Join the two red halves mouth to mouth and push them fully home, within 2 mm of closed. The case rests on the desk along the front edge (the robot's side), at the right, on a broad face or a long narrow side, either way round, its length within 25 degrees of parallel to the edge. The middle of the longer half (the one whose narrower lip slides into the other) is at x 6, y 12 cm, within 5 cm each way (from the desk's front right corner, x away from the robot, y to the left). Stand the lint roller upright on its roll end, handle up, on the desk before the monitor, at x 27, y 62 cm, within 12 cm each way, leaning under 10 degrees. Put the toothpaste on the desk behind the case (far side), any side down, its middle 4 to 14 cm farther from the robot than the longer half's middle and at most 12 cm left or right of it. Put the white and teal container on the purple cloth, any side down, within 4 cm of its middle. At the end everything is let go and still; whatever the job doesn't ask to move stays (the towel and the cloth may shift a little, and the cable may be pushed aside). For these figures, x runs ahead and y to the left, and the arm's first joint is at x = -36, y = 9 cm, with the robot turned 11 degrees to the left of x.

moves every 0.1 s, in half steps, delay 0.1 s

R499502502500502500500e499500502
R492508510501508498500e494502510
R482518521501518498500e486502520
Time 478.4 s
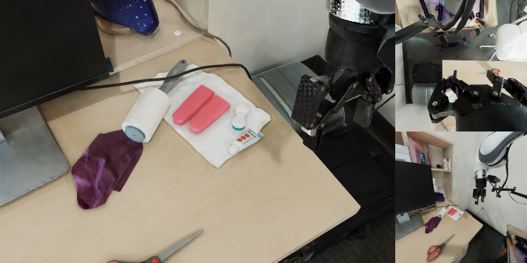C556 R542615321501595469415485450088e598506246

R471528536505530495500e475504535
R459540551504542493500e464508548
R449550561506552490500e453512560
R441560573506560490500e441518571
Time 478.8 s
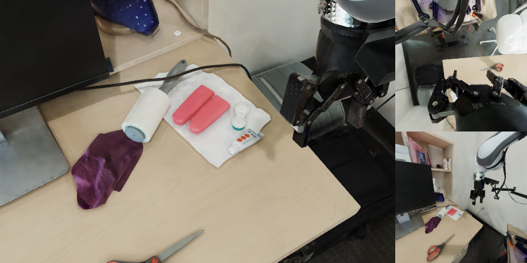C556 R540619325500596472408489462088e596507249

R437570583507566488500e432524578
R435580591509572486500e425530581
R434586594509576486500e416536581
R437592597511580485500e412544578
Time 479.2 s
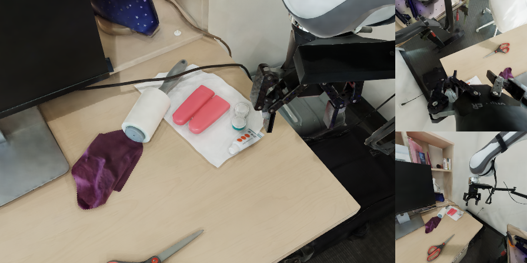C556 R532631337496597477400496497088e587510259

R441594598513580485500e409548575
R447594599515580484500e407554569
R451592596515578484500e410558562
R456588593515576486500e412560556
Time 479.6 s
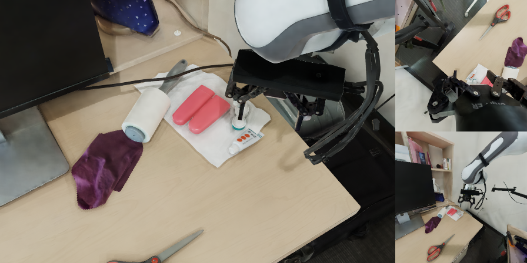C556 R525645349496599486407502535088e575516268

R461582587518570488500e417560548
R466574582518564490500e423558539
R472566572517556492500e432554533
R475554561515548494500e442548524
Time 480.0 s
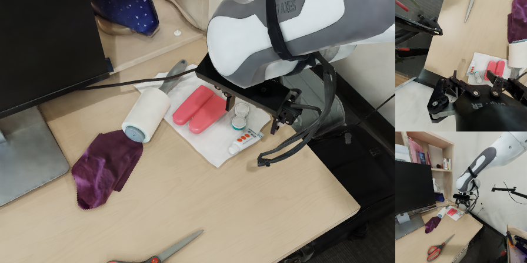C556 R521657359499600495423503563088e566523274

R479540552511538495500e453540519
R484526539510528498500e466530512
R486512528506518499500e479518507
R490502519504510499500
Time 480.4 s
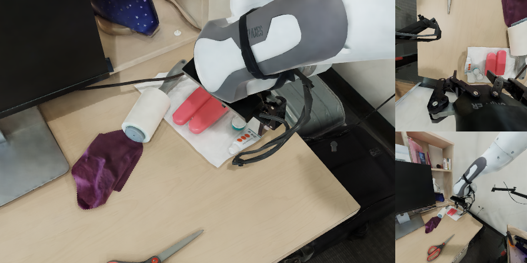C556 R520662364501600499432501574088e560528277

R491498514502506500500
R493496512
R494496510
R495498505
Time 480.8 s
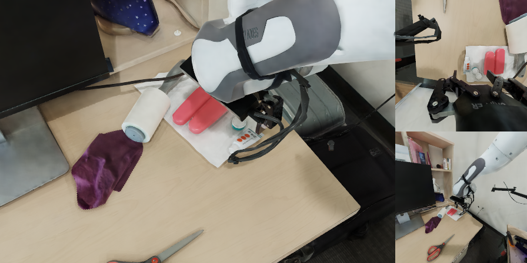C556 R519662365501600500434500575088e560528277

R497500503
hold
hold
hold
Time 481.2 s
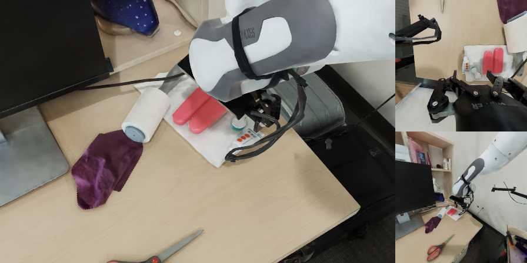C556 R519662366501600501435500576088e559529277

hold
hold
hold
hold
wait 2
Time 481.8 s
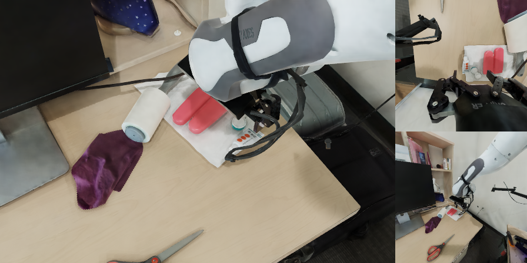C556 R519662366501600500435500576088e559529277

hold
R501512496500500502462
R503526493500500502462
R505556488500496502465
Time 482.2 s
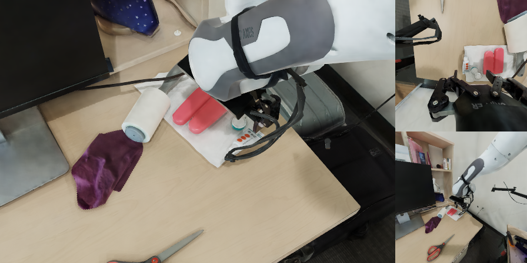C556 R519662366501600500435501576080e559529277

R507576486500492500475
R505584486502488501484
R503580493504490501494
R501568498505492503500
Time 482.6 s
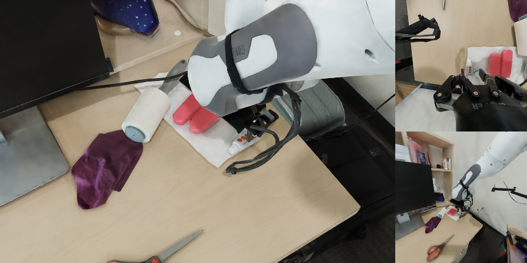C556 R520671363502600498434502575050e556532279

R500554502505492503500
R499542504503494505500
R497528505503494505500
R496522507503496505500
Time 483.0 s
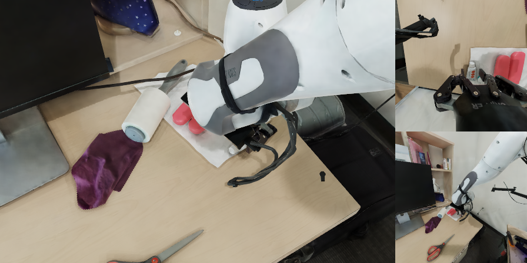C556 R520679362503600499433503574050e554536281

R496520507503496505500
R494522508503496505500
R494526508503494505500
R494528510503494503500
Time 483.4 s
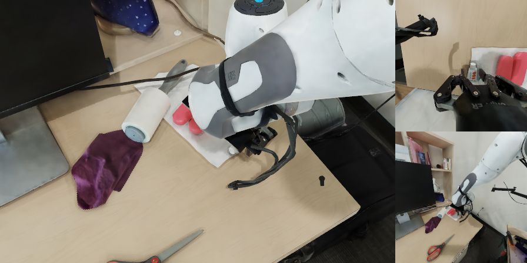C556 R521681362502600498433503575050e553537282

R494524510505494503500
R492518510505496503500
R492512510505496505500
R492508508503496505500
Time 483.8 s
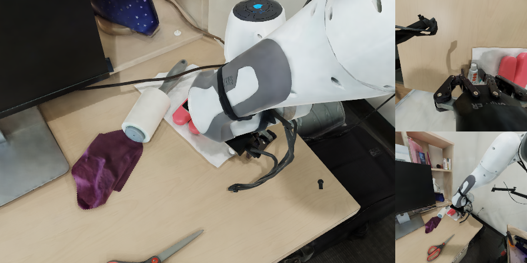C556 R521683362503600499433503574050e553539283

R494506508503496505500
R494506508503496505500
R497506507
R499504504
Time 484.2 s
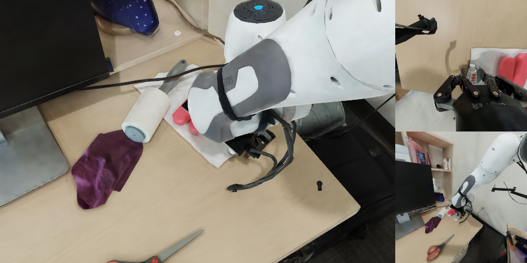C556 R520684363501600500432501574050e553539283

hold
hold
hold
hold
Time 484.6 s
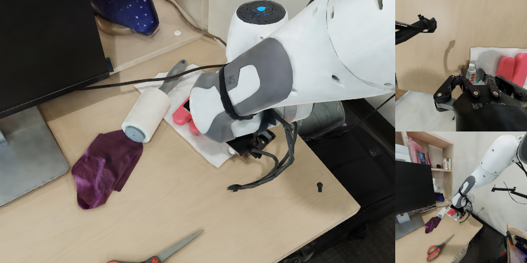C556 R520684364500600500432500573050e553539284

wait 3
R501500498500500498460
R501500498500500498460
R501500498500500498460
R501500498500500500462
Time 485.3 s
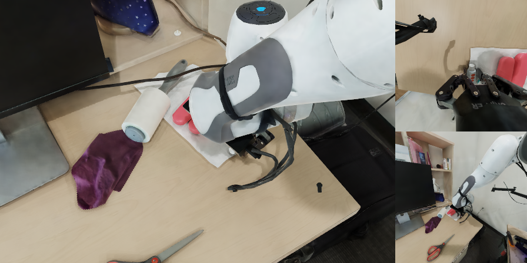C556 R520684364500600500432500573033e553539284

R501500498500500498472
R501500498500500498476
R501500498500500498476
R501500498500500498476
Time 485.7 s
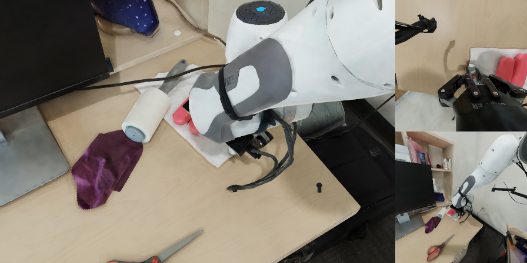C556 R519684364500600500432500573024e553539284

hold
R504500499
R506498501
R504498501
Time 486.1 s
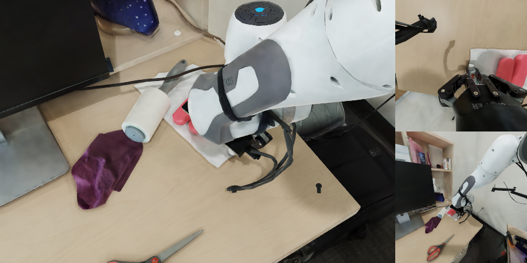C556 R519684363500600500431500573024e553539284

R506470492
R507440484
R512440454
R515446425
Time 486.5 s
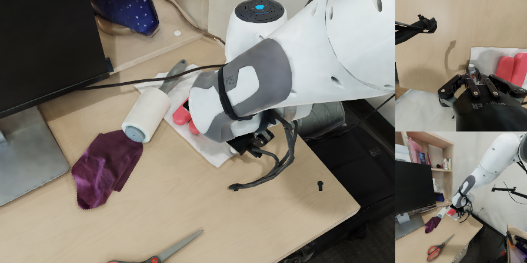C556 R520681363501600501431500573023e553537282

R522460402
R520472419
R519486432
R518496446
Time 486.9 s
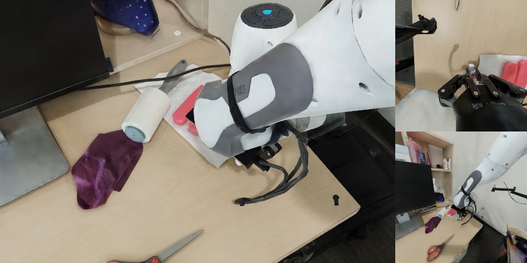C556 R522679353502600498431502573023e555532277

R516502453
R511502458505502503490
R503498469505502505490
R497498478503502505490
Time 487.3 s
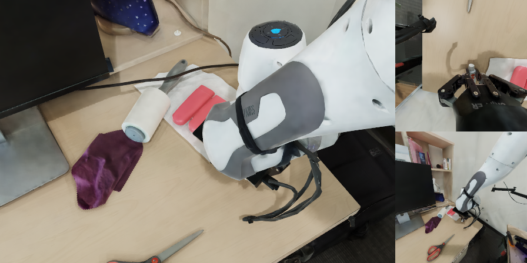C556 R525681346503600499431503572023e556530275

R492500483503502505490
R491502488504502507490
R489506490504502507490
R490510492502502508490
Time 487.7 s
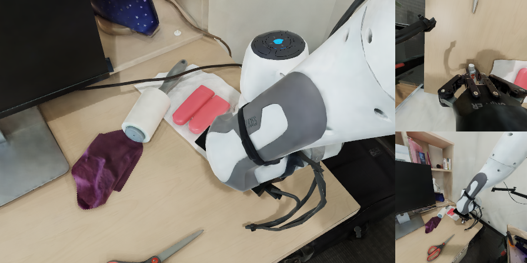C556 R526682344503600499431503572023e556530275

R490512494501502506490
R492508500501502506490
R492506502503502505490
R491504504503502505490
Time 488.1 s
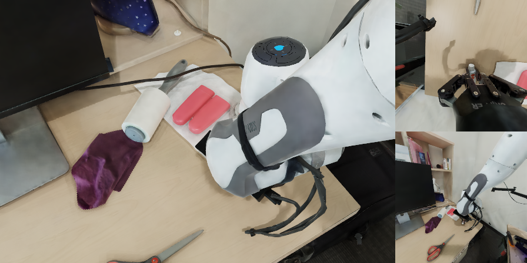C556 R526683343503600499431503573023e555530275

R491502504503502505490
R491502504503502505490
R489502505503502505490
R492502502
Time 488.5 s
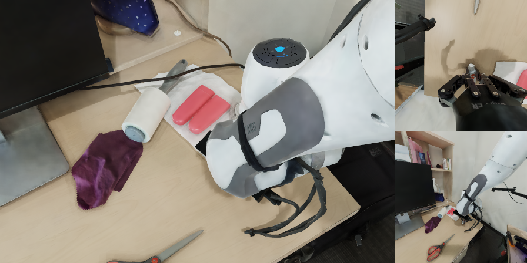C556 R526684343502600500432502573023e555530275

R496500501
hold
hold
hold
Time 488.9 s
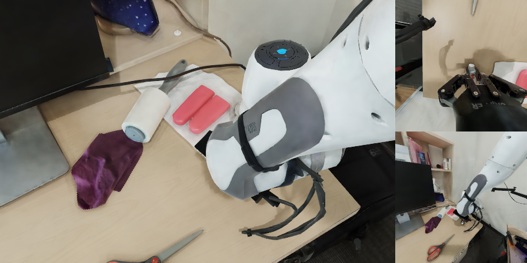C556 R525684343501600501432500574023e556530276

hold
hold
R500498500500498500523
R500498500500498500523
R500498500500498500523
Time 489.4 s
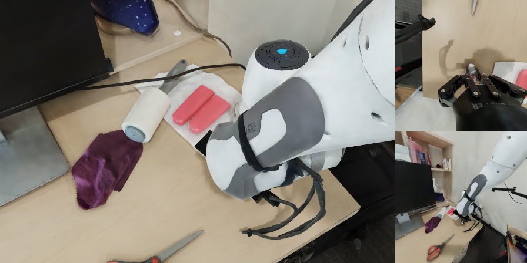C556 R525684343501600501432500573027e556530276

R500498500500500500515
R500498500500500500506
hold
hold
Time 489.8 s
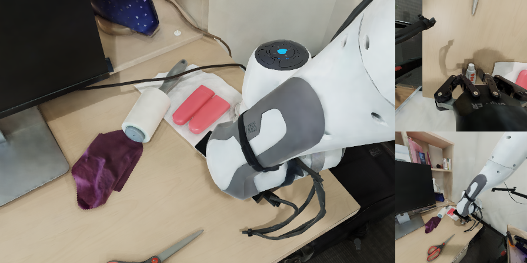C556 R525684343501600501432500573046e556530275

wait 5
R500466500
R500432500
R500420516498514500505
R502420526498528499505
R503442538495542497509
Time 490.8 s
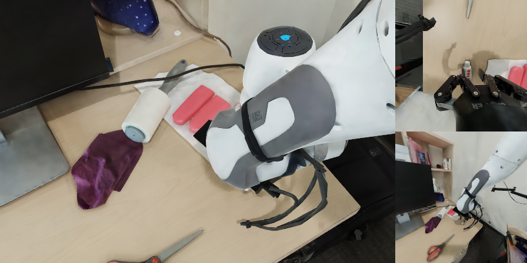C556 R524677346499600502434498575049e558528274

R504466551497548497505
R499486558497552495509
R496496563497552495505
R493502567497554495511
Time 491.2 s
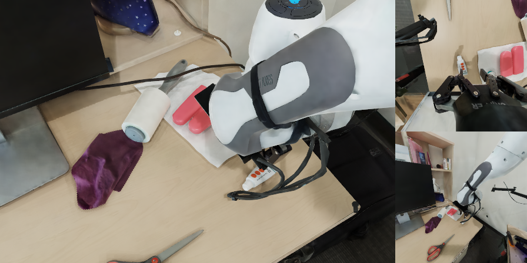C556 R524670352497600502452497587058e560525272

R492506570497554495506
R490508572494556493511
R489510575494556493505
R489508577497556495509
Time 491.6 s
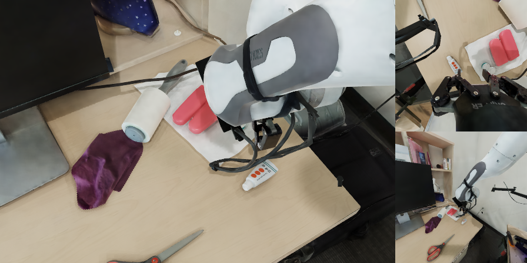C556 R524668361497600501475498597070e558528275

R489508577497556495505
R490510572497552495509
R490510564497548495505
R491510556497540495500
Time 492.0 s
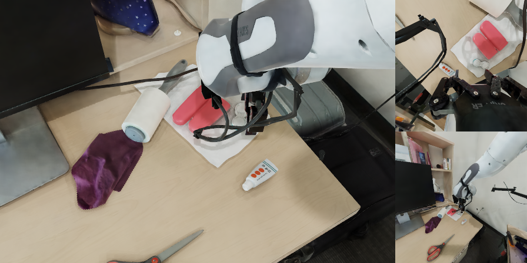C556 R523667371498600501503499600083e555533278

R493512541497528495500
R496512534497524495506
R497512530495522495506
R497510530495522495500
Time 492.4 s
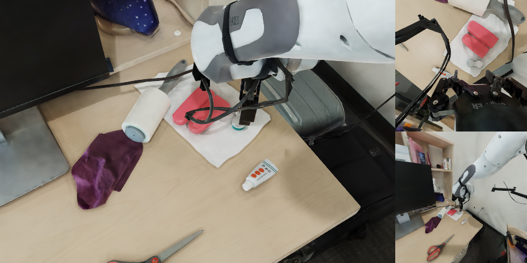C556 R522667376498600501515499599088e553536280

R497508530497522495500
R497508531497522495500
R497510530497522495500
R497510523497518497500
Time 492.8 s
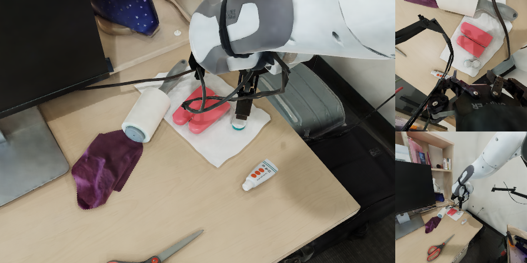C556 R522666378498600501523499597088e552538281

R498512517497512497500
R499512513497508495500
R500512508497506495500
R500510508497506495500
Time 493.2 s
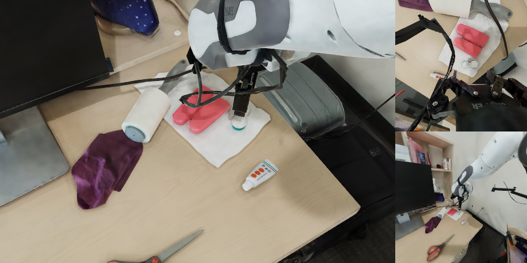C556 R521666380498600501526499596088e552539282

R499510506497506495500
R500510508497504497500
R501508506
R501506504
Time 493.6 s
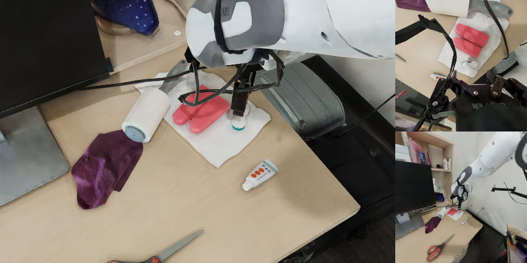C556 R521667381499600500528500596088e551540283

hold
hold
R501496498
R501496498
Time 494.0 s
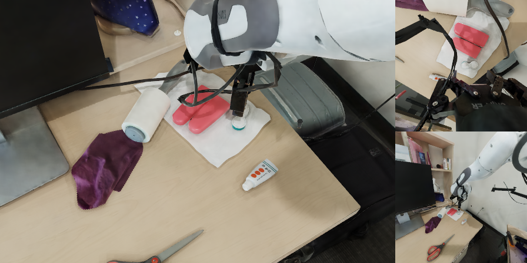C556 R521668381500600500529500596088e550542283

R501496498
R501496498
R499496496
R499496496
R499496496
R498524499
R498546500500496500500
R497562503
R497572507
R495570514
R492562518504494501500
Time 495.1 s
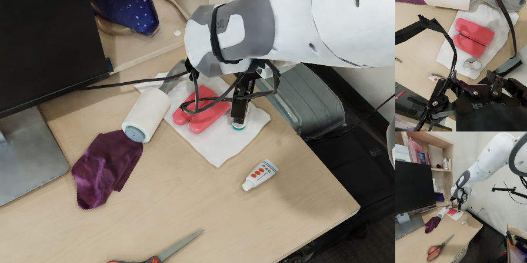C556 R522674380501600498529502596088e549544285

R492552518504494501500
R490538519505496503500
R490532517505496503500
R492530516505496503500
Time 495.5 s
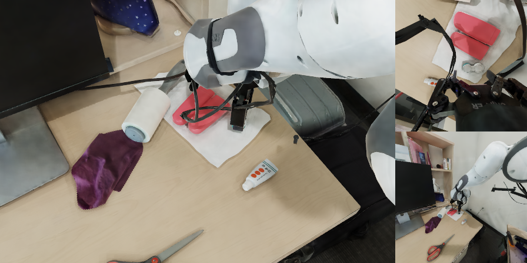C556 R522680380502600497529502596088e548548287

R491532514505496503500
R491534514505496503500
R491534514505496503500
R493530514505496503500
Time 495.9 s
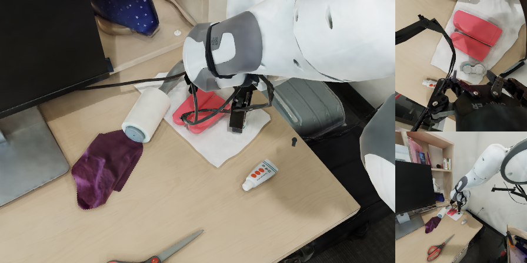C556 R522682380502600497529502596088e548549287

R493524514505496503500
R493520514505496505500
R493516514505496505500
R493516514505496505500
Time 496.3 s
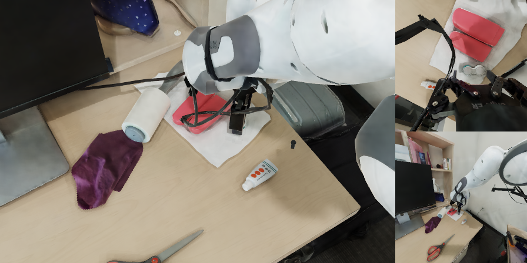C556 R522683380502600497529502596088e547550288

R493516514505496503500
R494514510
R496512507
R497506505
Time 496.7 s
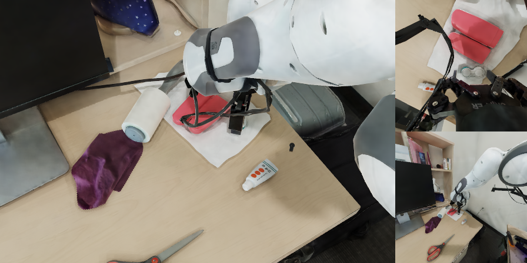C556 R521684381500600499527501596088e547551288

hold
hold
hold
hold
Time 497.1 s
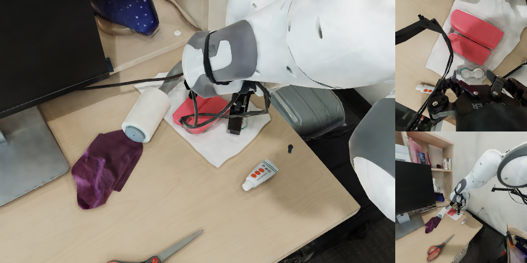C556 R521685382500600500527500596088e547552289

hold
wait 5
R501498498500500500460
R501498498500500500460
R501498498500500500460
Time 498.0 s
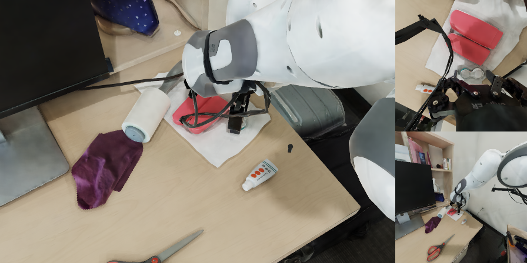C556 R521685382500600500527500596075e547552289

R501498498500500500460
R501498498500500500460
R501498496500500500460
R501498496500500500460
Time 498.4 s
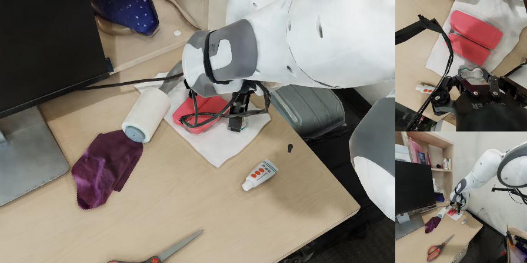C556 R521685382500600500527500596066e547552289

R501498496
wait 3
R501466498
R500434498
R476426485500498500490
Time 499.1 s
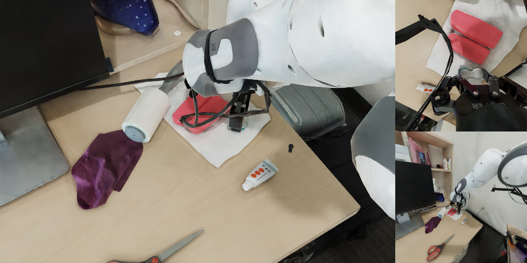C556 R521683382500600500527500596066e547550288

R455430467500494498490
R440444453497492497490
R434464439499482494490
R439480434498474492490
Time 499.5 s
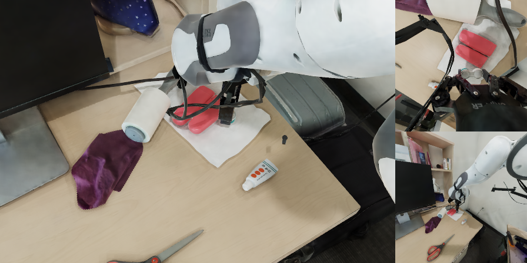C556 R513674379497600501523500597066e548545284

R456490445498476492490
R458492444499468494490
R456492443499462494490
R467492454501468496490
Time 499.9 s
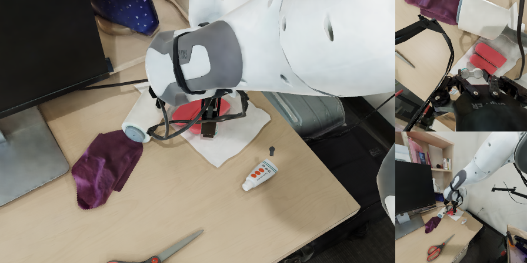C556 R503673370498600500509500600066e545543279

R457490450501466496490
R453490447501460498490
R462492460503466497490
R453494458503464497490
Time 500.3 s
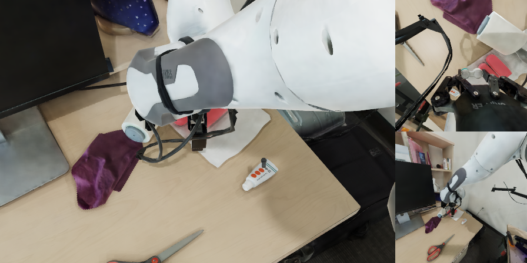C556 R495672360499600499489501599066e544541275

R447494457503460497490
R458496469503468497490
R448496471504464499490
R438498473504460499490
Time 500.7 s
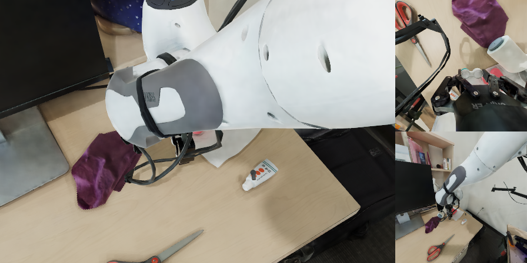C556 R488672354499600499474501597066e543540273

R451498485503468497490
R439500492503464497490
R425502497503460497490
R439506504503468497490
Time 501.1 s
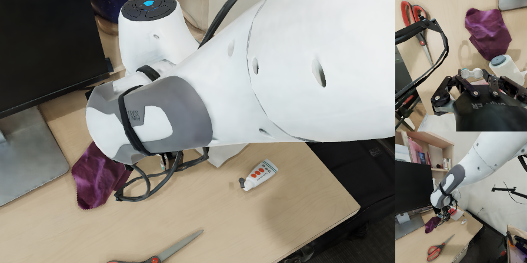C556 R480671349498600499458500591066e542540271

R430514508503466495490
R423520514503462493490
R434522518503468493490
R428532519501470494490
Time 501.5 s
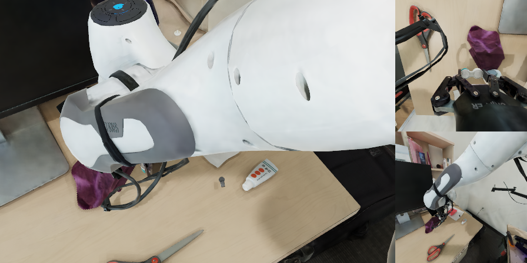C556 R469670347497600500441498580066e540544271

R431540520501474494490
R437542521501478494490
R445546519501484494490
R455548519501490494490
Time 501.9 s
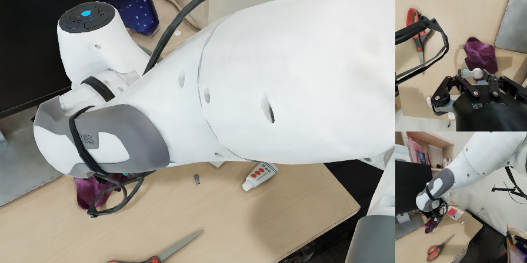C556 R460673346498600500432499573066e537550273

R463546517501494494490
R474540519501496494490
R479536517501498494490
R481532517
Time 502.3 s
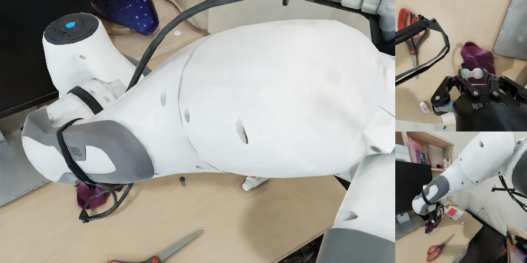C556 R456677347498600500430499572066e534555274

R483530514
R482530512
R482530512
R484532512
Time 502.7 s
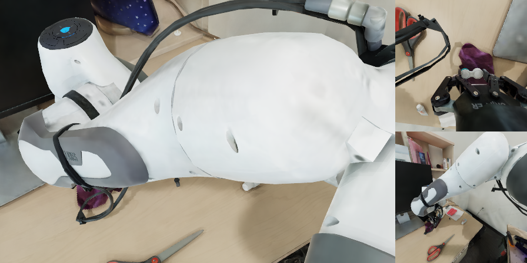C556 R454679347498600500430499571066e533558275

R488528511
R491524512
R495518512
R496516511
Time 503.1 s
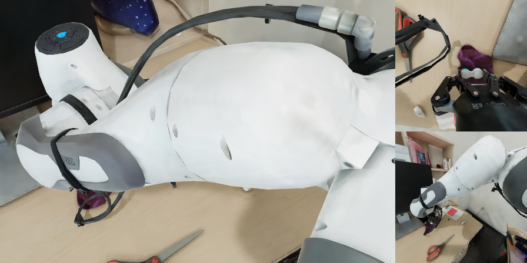C556 R453680347498600500429499570066e533561275

R496514511
R498516509
R496514511
R492508510
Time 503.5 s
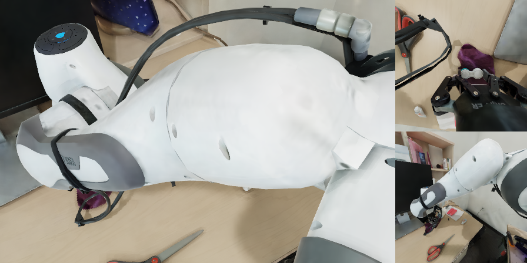C556 R453682347500600499430501571066e532562276

R491502506
R493496504
R496494501
R500494498
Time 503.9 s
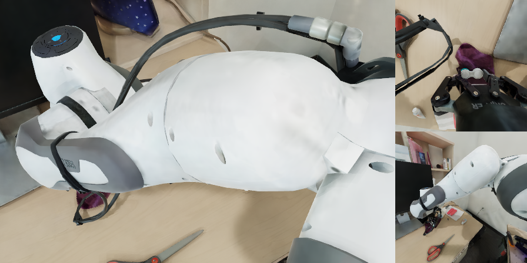C556 R452683348501600500430500572066e532565277

R501496498
R503498497
R503498497
R503498497
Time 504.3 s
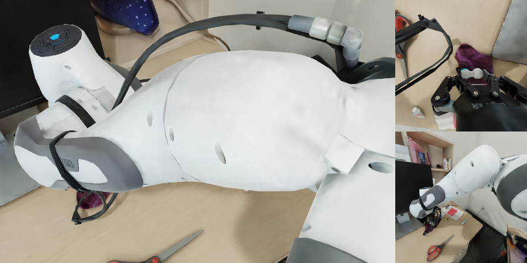C556 R452683349500600500430500572066e532565277

R503498497
R503498497
R503498497
R503498497
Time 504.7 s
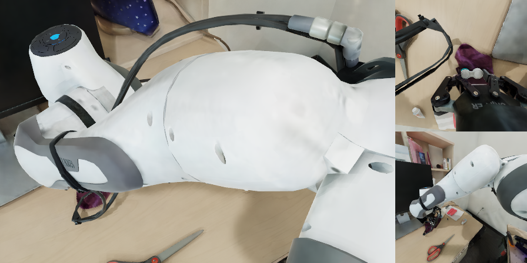C556 R452683348500600500430500572066e532565277

R503498497
R503498497
R503498497
R503498497500500500521
R501498498500500500521
R501496498500498502521
R500496498500498502514
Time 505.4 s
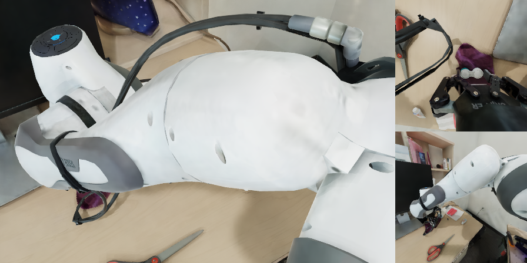C556 R452683348501600500430501572077e532564277

R500498498500498502506
hold
hold
R497502503
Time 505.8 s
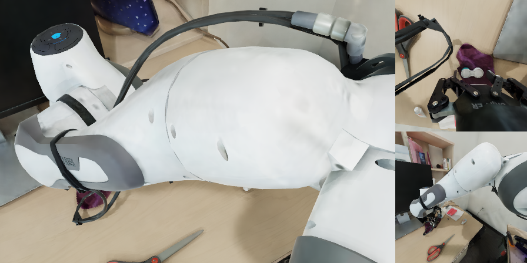C556 R453682348501600499430501572087e532563276

R497502505
R497502503
hold
hold
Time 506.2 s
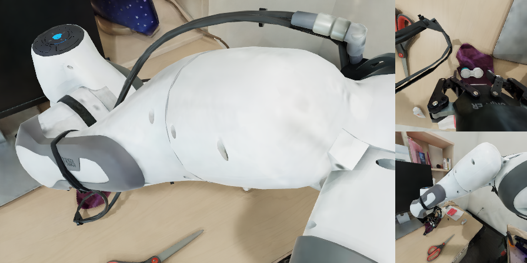C556 R452682348500600500430500571087e532563276

R503466497
R508430492
R534424504499498504490
R561428516499494506490
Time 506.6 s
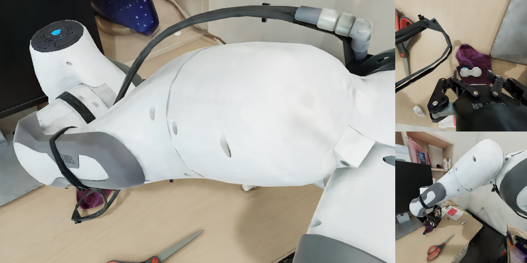C556 R452679348499600500430499571086e533561276

R589446530498490509492
R576468525497494507500
R578480527496494509489
R574484526495492512489
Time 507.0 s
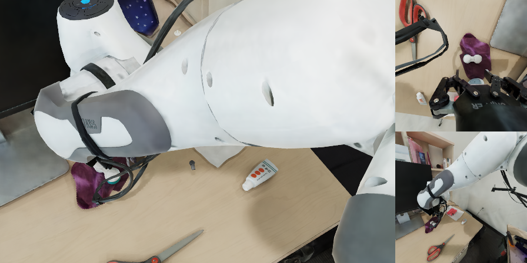C556 R461671353496600501426496568076e538551277

R577486529495490515491
R563486524495492514500
R566482528495494515489
R567480530495492515489
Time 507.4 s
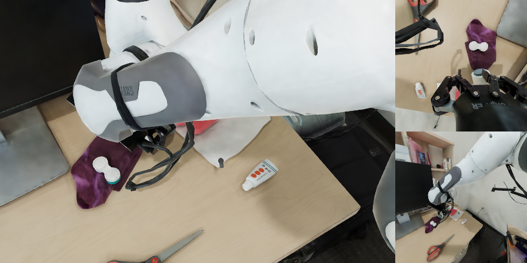C556 R472670358491600500423493564065e544545279

R572478534496492517490
R560482527497494515500
R558486538498492517492
R554490547498490519492
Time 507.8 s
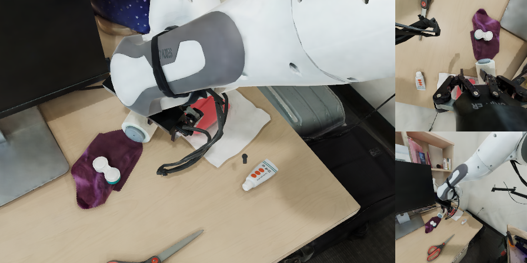C556 R482668364485599498421489560054e550541283

R557494559497486521494
R545496551498490517500
R535506562499490521500
R520514569499488523500
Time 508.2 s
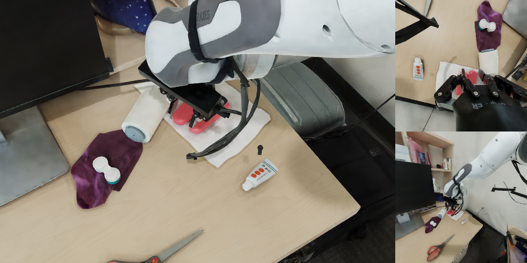C556 R491667371477597497418483554046e557540288

R513522579500486525500
R506524579501488522500
R500530578501490520500
R492532572498492519500
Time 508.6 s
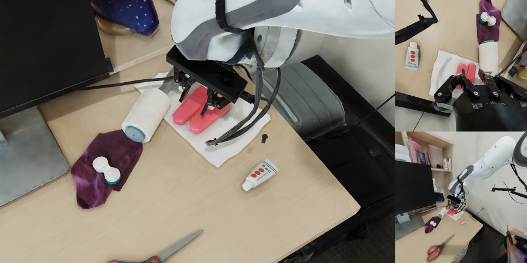C556 R496668379469595496416474548047e562542294

R488530564498492517500
R487526559497492515500
R488522552497494515500
R488520546497496513500
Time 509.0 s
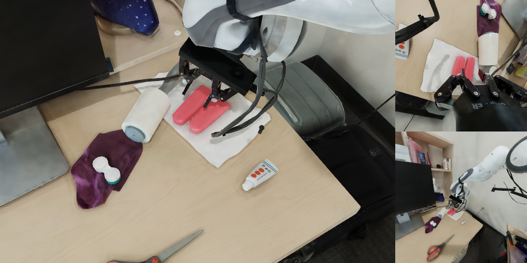C556 R497671386463593496415469543047e564547299

R489518540496496511500
R490516537495498512500
R490516535495498512500
R490514535495498512500
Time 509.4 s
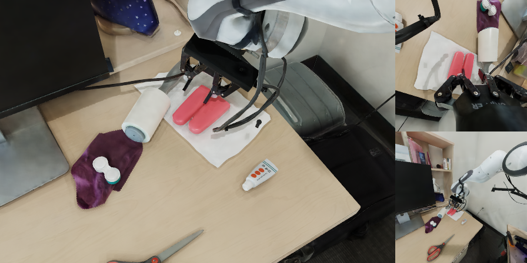C556 R497673390460592495415466541047e565550302

R491514531496498509500
R491512525496500507500
R490510519496500507500
R489510515495500505500
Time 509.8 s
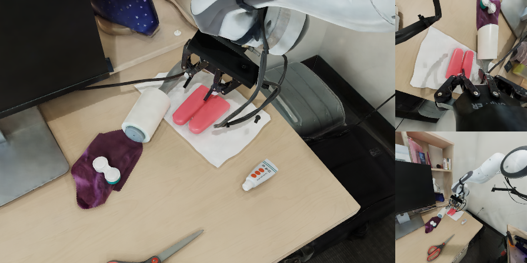C556 R497673392459591495416464539047e566552303

R491508514495502505500
R491508514495502505500
R493506516497502505500
R495504515
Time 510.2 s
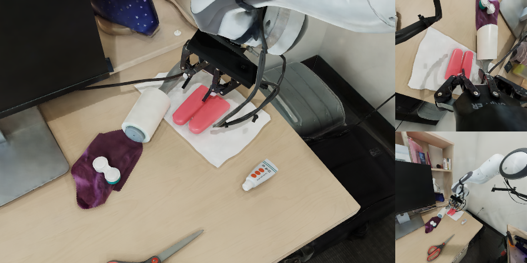C556 R496674393457590493416463540047e566554304

R496500511
R497498505
R498496500
R500496498
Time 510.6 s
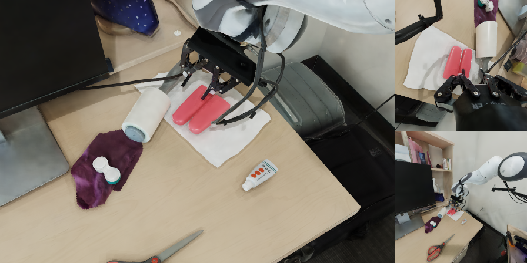C556 R496675394456590493417462541047e566556305

R499498496
R501498496
R501498496
R501498496
R501498496
R501498498
R503498497
R503498497
R485498506
R466500514
R450500524
R440502535
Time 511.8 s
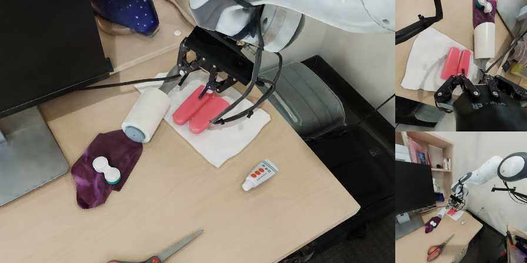C556 R493674394455589493417462540047e565556305

R456510533
R463516535499502494500
R469520536499502494500
R471518536499502494500
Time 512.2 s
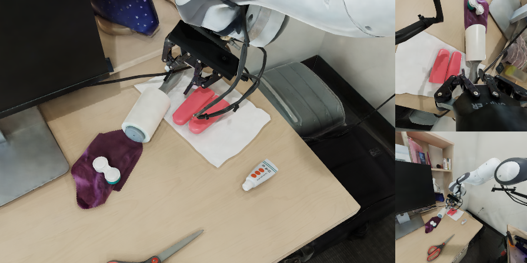C556 R485673397454589492417460539047e563561306

R477516532499502494500
R482522529501502494500
R488526526501504494500
R489530525501504494500
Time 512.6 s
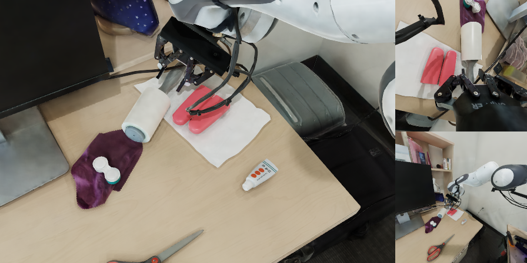C556 R482673399454588491417460539047e562566307

R495526522501504494500
R496526519500504492500
R496526519500504492500
R498526517500504492500
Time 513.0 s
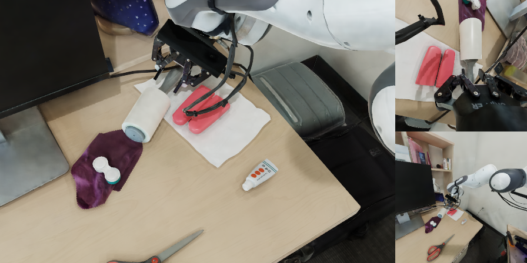C556 R480675400454588491417460539047e561570308

R500522516501504494500
R502520516501504494500
R504516516501504494500
R504512516501504494500
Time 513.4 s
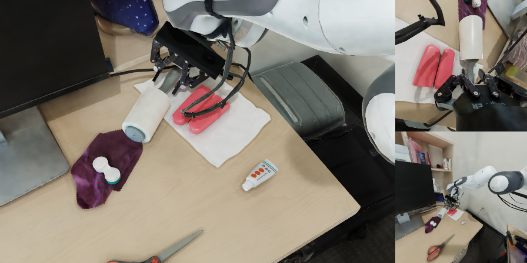C556 R480677400454588491417460539047e560572308

R505512513501504494500
R505510513501504494500
R505510511501502494500
R502508508
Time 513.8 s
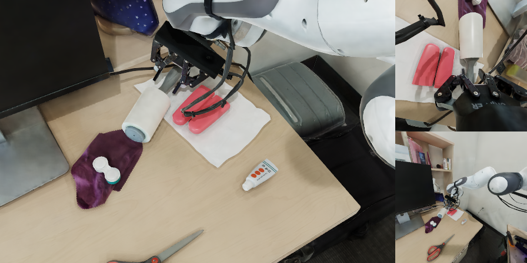C556 R480678401456589492417462540047e560574308

R501506504
hold
hold
hold
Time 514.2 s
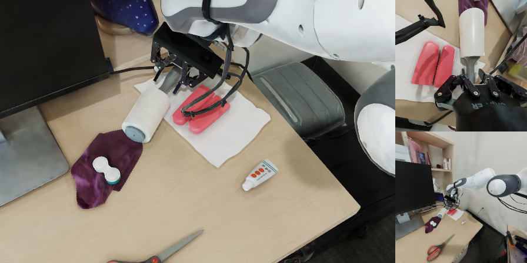C556 R480679402457590492416463540047e560575308

hold
hold
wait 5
R501498498500500500460
R501498498500500500460
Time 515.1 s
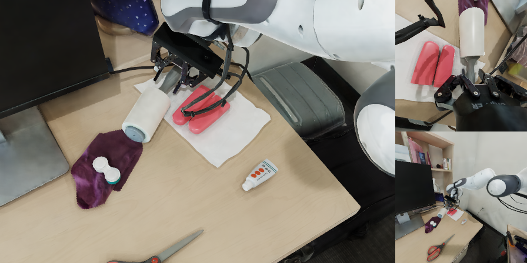C556 R480679402457590492416463540045e560575308

R501498498500500500460
R501498498500500500466
R501498498500500500474
R501498498500500500474
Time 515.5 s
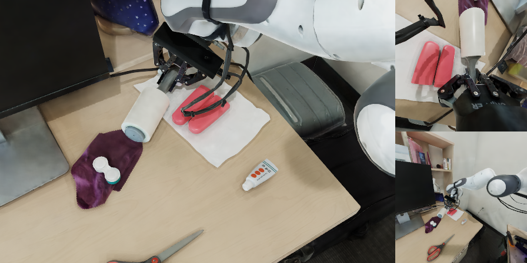C556 R480679402457590492416463540026e560575308

R501498498500500500474
hold
hold
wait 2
R501472498
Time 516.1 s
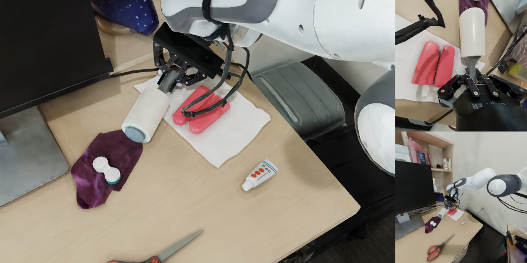C556 R480679401457590492416463540026e560574308

R505448495
R520442473502498501490
R537444448503496503490
R551452428503494505490
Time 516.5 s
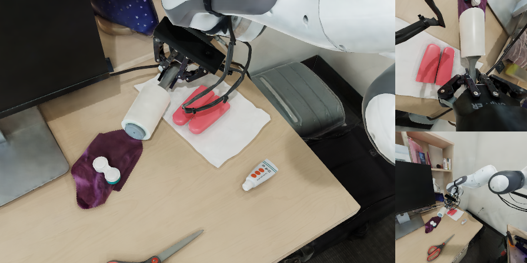C556 R481674400457590492416463540026e560569307

R541466437501496506490
R538466427502492508490
R537462423505490511490
R538458417507488513490
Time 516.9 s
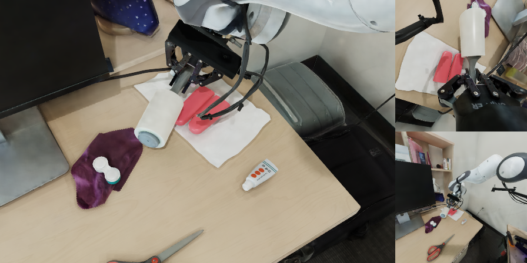C556 R488670392457590492415463537026e563555303

R530462435507490511490
R522448429512482516490
R515436425518474523490
R507426418523466527490
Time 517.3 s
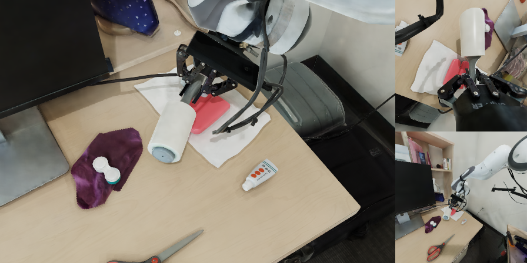C556 R493666382454588491414458529026e568544299

R509418418525462529490
R506416421530460530490
R501418424532462530490
R491424428534462529490
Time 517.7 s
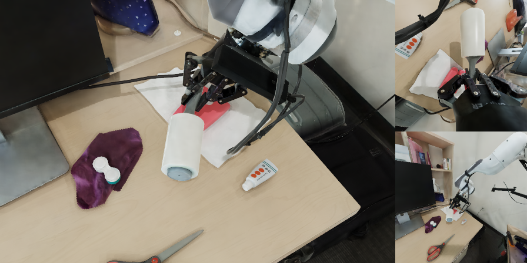C556 R494656370444582490417445507026e575533293

R482432432534464529490
R467442438536464529490
R456448445536466529490
R443456452537468528490
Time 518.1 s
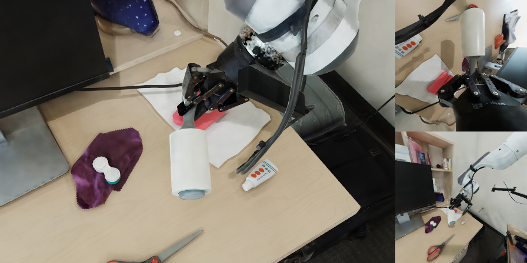C556 R492648358436576489426435483026e580525287

R433460458538468530490
R421466463540470530490
R412468467540470530490
R433474487530480522490
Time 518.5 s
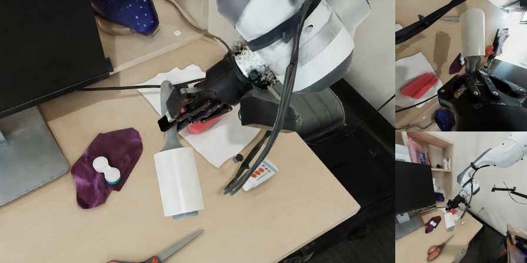C556 R481644346427567488443431457026e581523284

R430476490532482523490
R423478489535482525490
R436482499528486522490
R426484493528484522490
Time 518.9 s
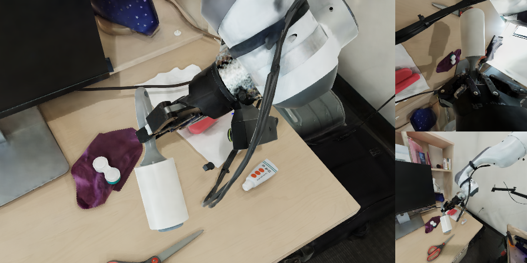C556 R474641341423563489453433443026e580523283

R418484491533484525490
R430486500526488523490
R419484496530488524490
R411482496533486525490
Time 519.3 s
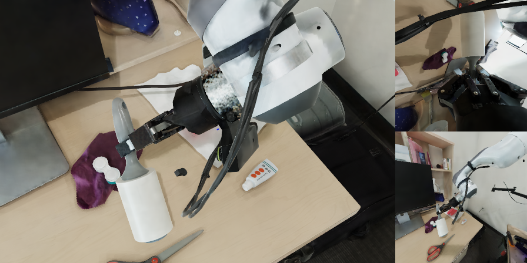C556 R467640335419557488466437430026e579524284

R421482506528490522490
R412482502530490524490
R405480498535488525490
R417482507528492522490
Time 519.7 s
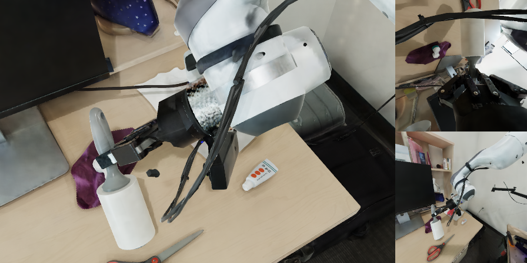C556 R459639330415551488478445420026e577525285

R410484501530492524490
R405482498535490527490
R417484505528494522490
R409482499530492524490
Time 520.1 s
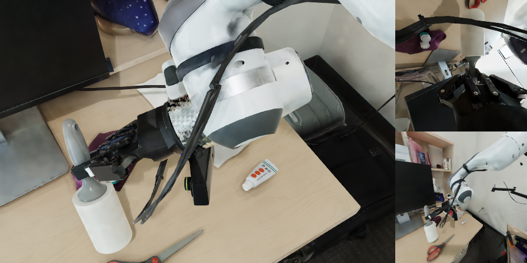C556 R451638325411545488490456411026e574527286

R403478496535492527490
R417478503528494524490
R409482497531494526490
R404486496534492529490
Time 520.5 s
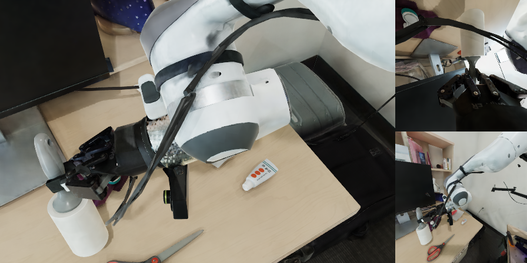C556 R442637319409539488499469405026e570530287

R417488503528496524490
R421504506526496523490
R427514513523498521490
R430518517523500521490
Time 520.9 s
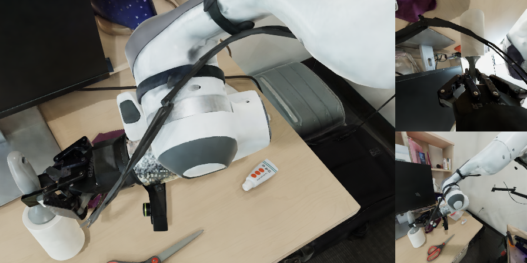C556 R434637314406533488507482402026e567533289

R434520518521500520490e449548512
R443516522516502517490e453538503
R453514526511504514490
R459510526509504510490
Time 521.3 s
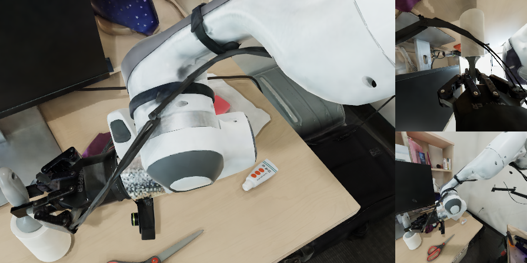C556 R430641312405529488510491401026e562537290

R464508529507504511490
R466510531506506509490e466524496
R466512531506506509490e463524492
R466514529506506509490
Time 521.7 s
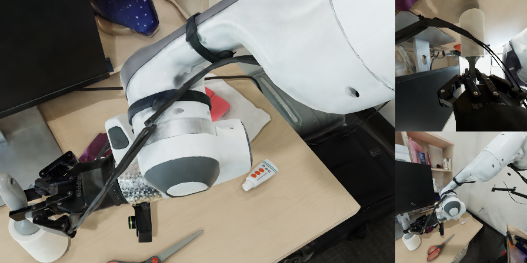C556 R429644312405527488511493401026e560538289

R466508522504504509490
R467502524504504507490
R470500528504504507490e477520497
R472498529504504507490e479518497
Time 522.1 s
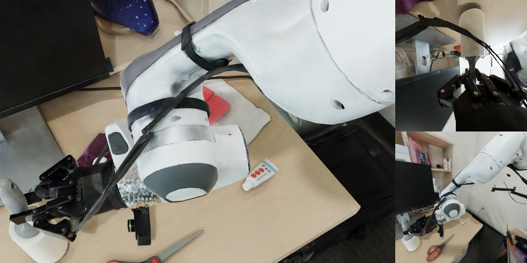C556 R428646312404527488511494401026e557539288

R471496527504504507490
R471494523502506508490
R471492523501506506490
R474494521501504506490
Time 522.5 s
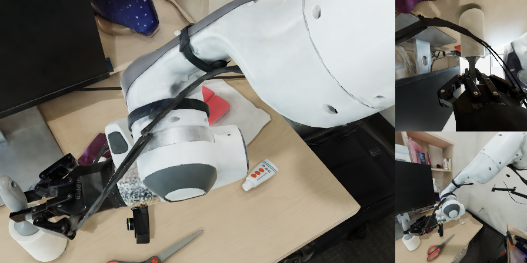C556 R427646313404526489510495401026e556540287

R481500517
R490504511
R497506505
hold
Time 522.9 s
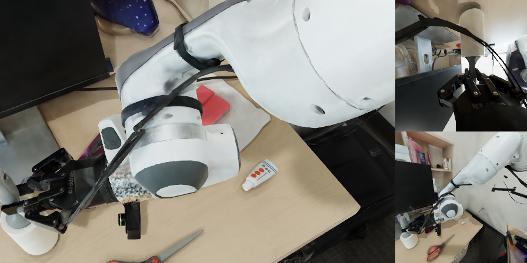C556 R424645315403524490509496400026e554541287

hold
R501496498
R502494500
R501494498
R503496497
R503496497
R503496497
R503496497
R503496497
R503502497
R503508497
R503508497
R503508497e492498492
R503508497e492498492
R503508497
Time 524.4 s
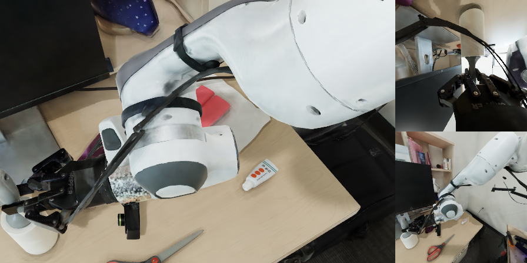C556 R424646316403524490509496400026e554542287

R503506497500500498540
R504504499500500498540
R504502499500500500540
R504502499500500498540
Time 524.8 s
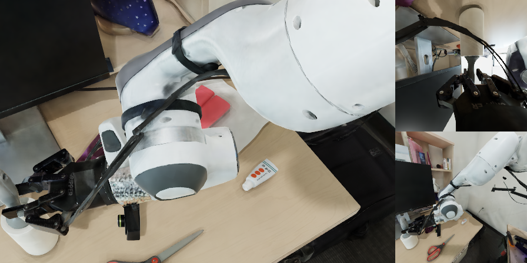C556 R424646316403524490509497400043e553542287

R504504499498500499540
R503504497498500499536
R503504497498500499527
R503502497498500499518
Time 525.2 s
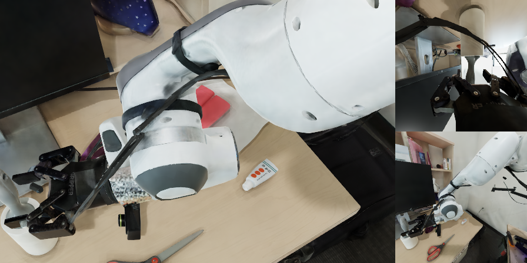C556 R424647315403524490509497400079e553542287

R502500500498500500509
hold
hold
hold
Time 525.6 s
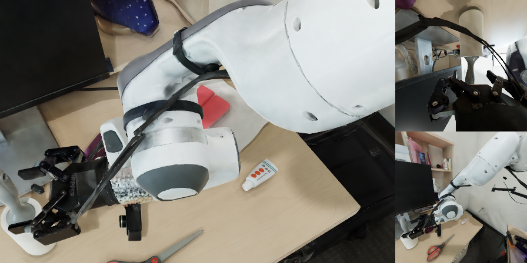C556 R425647315403524490509496401088e553541286

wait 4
R521496501
R542490504
R563484506
R576478509e531450476
R590474508e536442469
R597472504503498497500
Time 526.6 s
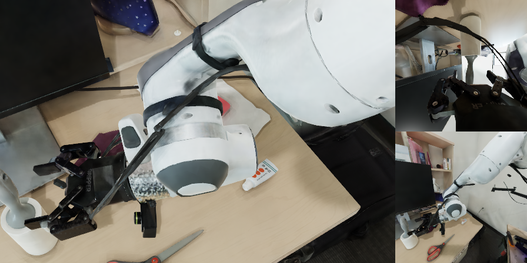C556 R432645317403523491508495400088e556538286

R590472497
R586480506505494488500
R585486521510492483500
R579492531512492481500
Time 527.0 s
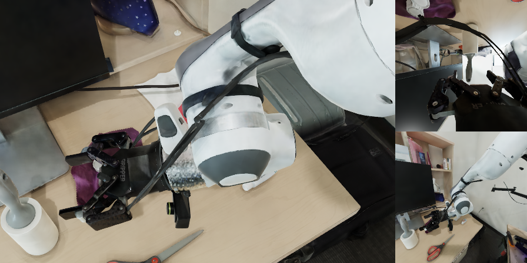C556 R445642320404525491508497400088e561531282

R575502548516490474492e519470477
R571514557521488468492e511478479
R555516551519488469495
R550520554521488466496
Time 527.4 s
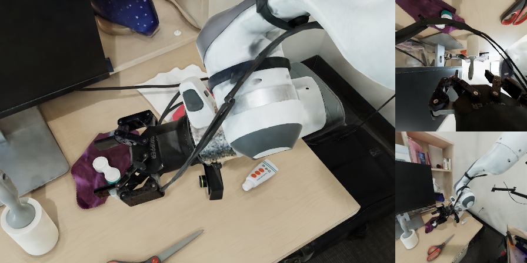C556 R457642327407536490512503401080e565526279

R547522559522486464500
R538522559521486466500
R541522568521486466500
R542524574523484466500
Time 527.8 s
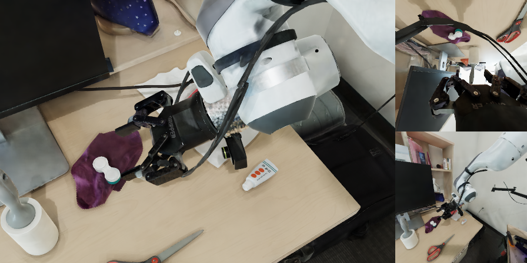C556 R465644335415550487520509402076e566525278

R539524569521486468500
R540524573521484468492
R541526577521482466492
R535526572519484469494
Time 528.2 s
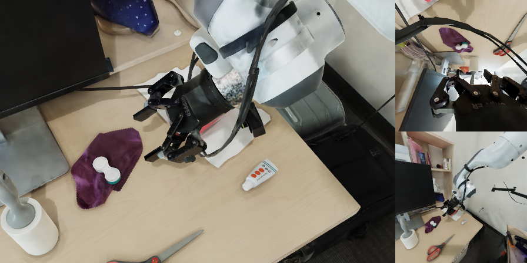C556 R474645343424563486529514405071e567525278

R537532580519484469500
R538538583519482469500
R536542582517482469500
R537548586517480469495
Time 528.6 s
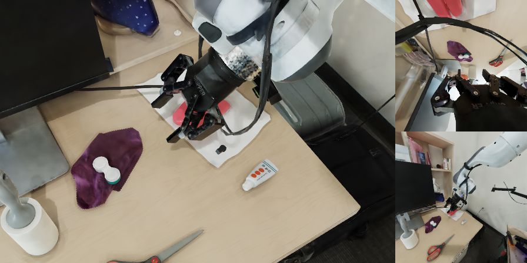C556 R482647352435575485539516409068e567525279

R537550588515478470495
R539550587514478470495
R540552589512476471500
R542554591510476471500
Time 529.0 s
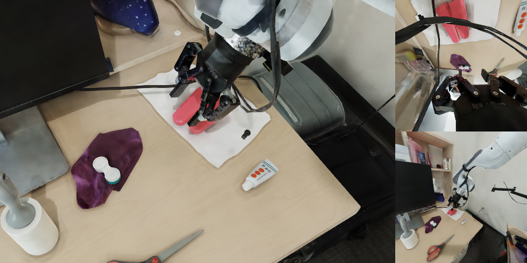C556 R491651362448584486549516414062e565529282

R542556591510476471500
R526550574507482478500
R524550575507480478500
R528552576507478476500
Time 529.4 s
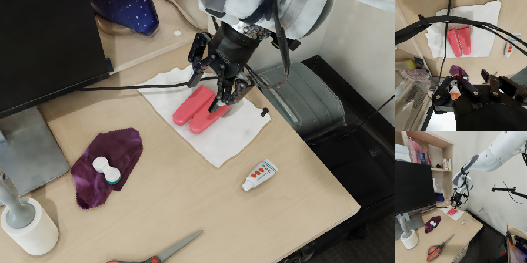C556 R499655372460591485558512420062e563534287

R533552580506478474500
R525548572505482478500
R522546567506482480500
R516544560504482483500
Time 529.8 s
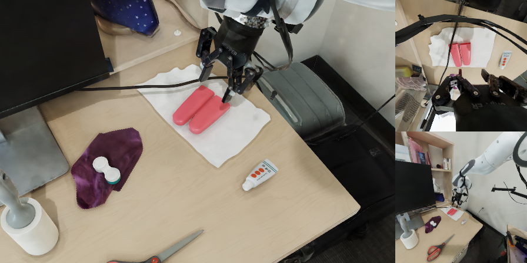C556 R507659381472595484566507425062e560541292

R515540556503484485500
R512536551503486487500
R511534547502488489500
R508532541502488489500
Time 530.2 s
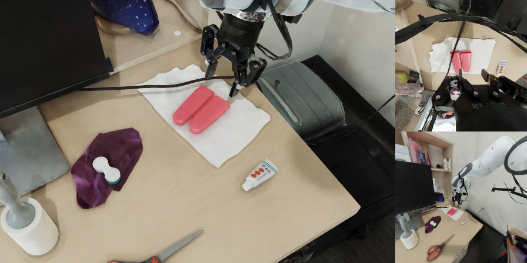C556 R510662385479596484570504429062e559545294

R504530536502488491500
R504530534502490491500
R503530532503490493500
R505530532501490494500
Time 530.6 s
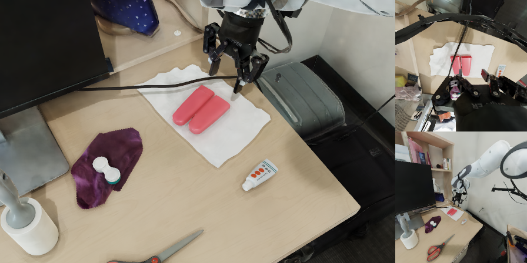C556 R512663388483597484572501431062e558548296

R503526528501490494500
R500524525501492496500
R494522520501492498500
R493522516501494498500
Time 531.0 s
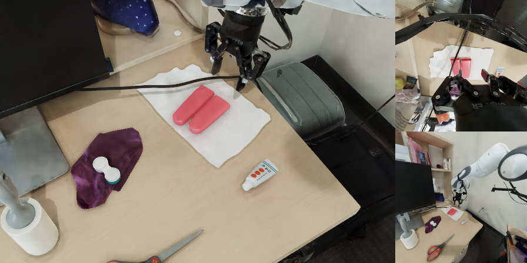C556 R513664390485597484573500431062e558550297

R493522516500494498500
R493522514500494498500
R493520514502494500500
R491514512
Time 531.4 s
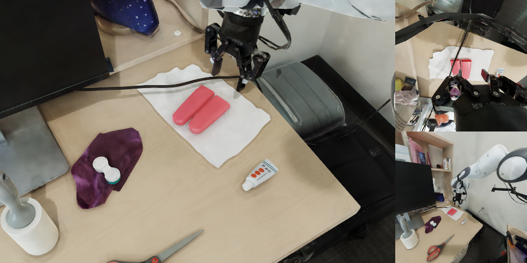C556 R513665391486598483574499432062e558552298

R492504508
R491496506
R495492503
R498494500
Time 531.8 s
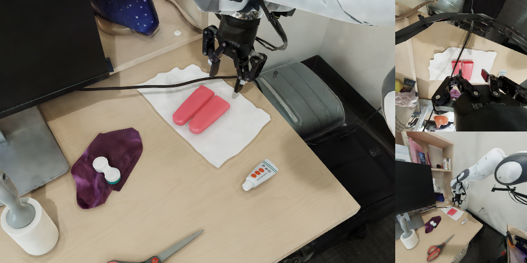C556 R512667392486598484575499433062e557554299

R501496498
R501498496
R501498496
R501498496
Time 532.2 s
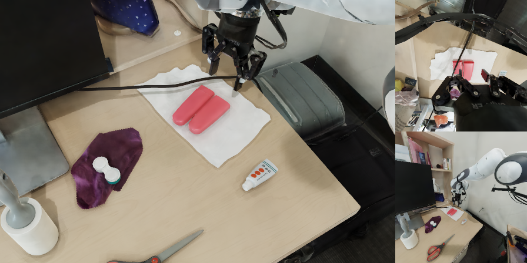C556 R512667393486598484575500434062e558554299

R501498496
R501498496
R501498496
R501498496
R501498496
R501498498
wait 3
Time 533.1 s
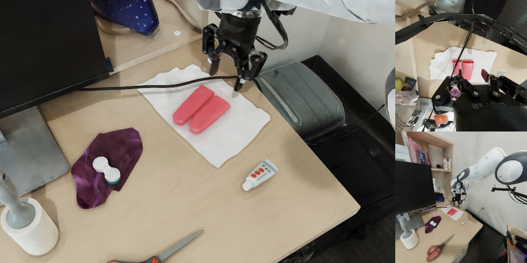C556 R512666392486598484575500434062e558553299

hold
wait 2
R519514504
R539526507
R556536511
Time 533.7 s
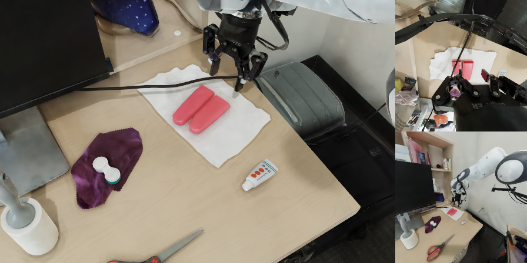C556 R513667392486598484575500434062e558553299

R567542515
R547562509
R521580501
R498572499
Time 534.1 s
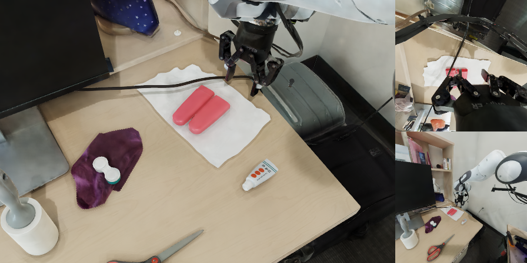C556 R522673393487598484575500434062e560554300

R476562510
R466546522
R461532534
R458528541
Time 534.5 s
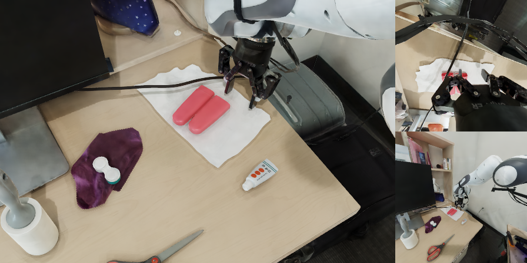C556 R521680392487598484576499435062e559557302

R459524526
R461522509
R464518494496506501500
R467514489496506499500
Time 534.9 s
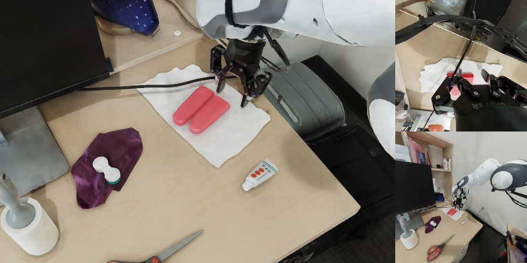C556 R516682394486598485577501436062e557561303

R469510491496506499500
R478510495496506499500
R483510496496506501500
R485510495496506501500
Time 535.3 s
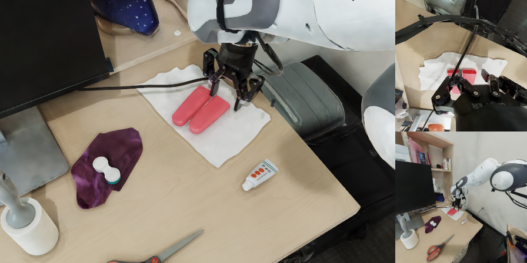C556 R513682391487598485577501436062e556561302

R484510492496506501500
R481510488498506500500
R483510490498506499500
R488508495498508499500
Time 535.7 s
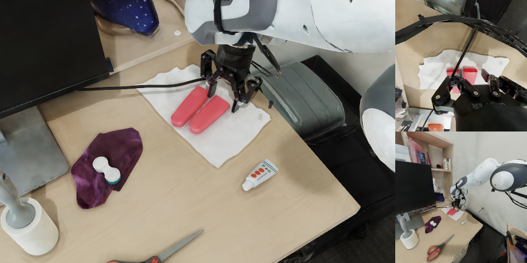C556 R511683390486598484577500436062e556561301

R494506499498508500500e503506505
R499506502498508500500e505506505
R499506502498508500500
R501506504498506499500
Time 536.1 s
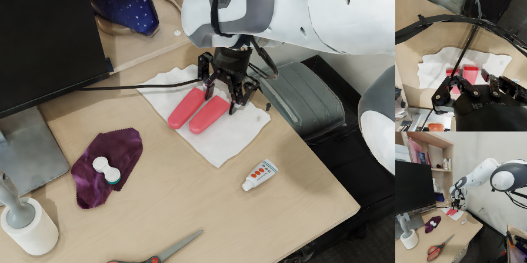C556 R510683389486598484577500436062e555561301

R499504504
R499504504
R499504504
R499504504
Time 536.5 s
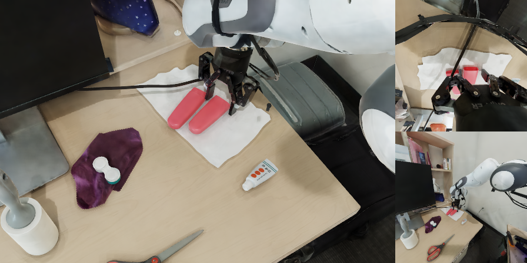C556 R510683389486598484575500434062e555561301

R499502504
R499502504
R499502502
hold
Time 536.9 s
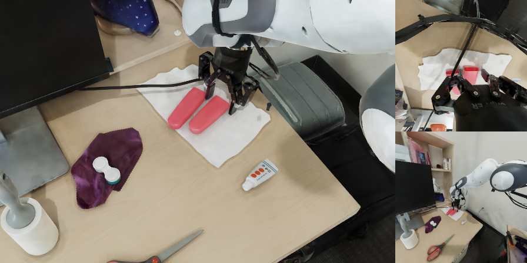C556 R510683390486598484575500434062e556562301

hold
hold
hold
hold
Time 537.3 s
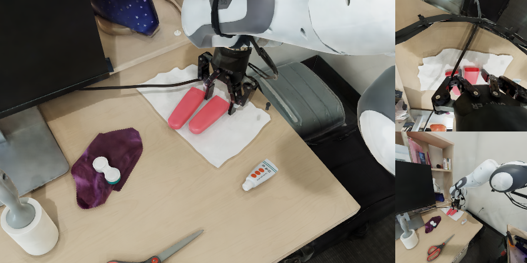C556 R510684390486598483575499434062e555562302

hold
R502500500500500500460
R502500500500500500460
R502500500500500500460
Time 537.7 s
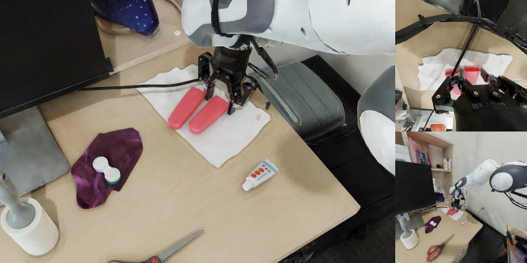C556 R510684390486598483575499434055e556562302

R502500500500500500460
R502500500500500500460
R502500500500500500460
R500500500500500500460
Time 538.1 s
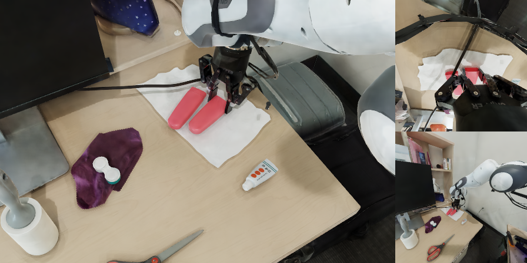C556 R510684390486598483575499434043e556562302

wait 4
R508468492
R515436486
R515436486
R514444482
R512464481
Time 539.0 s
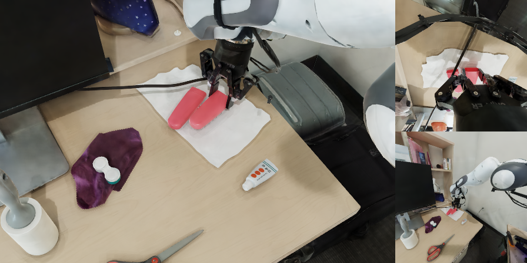C556 R511678391486598484575500434043e556560301

R511482479
R505492478501516496490
R497494478503530493490
R490492482504544491490
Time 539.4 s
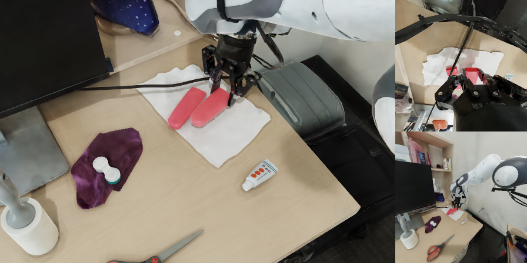C556 R511677389486598483573499431043e556557300

R482490486506552492490
R481492488507556494490
R481492490507556496490
R484492492505558497490
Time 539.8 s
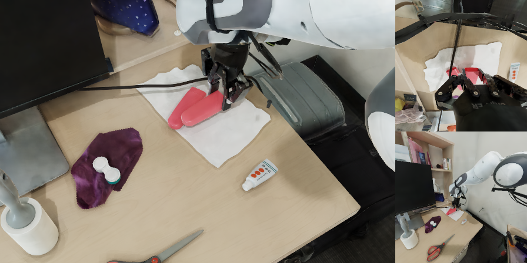C556 R509677387488598487555496416043e553556297

R484492493505558497490
R484492493506558499490
R485492495508558498490
R484492493508558500490
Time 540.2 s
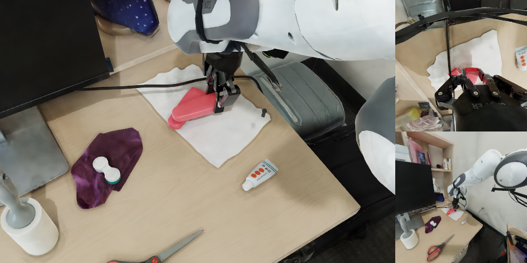C556 R506677386489599491530495405043e550555294

R484492493508558500490
R484494493508558500490
R484494493506558501490
R484492493506558501490e486484475
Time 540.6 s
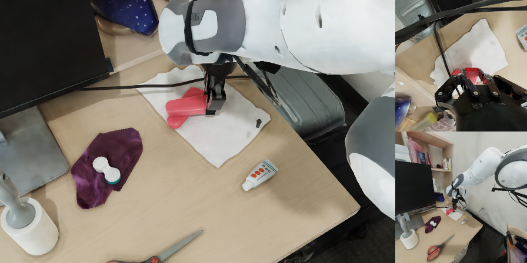C556 R503677386489599497503497400043e547554290

R485492495509558502490
R485492497509560502490
R485492497509558504490
R482492500507558504490
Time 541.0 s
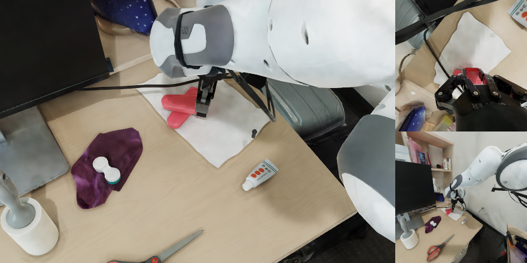C556 R501677385490599502475499403043e545554287

R480492503507558504490
R478494511507558504490
R474496519510558506490
R464500537510558506490
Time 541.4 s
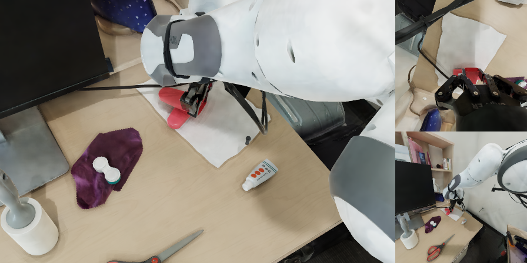C556 R497676384489599506447499416043e542554284

R453504554512558505490
R441506571512558505490
R431508584512556505490
R431512582510552506490
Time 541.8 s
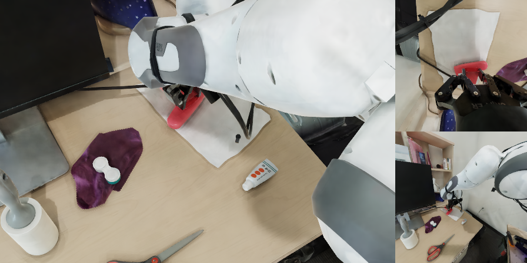C556 R492675389490599512427500432043e539558283

R435514575508546506490
R443514565506538507490
R458512549503526505490
R471510536503514503490
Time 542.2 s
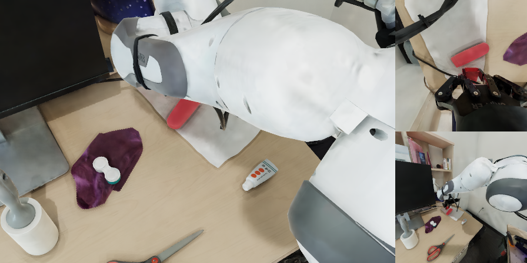C556 R484676398491598517413501451043e537568286

R481508525501508504490
R488516519
R491522514
R491528512
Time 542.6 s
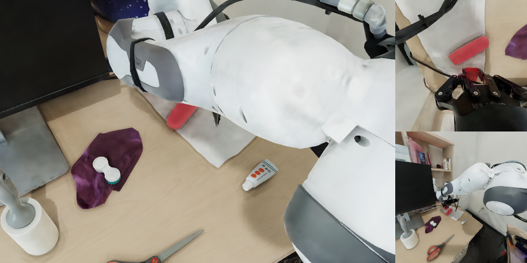C556 R483677400491598518412501453043e537571287

R491524512
R491522512
R489522513
R489522513
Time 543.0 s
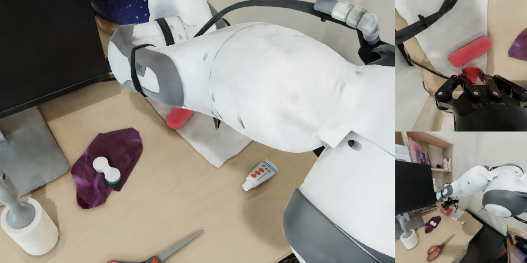C556 R483680400492598517411501454043e537574288

R489524513
R489522513
R489518513
R489512513
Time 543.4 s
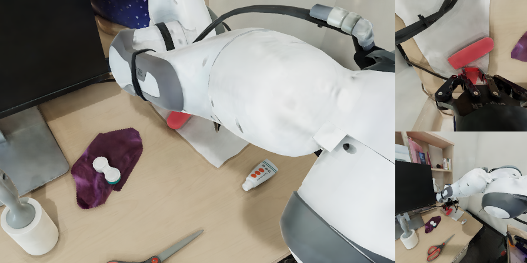C556 R483682400492598517411501454043e537575288

R487508513503502505490
R487506513503502505490
R487504513503502505490
R487504513503500505490
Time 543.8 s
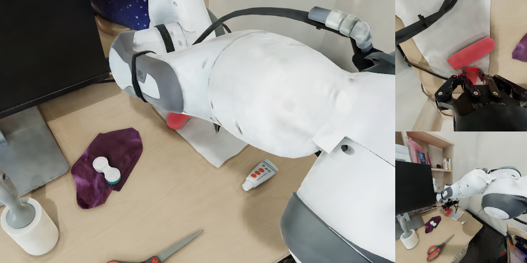C556 R483683400492598517411501454043e537576288

R489504513
R492504510
R495504505
R496502501
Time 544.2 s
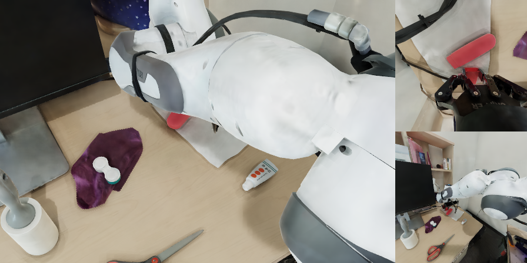C556 R482683401491598518411500454043e537577289

hold
hold
hold
hold
R501498498498500500515
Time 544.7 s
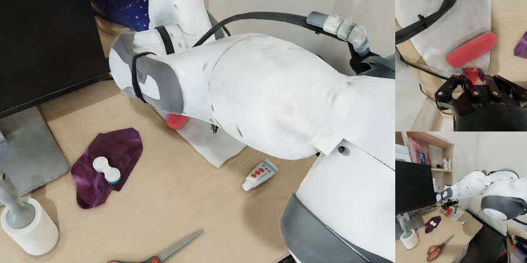C556 R481684401490598519411500454043e537578289

R501498498498500500515
R501498498498500500515
R501498498500500500509
hold
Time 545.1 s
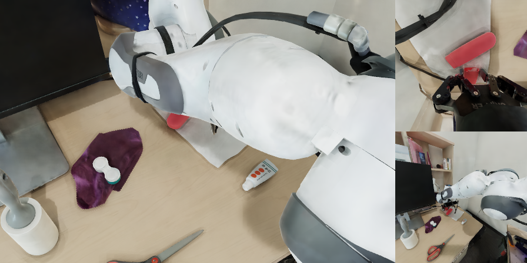C556 R481684401490598519411500454058e537578289

hold
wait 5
R506472490
R510446483
R523434460500496498500
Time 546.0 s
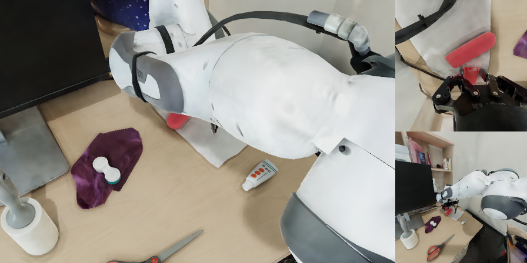C556 R481683401490598519411500454058e537577289

R536430436499492496500
R538446436499492494500
R537464440500480492500
R536476452501466487500
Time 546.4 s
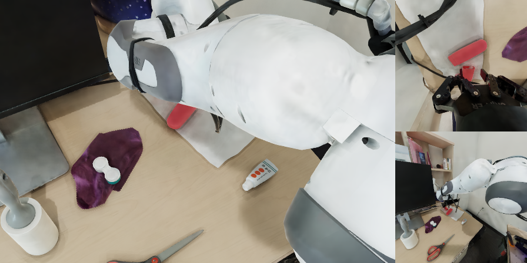C556 R483674396489598519413500450058e536567284

R535484465501456485500
R531486474502452483500
R526488479502450483500
R520488481502448483500
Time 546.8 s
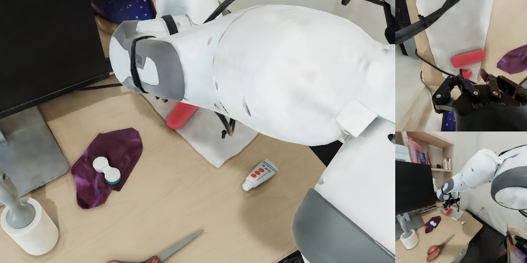C556 R486672392491598517426504433058e536561281

R516488482503446485500
R515488484501446485500
R515488486501446485500
R516488488501448485500
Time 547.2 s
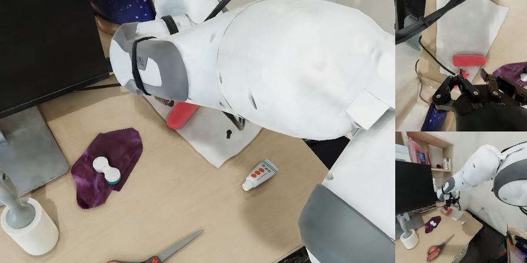C556 R487672389493598516447510416058e537558281

R516490490501448485500
R516490490499448486500
R516490490499446486500e522476513
R516488490499446486500e524476513
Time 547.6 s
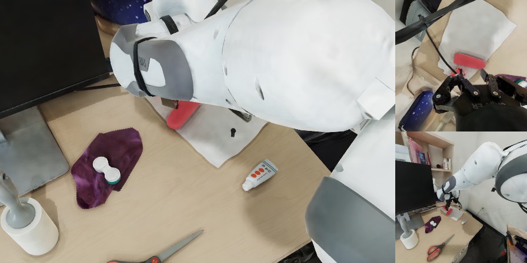C556 R488671388495599515472513405058e538557281

R516488490497446486500
R516486490497448486500
R516488488497448486500
R518490488497448486500
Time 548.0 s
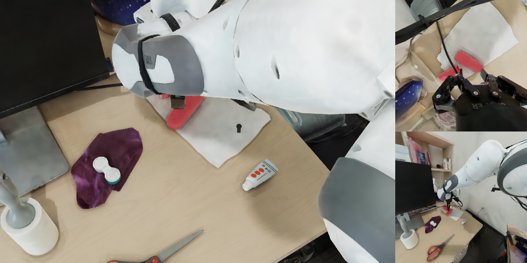C556 R488670387496599514500514401058e540555283

R517490486494448485500
R519490485494448485500
R520488487494448485500
R520488487495448487500
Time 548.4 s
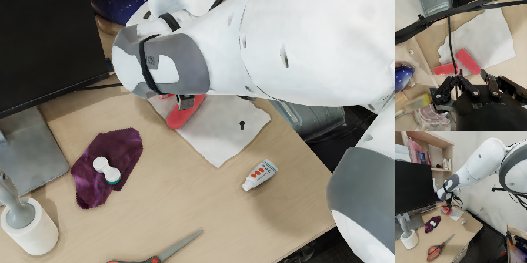C556 R488669386498599513531513406058e541553283

R522490487495448487500
R522490487492448485500
R523490486492448485500
R522490487492448485500
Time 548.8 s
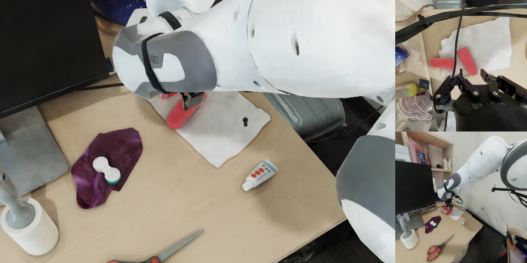C556 R489669384500599512553510416058e543552284

R522488489492448485500
R522490489492448485500
R522490489493448487500
R522490489493448487500e524482513
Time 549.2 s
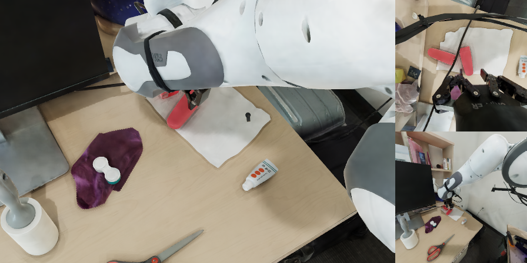C556 R490668383502599510574505433058e544551285

R520490491495464489500
R521492493496480491500
R519492495496492493500
R519496495497498495500
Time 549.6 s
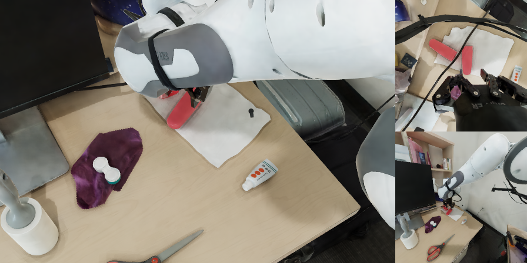C556 R490667382503599510586502449058e546550286

R519496495497500495500
R519498495497500495500
R518496498
R512496497
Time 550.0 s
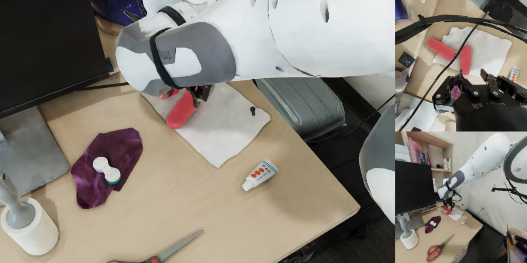C556 R491667382504600509586501449058e546549286

R506498499
hold
hold
hold
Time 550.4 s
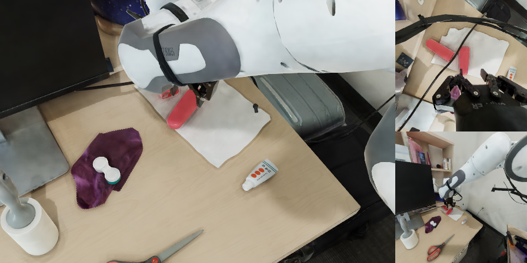C556 R493667382505600508586500449058e547549286

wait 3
R493526516
R488546529
R484562539
R483572541
R482572537
R483564533
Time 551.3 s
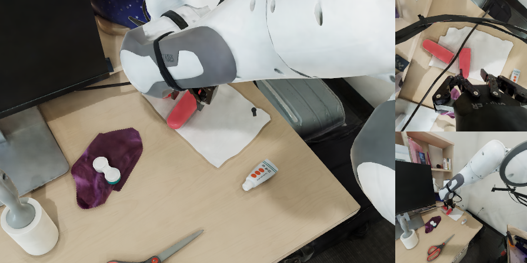C556 R493673383506600507586498449058e546553289

R480552529
R479538525
R479532523503502505500
R481530523503502505500
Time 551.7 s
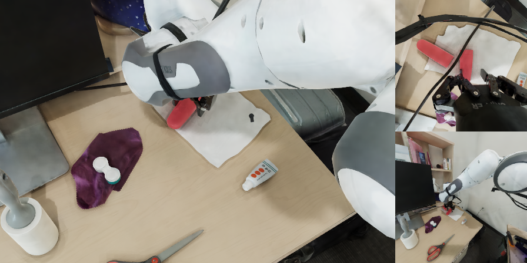C556 R493679385507600506586497449058e545558291

R483530523503502505500
R483534523505502505500
R482536521505502505500
R480532521505502505500
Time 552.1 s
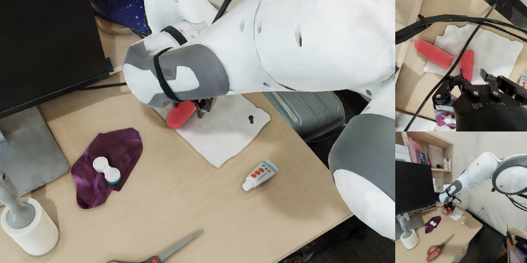C556 R493681385507600507586497449058e545560292

R482526519
R484526518
R485524516
R485524516
R485524516
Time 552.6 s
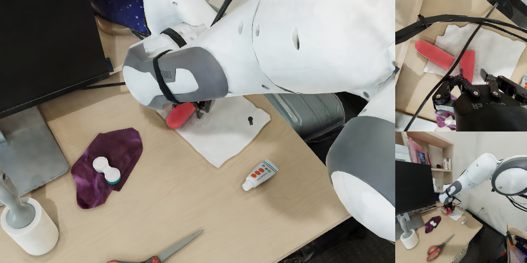C556 R493681386507600507586498449058e545561292

R487524515
R491518512
R492506510
R496494507
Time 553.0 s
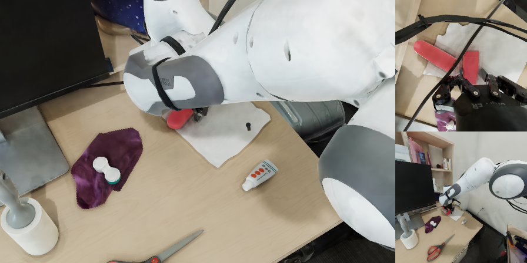C556 R491685387505600508585500448058e544564293

R499492502
R502492500
R503494497
R503494497
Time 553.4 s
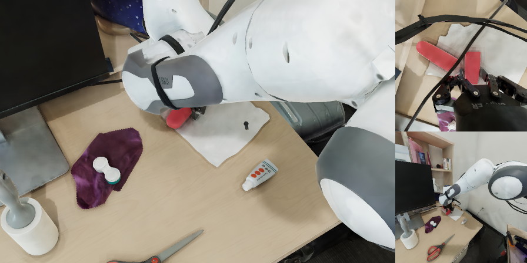C556 R491685388505599509585501448058e544565293

R505494497
R505494497
R505494497
R503496495
R503496495
R503496493
R503496493
R503496493498498499460
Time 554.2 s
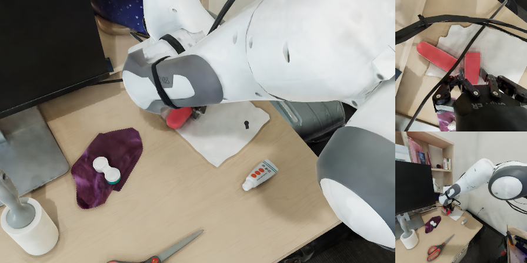C556 R491685388505599509585501448058e544565293

R503496493498498499460
R503498493498498499460
R503500495498498499460
R503500497500498500460
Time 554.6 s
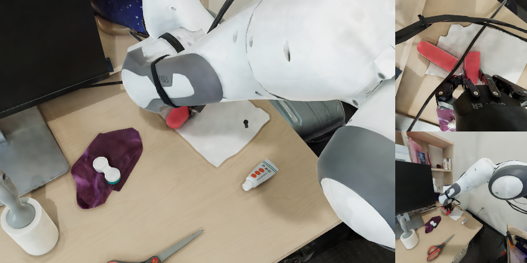C556 R491684388505600508585500448040e544564293

R504500499500500500460
R502500500500500500460
hold
hold
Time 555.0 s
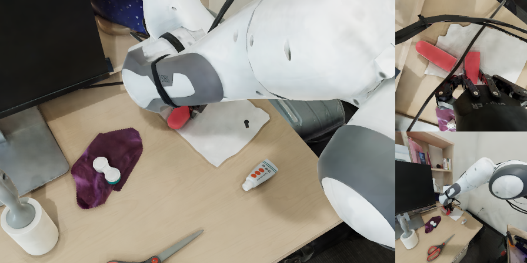C556 R491684387505600508586499448040e544564293

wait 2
R498472500
R498444500
R500446500
R501460498
R504480489498484499490
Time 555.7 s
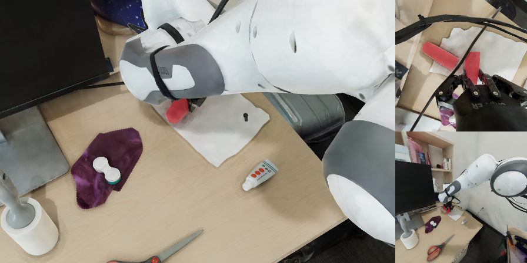C556 R490679388505600509586501448040e545561292

R506498482498468499490
R505506476498456499490
R500506475500450500490
R499502478500446502490
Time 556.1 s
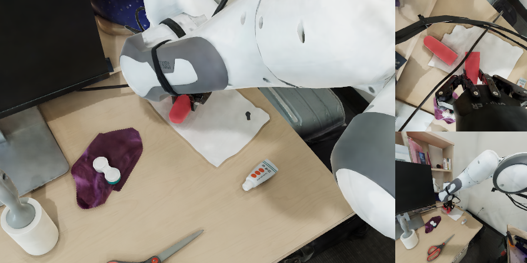C556 R491677386504600507592499461040e545558291

R497500478501446504490
R499498480501446504490
R500496482503446503490
R500498482503444503490
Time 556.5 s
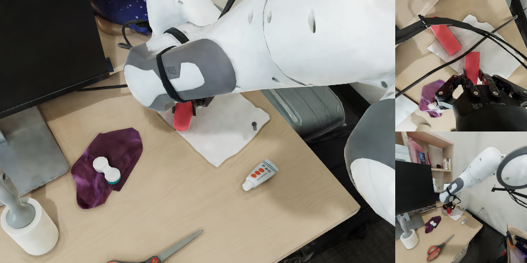C556 R491678382502600508599499487040e547555290

R498500482503444503490
R495508487503448503490
R494514493503456503490e538492530
R494514499503466503490e539498534
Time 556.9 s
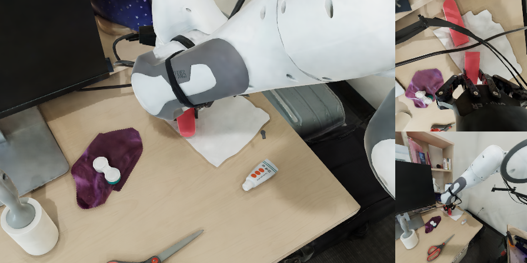C556 R491679379500600508599499514040e549552291

R494516508503478505490
R493514514503486505490
R492514516503492503490
R487518515503492503490e521520530
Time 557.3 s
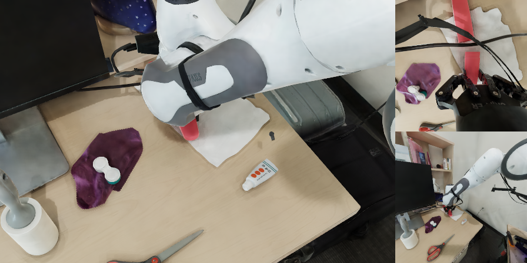C556 R492681379498600508597500525040e553552295

R485520516503494503490e524524533
R486520518
R489516523503502505490
R487514524505504505490
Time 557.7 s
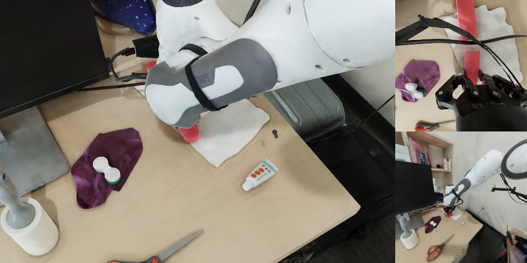C556 R492682378498600507596500530040e555552296

R484512520505504505490
R484512518505504503490
R486512518505506503490
R488510517503506503490
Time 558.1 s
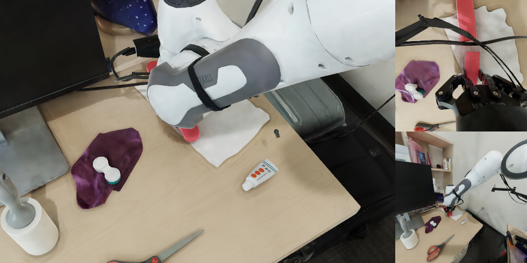C556 R491682379498600508596500529040e556553297

R492508516
R495506514
R497502507
hold
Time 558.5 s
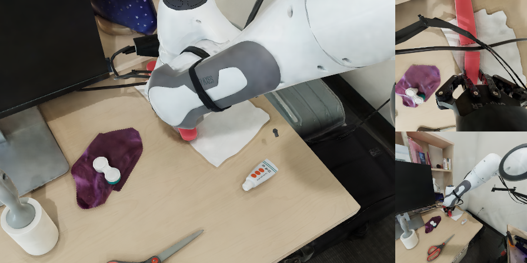C556 R490684381496600509596501527040e556555298

R498498499
R499496496
R501498496
R503498497
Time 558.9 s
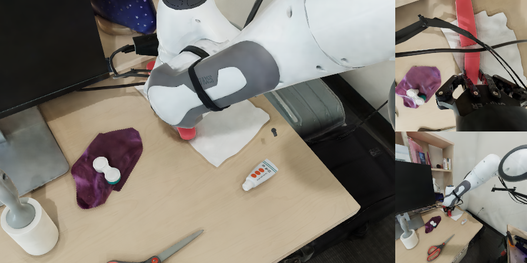C556 R490684381496599509596501527040e556555299

R503498497
R503498497
R503498497
R503498497
R503498497
R500498502497500497490
R498498509495502497490
R493498514491504496490
R489500521489504496490
R488504517491504498490e507536523
R489508513494504499490e507530521
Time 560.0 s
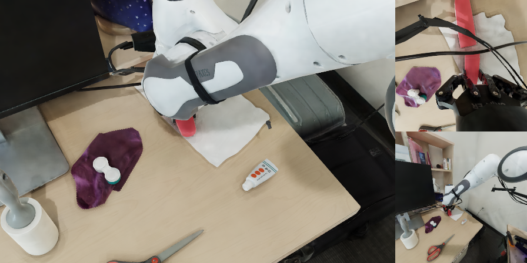C556 R490682382499600506596499526040e556557299

R489510515
R491510521
R487508524
R485506524
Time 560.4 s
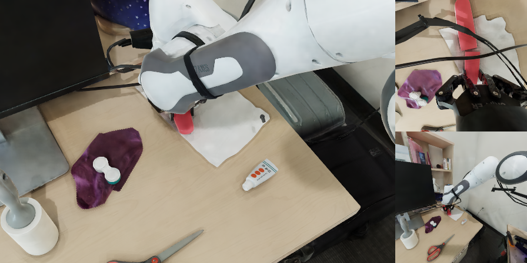C556 R489683384499600505597500525040e556559301

R486506520e508532519
R491506514e510526516
R494506510
R497506505
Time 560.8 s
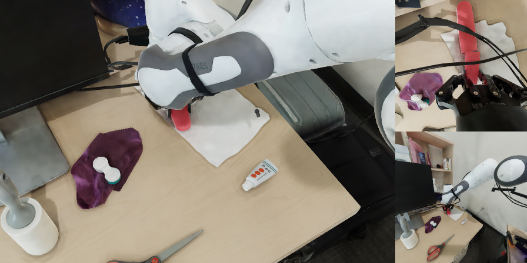C556 R488683386499600506597499526040e557562302

R489506498
R480504492
R480504492
R485504497e504514507
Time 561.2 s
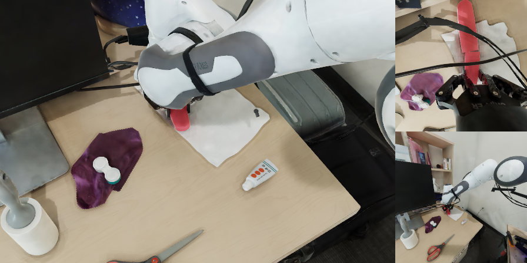C556 R486683385499600505597500525040e557562303

R492504500e506514509
R494504501
R496506509
R493504514
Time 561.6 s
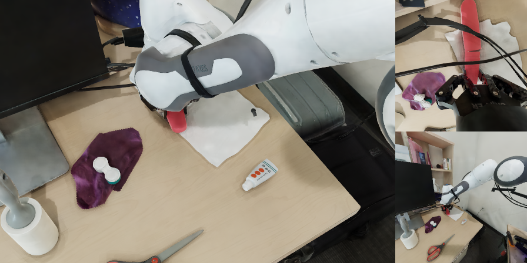C556 R485683385499600505597500525040e557563303

R494504518499496502490
R494504518499490502490
R496506517499484502490
R500506518500478502490
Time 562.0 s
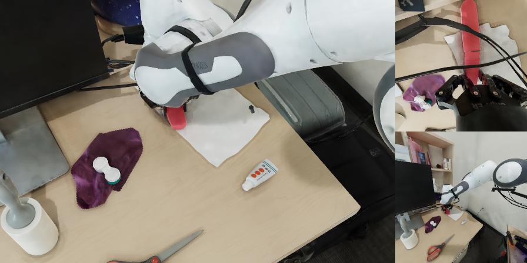C556 R485683387499600505597500526040e557564304

R500506518502476501490
R502506518505472503490e528514522
R497504513503478503490e527512520
R496504509501486506490
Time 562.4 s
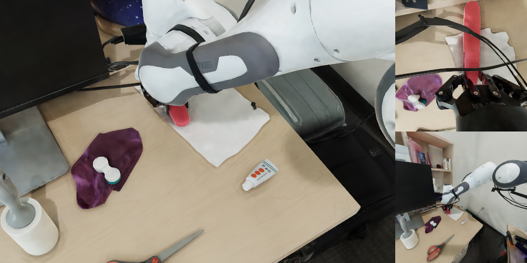C556 R486683389499600507594499535040e559565305

R496504507499492506490
R493504504501492504490
R490504500501492504490
R490504500501492504490
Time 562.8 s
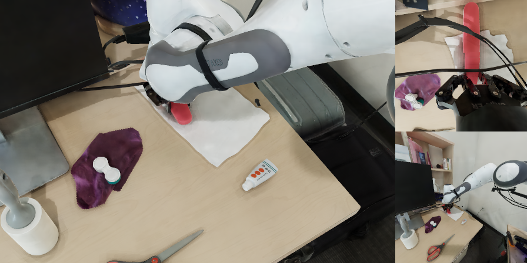C556 R487683390498600507593499538040e561566307

R492504502501494504490
R497504503
R499504502
hold
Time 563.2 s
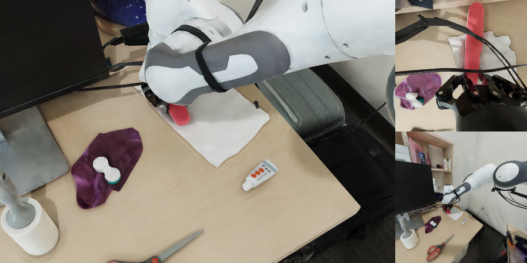C556 R486684390496600507592501540040e561566307

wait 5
R502498501500504500490
R507498503
R507498503
R505498503
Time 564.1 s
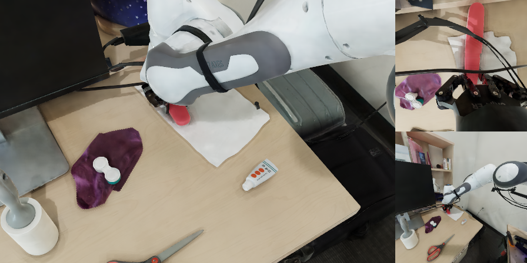C556 R486684390496600507592501540040e562567307

hold
hold
R499498502
R496498509
R495498514e506522509
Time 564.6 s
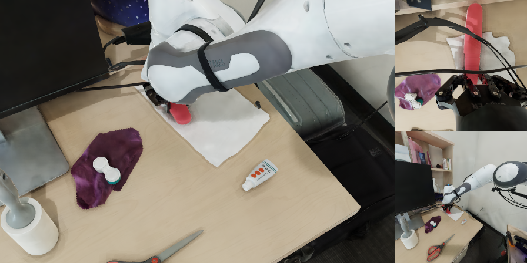C556 R486684391496600507592501540040e562567307

R493500514e507528511
R496504509
R501506506497506497490
R502504501497506497490
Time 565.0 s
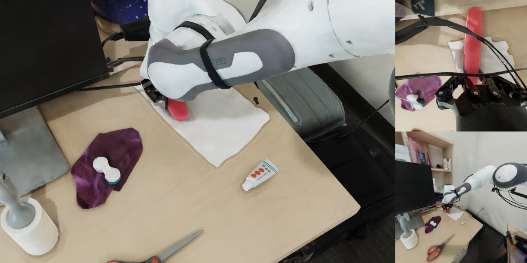C556 R485683393494599508591502540040e563568308

R502502500497506497490
R501500498497504497490
R501500498497504497490
hold
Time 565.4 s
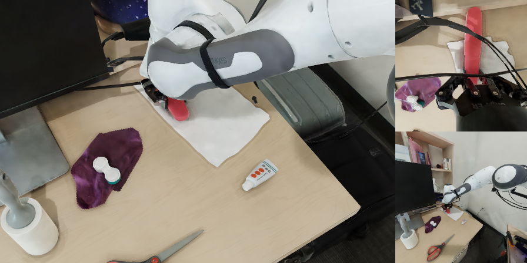C556 R485684393495600508592501539040e563570309

hold
hold
hold
hold
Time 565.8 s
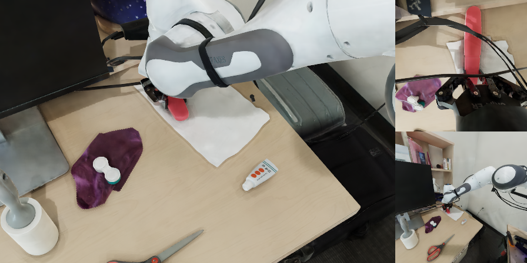C556 R485684393496600507592501538040e563570309

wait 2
R499498502
R497498505
R496498509
R495498512
R494498510
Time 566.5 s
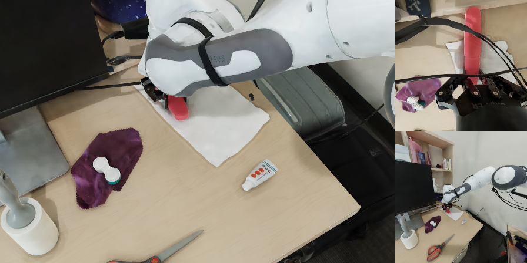C556 R485683393496600507593501538040e563571309

R496500507
R495500505
R495500505
R493500506e508518506
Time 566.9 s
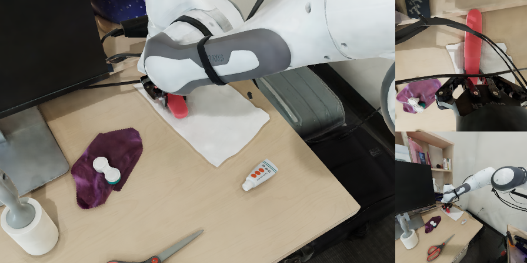C556 R485683394496600507593501537040e562572309

R494500508e508520508
R494500508
R496500509
R496500509
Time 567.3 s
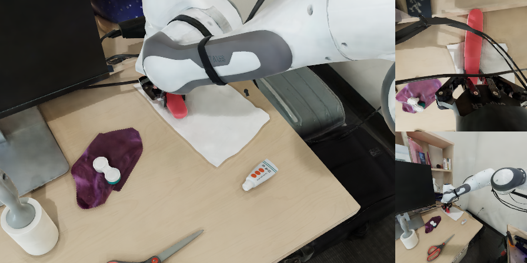C556 R484684394497600506592500538040e563574310

R496498509
R496498509
R496498509
R498498509
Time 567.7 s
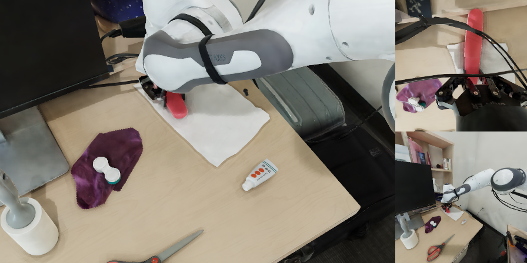C556 R484684394497600506592501538040e563574310

R498498509
R498498511
R498498509
R498498509
R498498509
R498498509
R503496495
R508492482
R518486461502502501490
R527480440502504501490
R539470415502508500490
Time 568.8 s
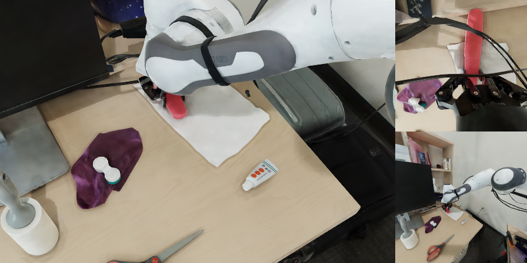C556 R484684394496600507593501537040e564572310

R552460391497510497490
R555460395497510495490
R564458386496512493490
R571460383497516495490
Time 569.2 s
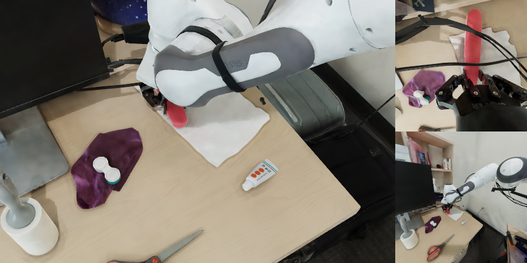C556 R485680385494600508595503532040e568561308

R573464382497518495490e543378457
R580466378497524495490
R586466375497528495490
R588468377497530495490
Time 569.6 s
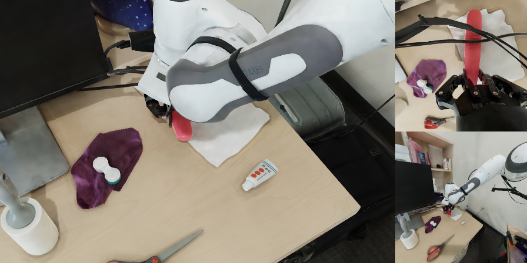C556 R490676373495600508597503523040e571550304

R595472379496538493490
R602476384496546493490
R606480393497552495490
R609486404497556495490
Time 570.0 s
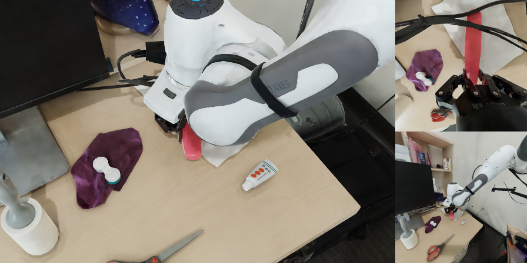C556 R495674362497600507600503507040e574541300

R610488410497558495490
R609490415497560495490
R606488418497560497490
R604488418499560496490
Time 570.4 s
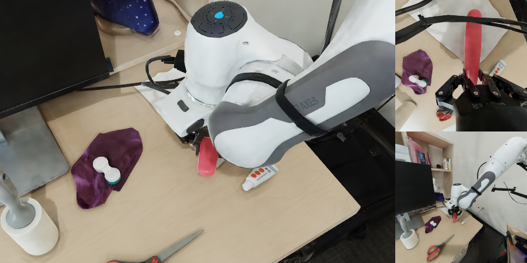C556 R506674352499600506597502478040e576533294

R602488416499560496490
R602488416501560494490
R602486416501562494490
R602484416501562496490
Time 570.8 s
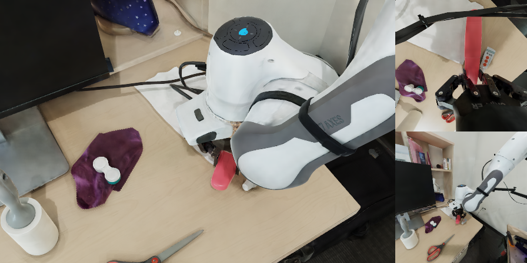C556 R513675345501600505590501455040e577528289

R600484417501562496490
R602484418501562496490
R602484418501562496490
R600484419503562497490
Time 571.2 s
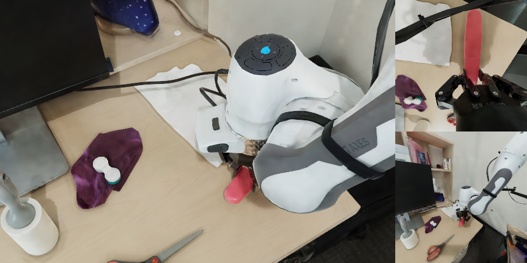C556 R523675336504600505572500430040e577523283

R593496423503556497490
R586506428503546497490
R574512439501536498490
R561516453501524498490
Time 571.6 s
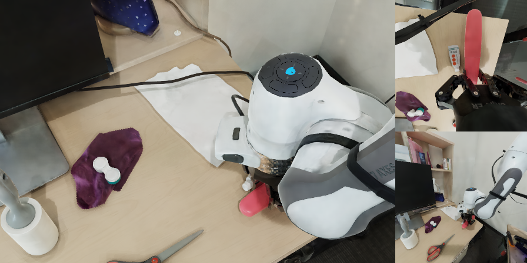C556 R529676330506600505556500417040e578521280

R551518463501516498490
R543518471501512498490
R539520474500510498490
R535520475500508498490
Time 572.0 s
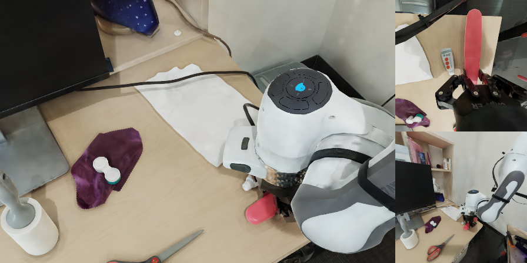C556 R532679327506600505551501414040e577521280

R534520478500506498490
R534520480500506498490
R532520480500506498490
R531514482500508498490
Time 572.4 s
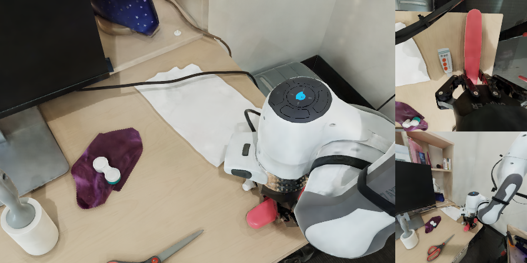C556 R533682326506600505551501414040e576523281

R529510485500508498490
R527504485500506498490
R528500487500506498490
R528500487500506498490
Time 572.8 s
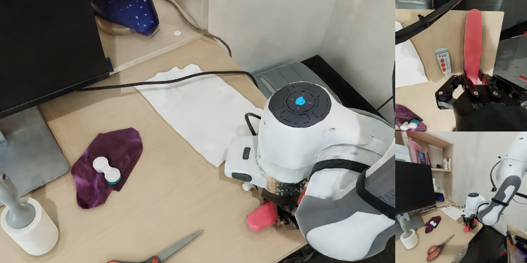C556 R533684326506600505551501414040e575523282

R530500487500506498490
R527500485
R521498485
R511494487
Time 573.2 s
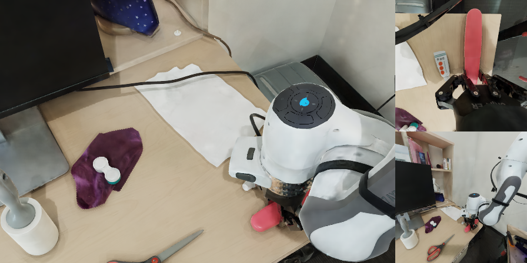C556 R535684326507600504549500413040e575523282

R508492492
R505492495
R502492500
R499492502
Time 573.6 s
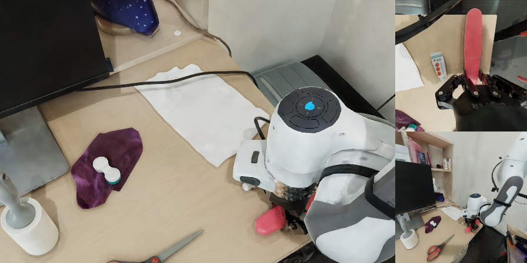C556 R537684324508600504549500413040e575523281

R499496502
hold
hold
hold
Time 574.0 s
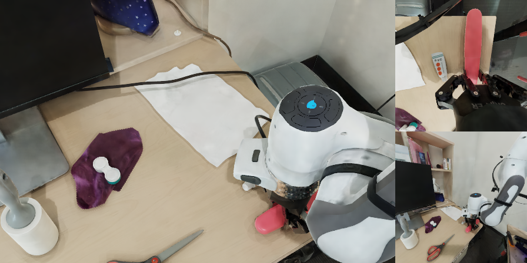C556 R536683324507600505549500413040e575522280

hold
R498502500500500500522
R498502500500500500522
R500502500500500500522
R500502500500500500516
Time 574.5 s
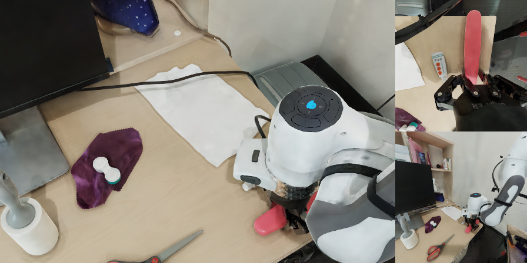C556 R536683324507600505549500413055e575522280

R500502500500500500507
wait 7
R500468500
R500434500
R500402500
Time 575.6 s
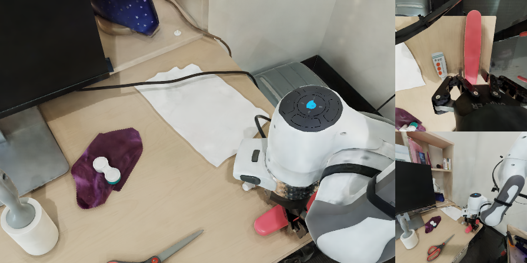C556 R536683324507600505548501412062e576521279

R506378499
R514366497
R519364492499496496500
R522400489499494496500
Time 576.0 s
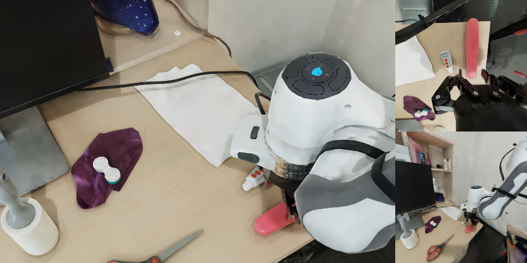C556 R534666326506600505546502411062e581515269

R522438487499494496500
R520470487497494497500
R518490488495496497500
R514496490495496497500
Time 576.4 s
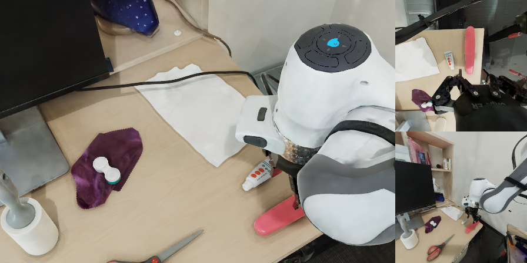C556 R535659325506600506547503412062e585511260

R511496493495496497500
R507494496497496497500
R503494497
R500494500
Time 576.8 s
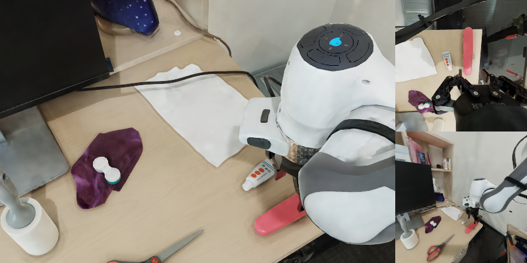C556 R536659324507600504548500412062e585511260

R498494500
hold
hold
hold
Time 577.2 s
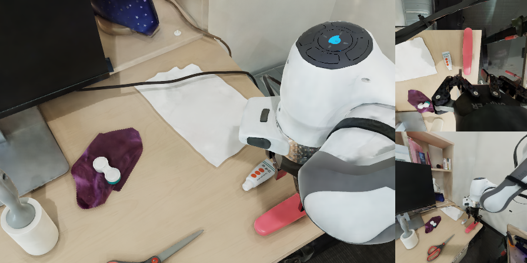C556 R536658324507600504549500413062e585510259

hold
hold
hold
hold
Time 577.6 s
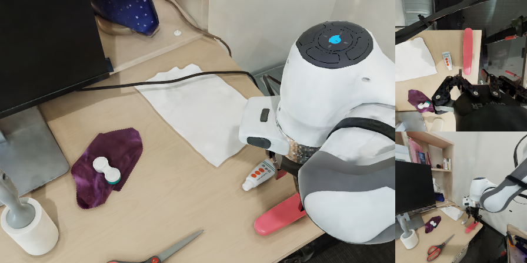C556 R536658324507600504549500413062e586510259

hold
hold
hold
hold
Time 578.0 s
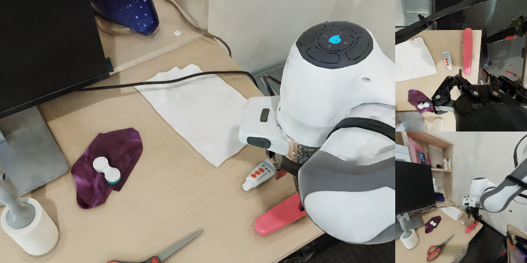C556 R536658324507600504549500413062e586510259

hold
hold
hold
hold
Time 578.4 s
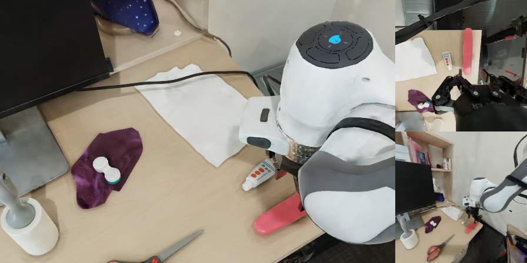C556 R536658324507600504549500413062e586510259

done
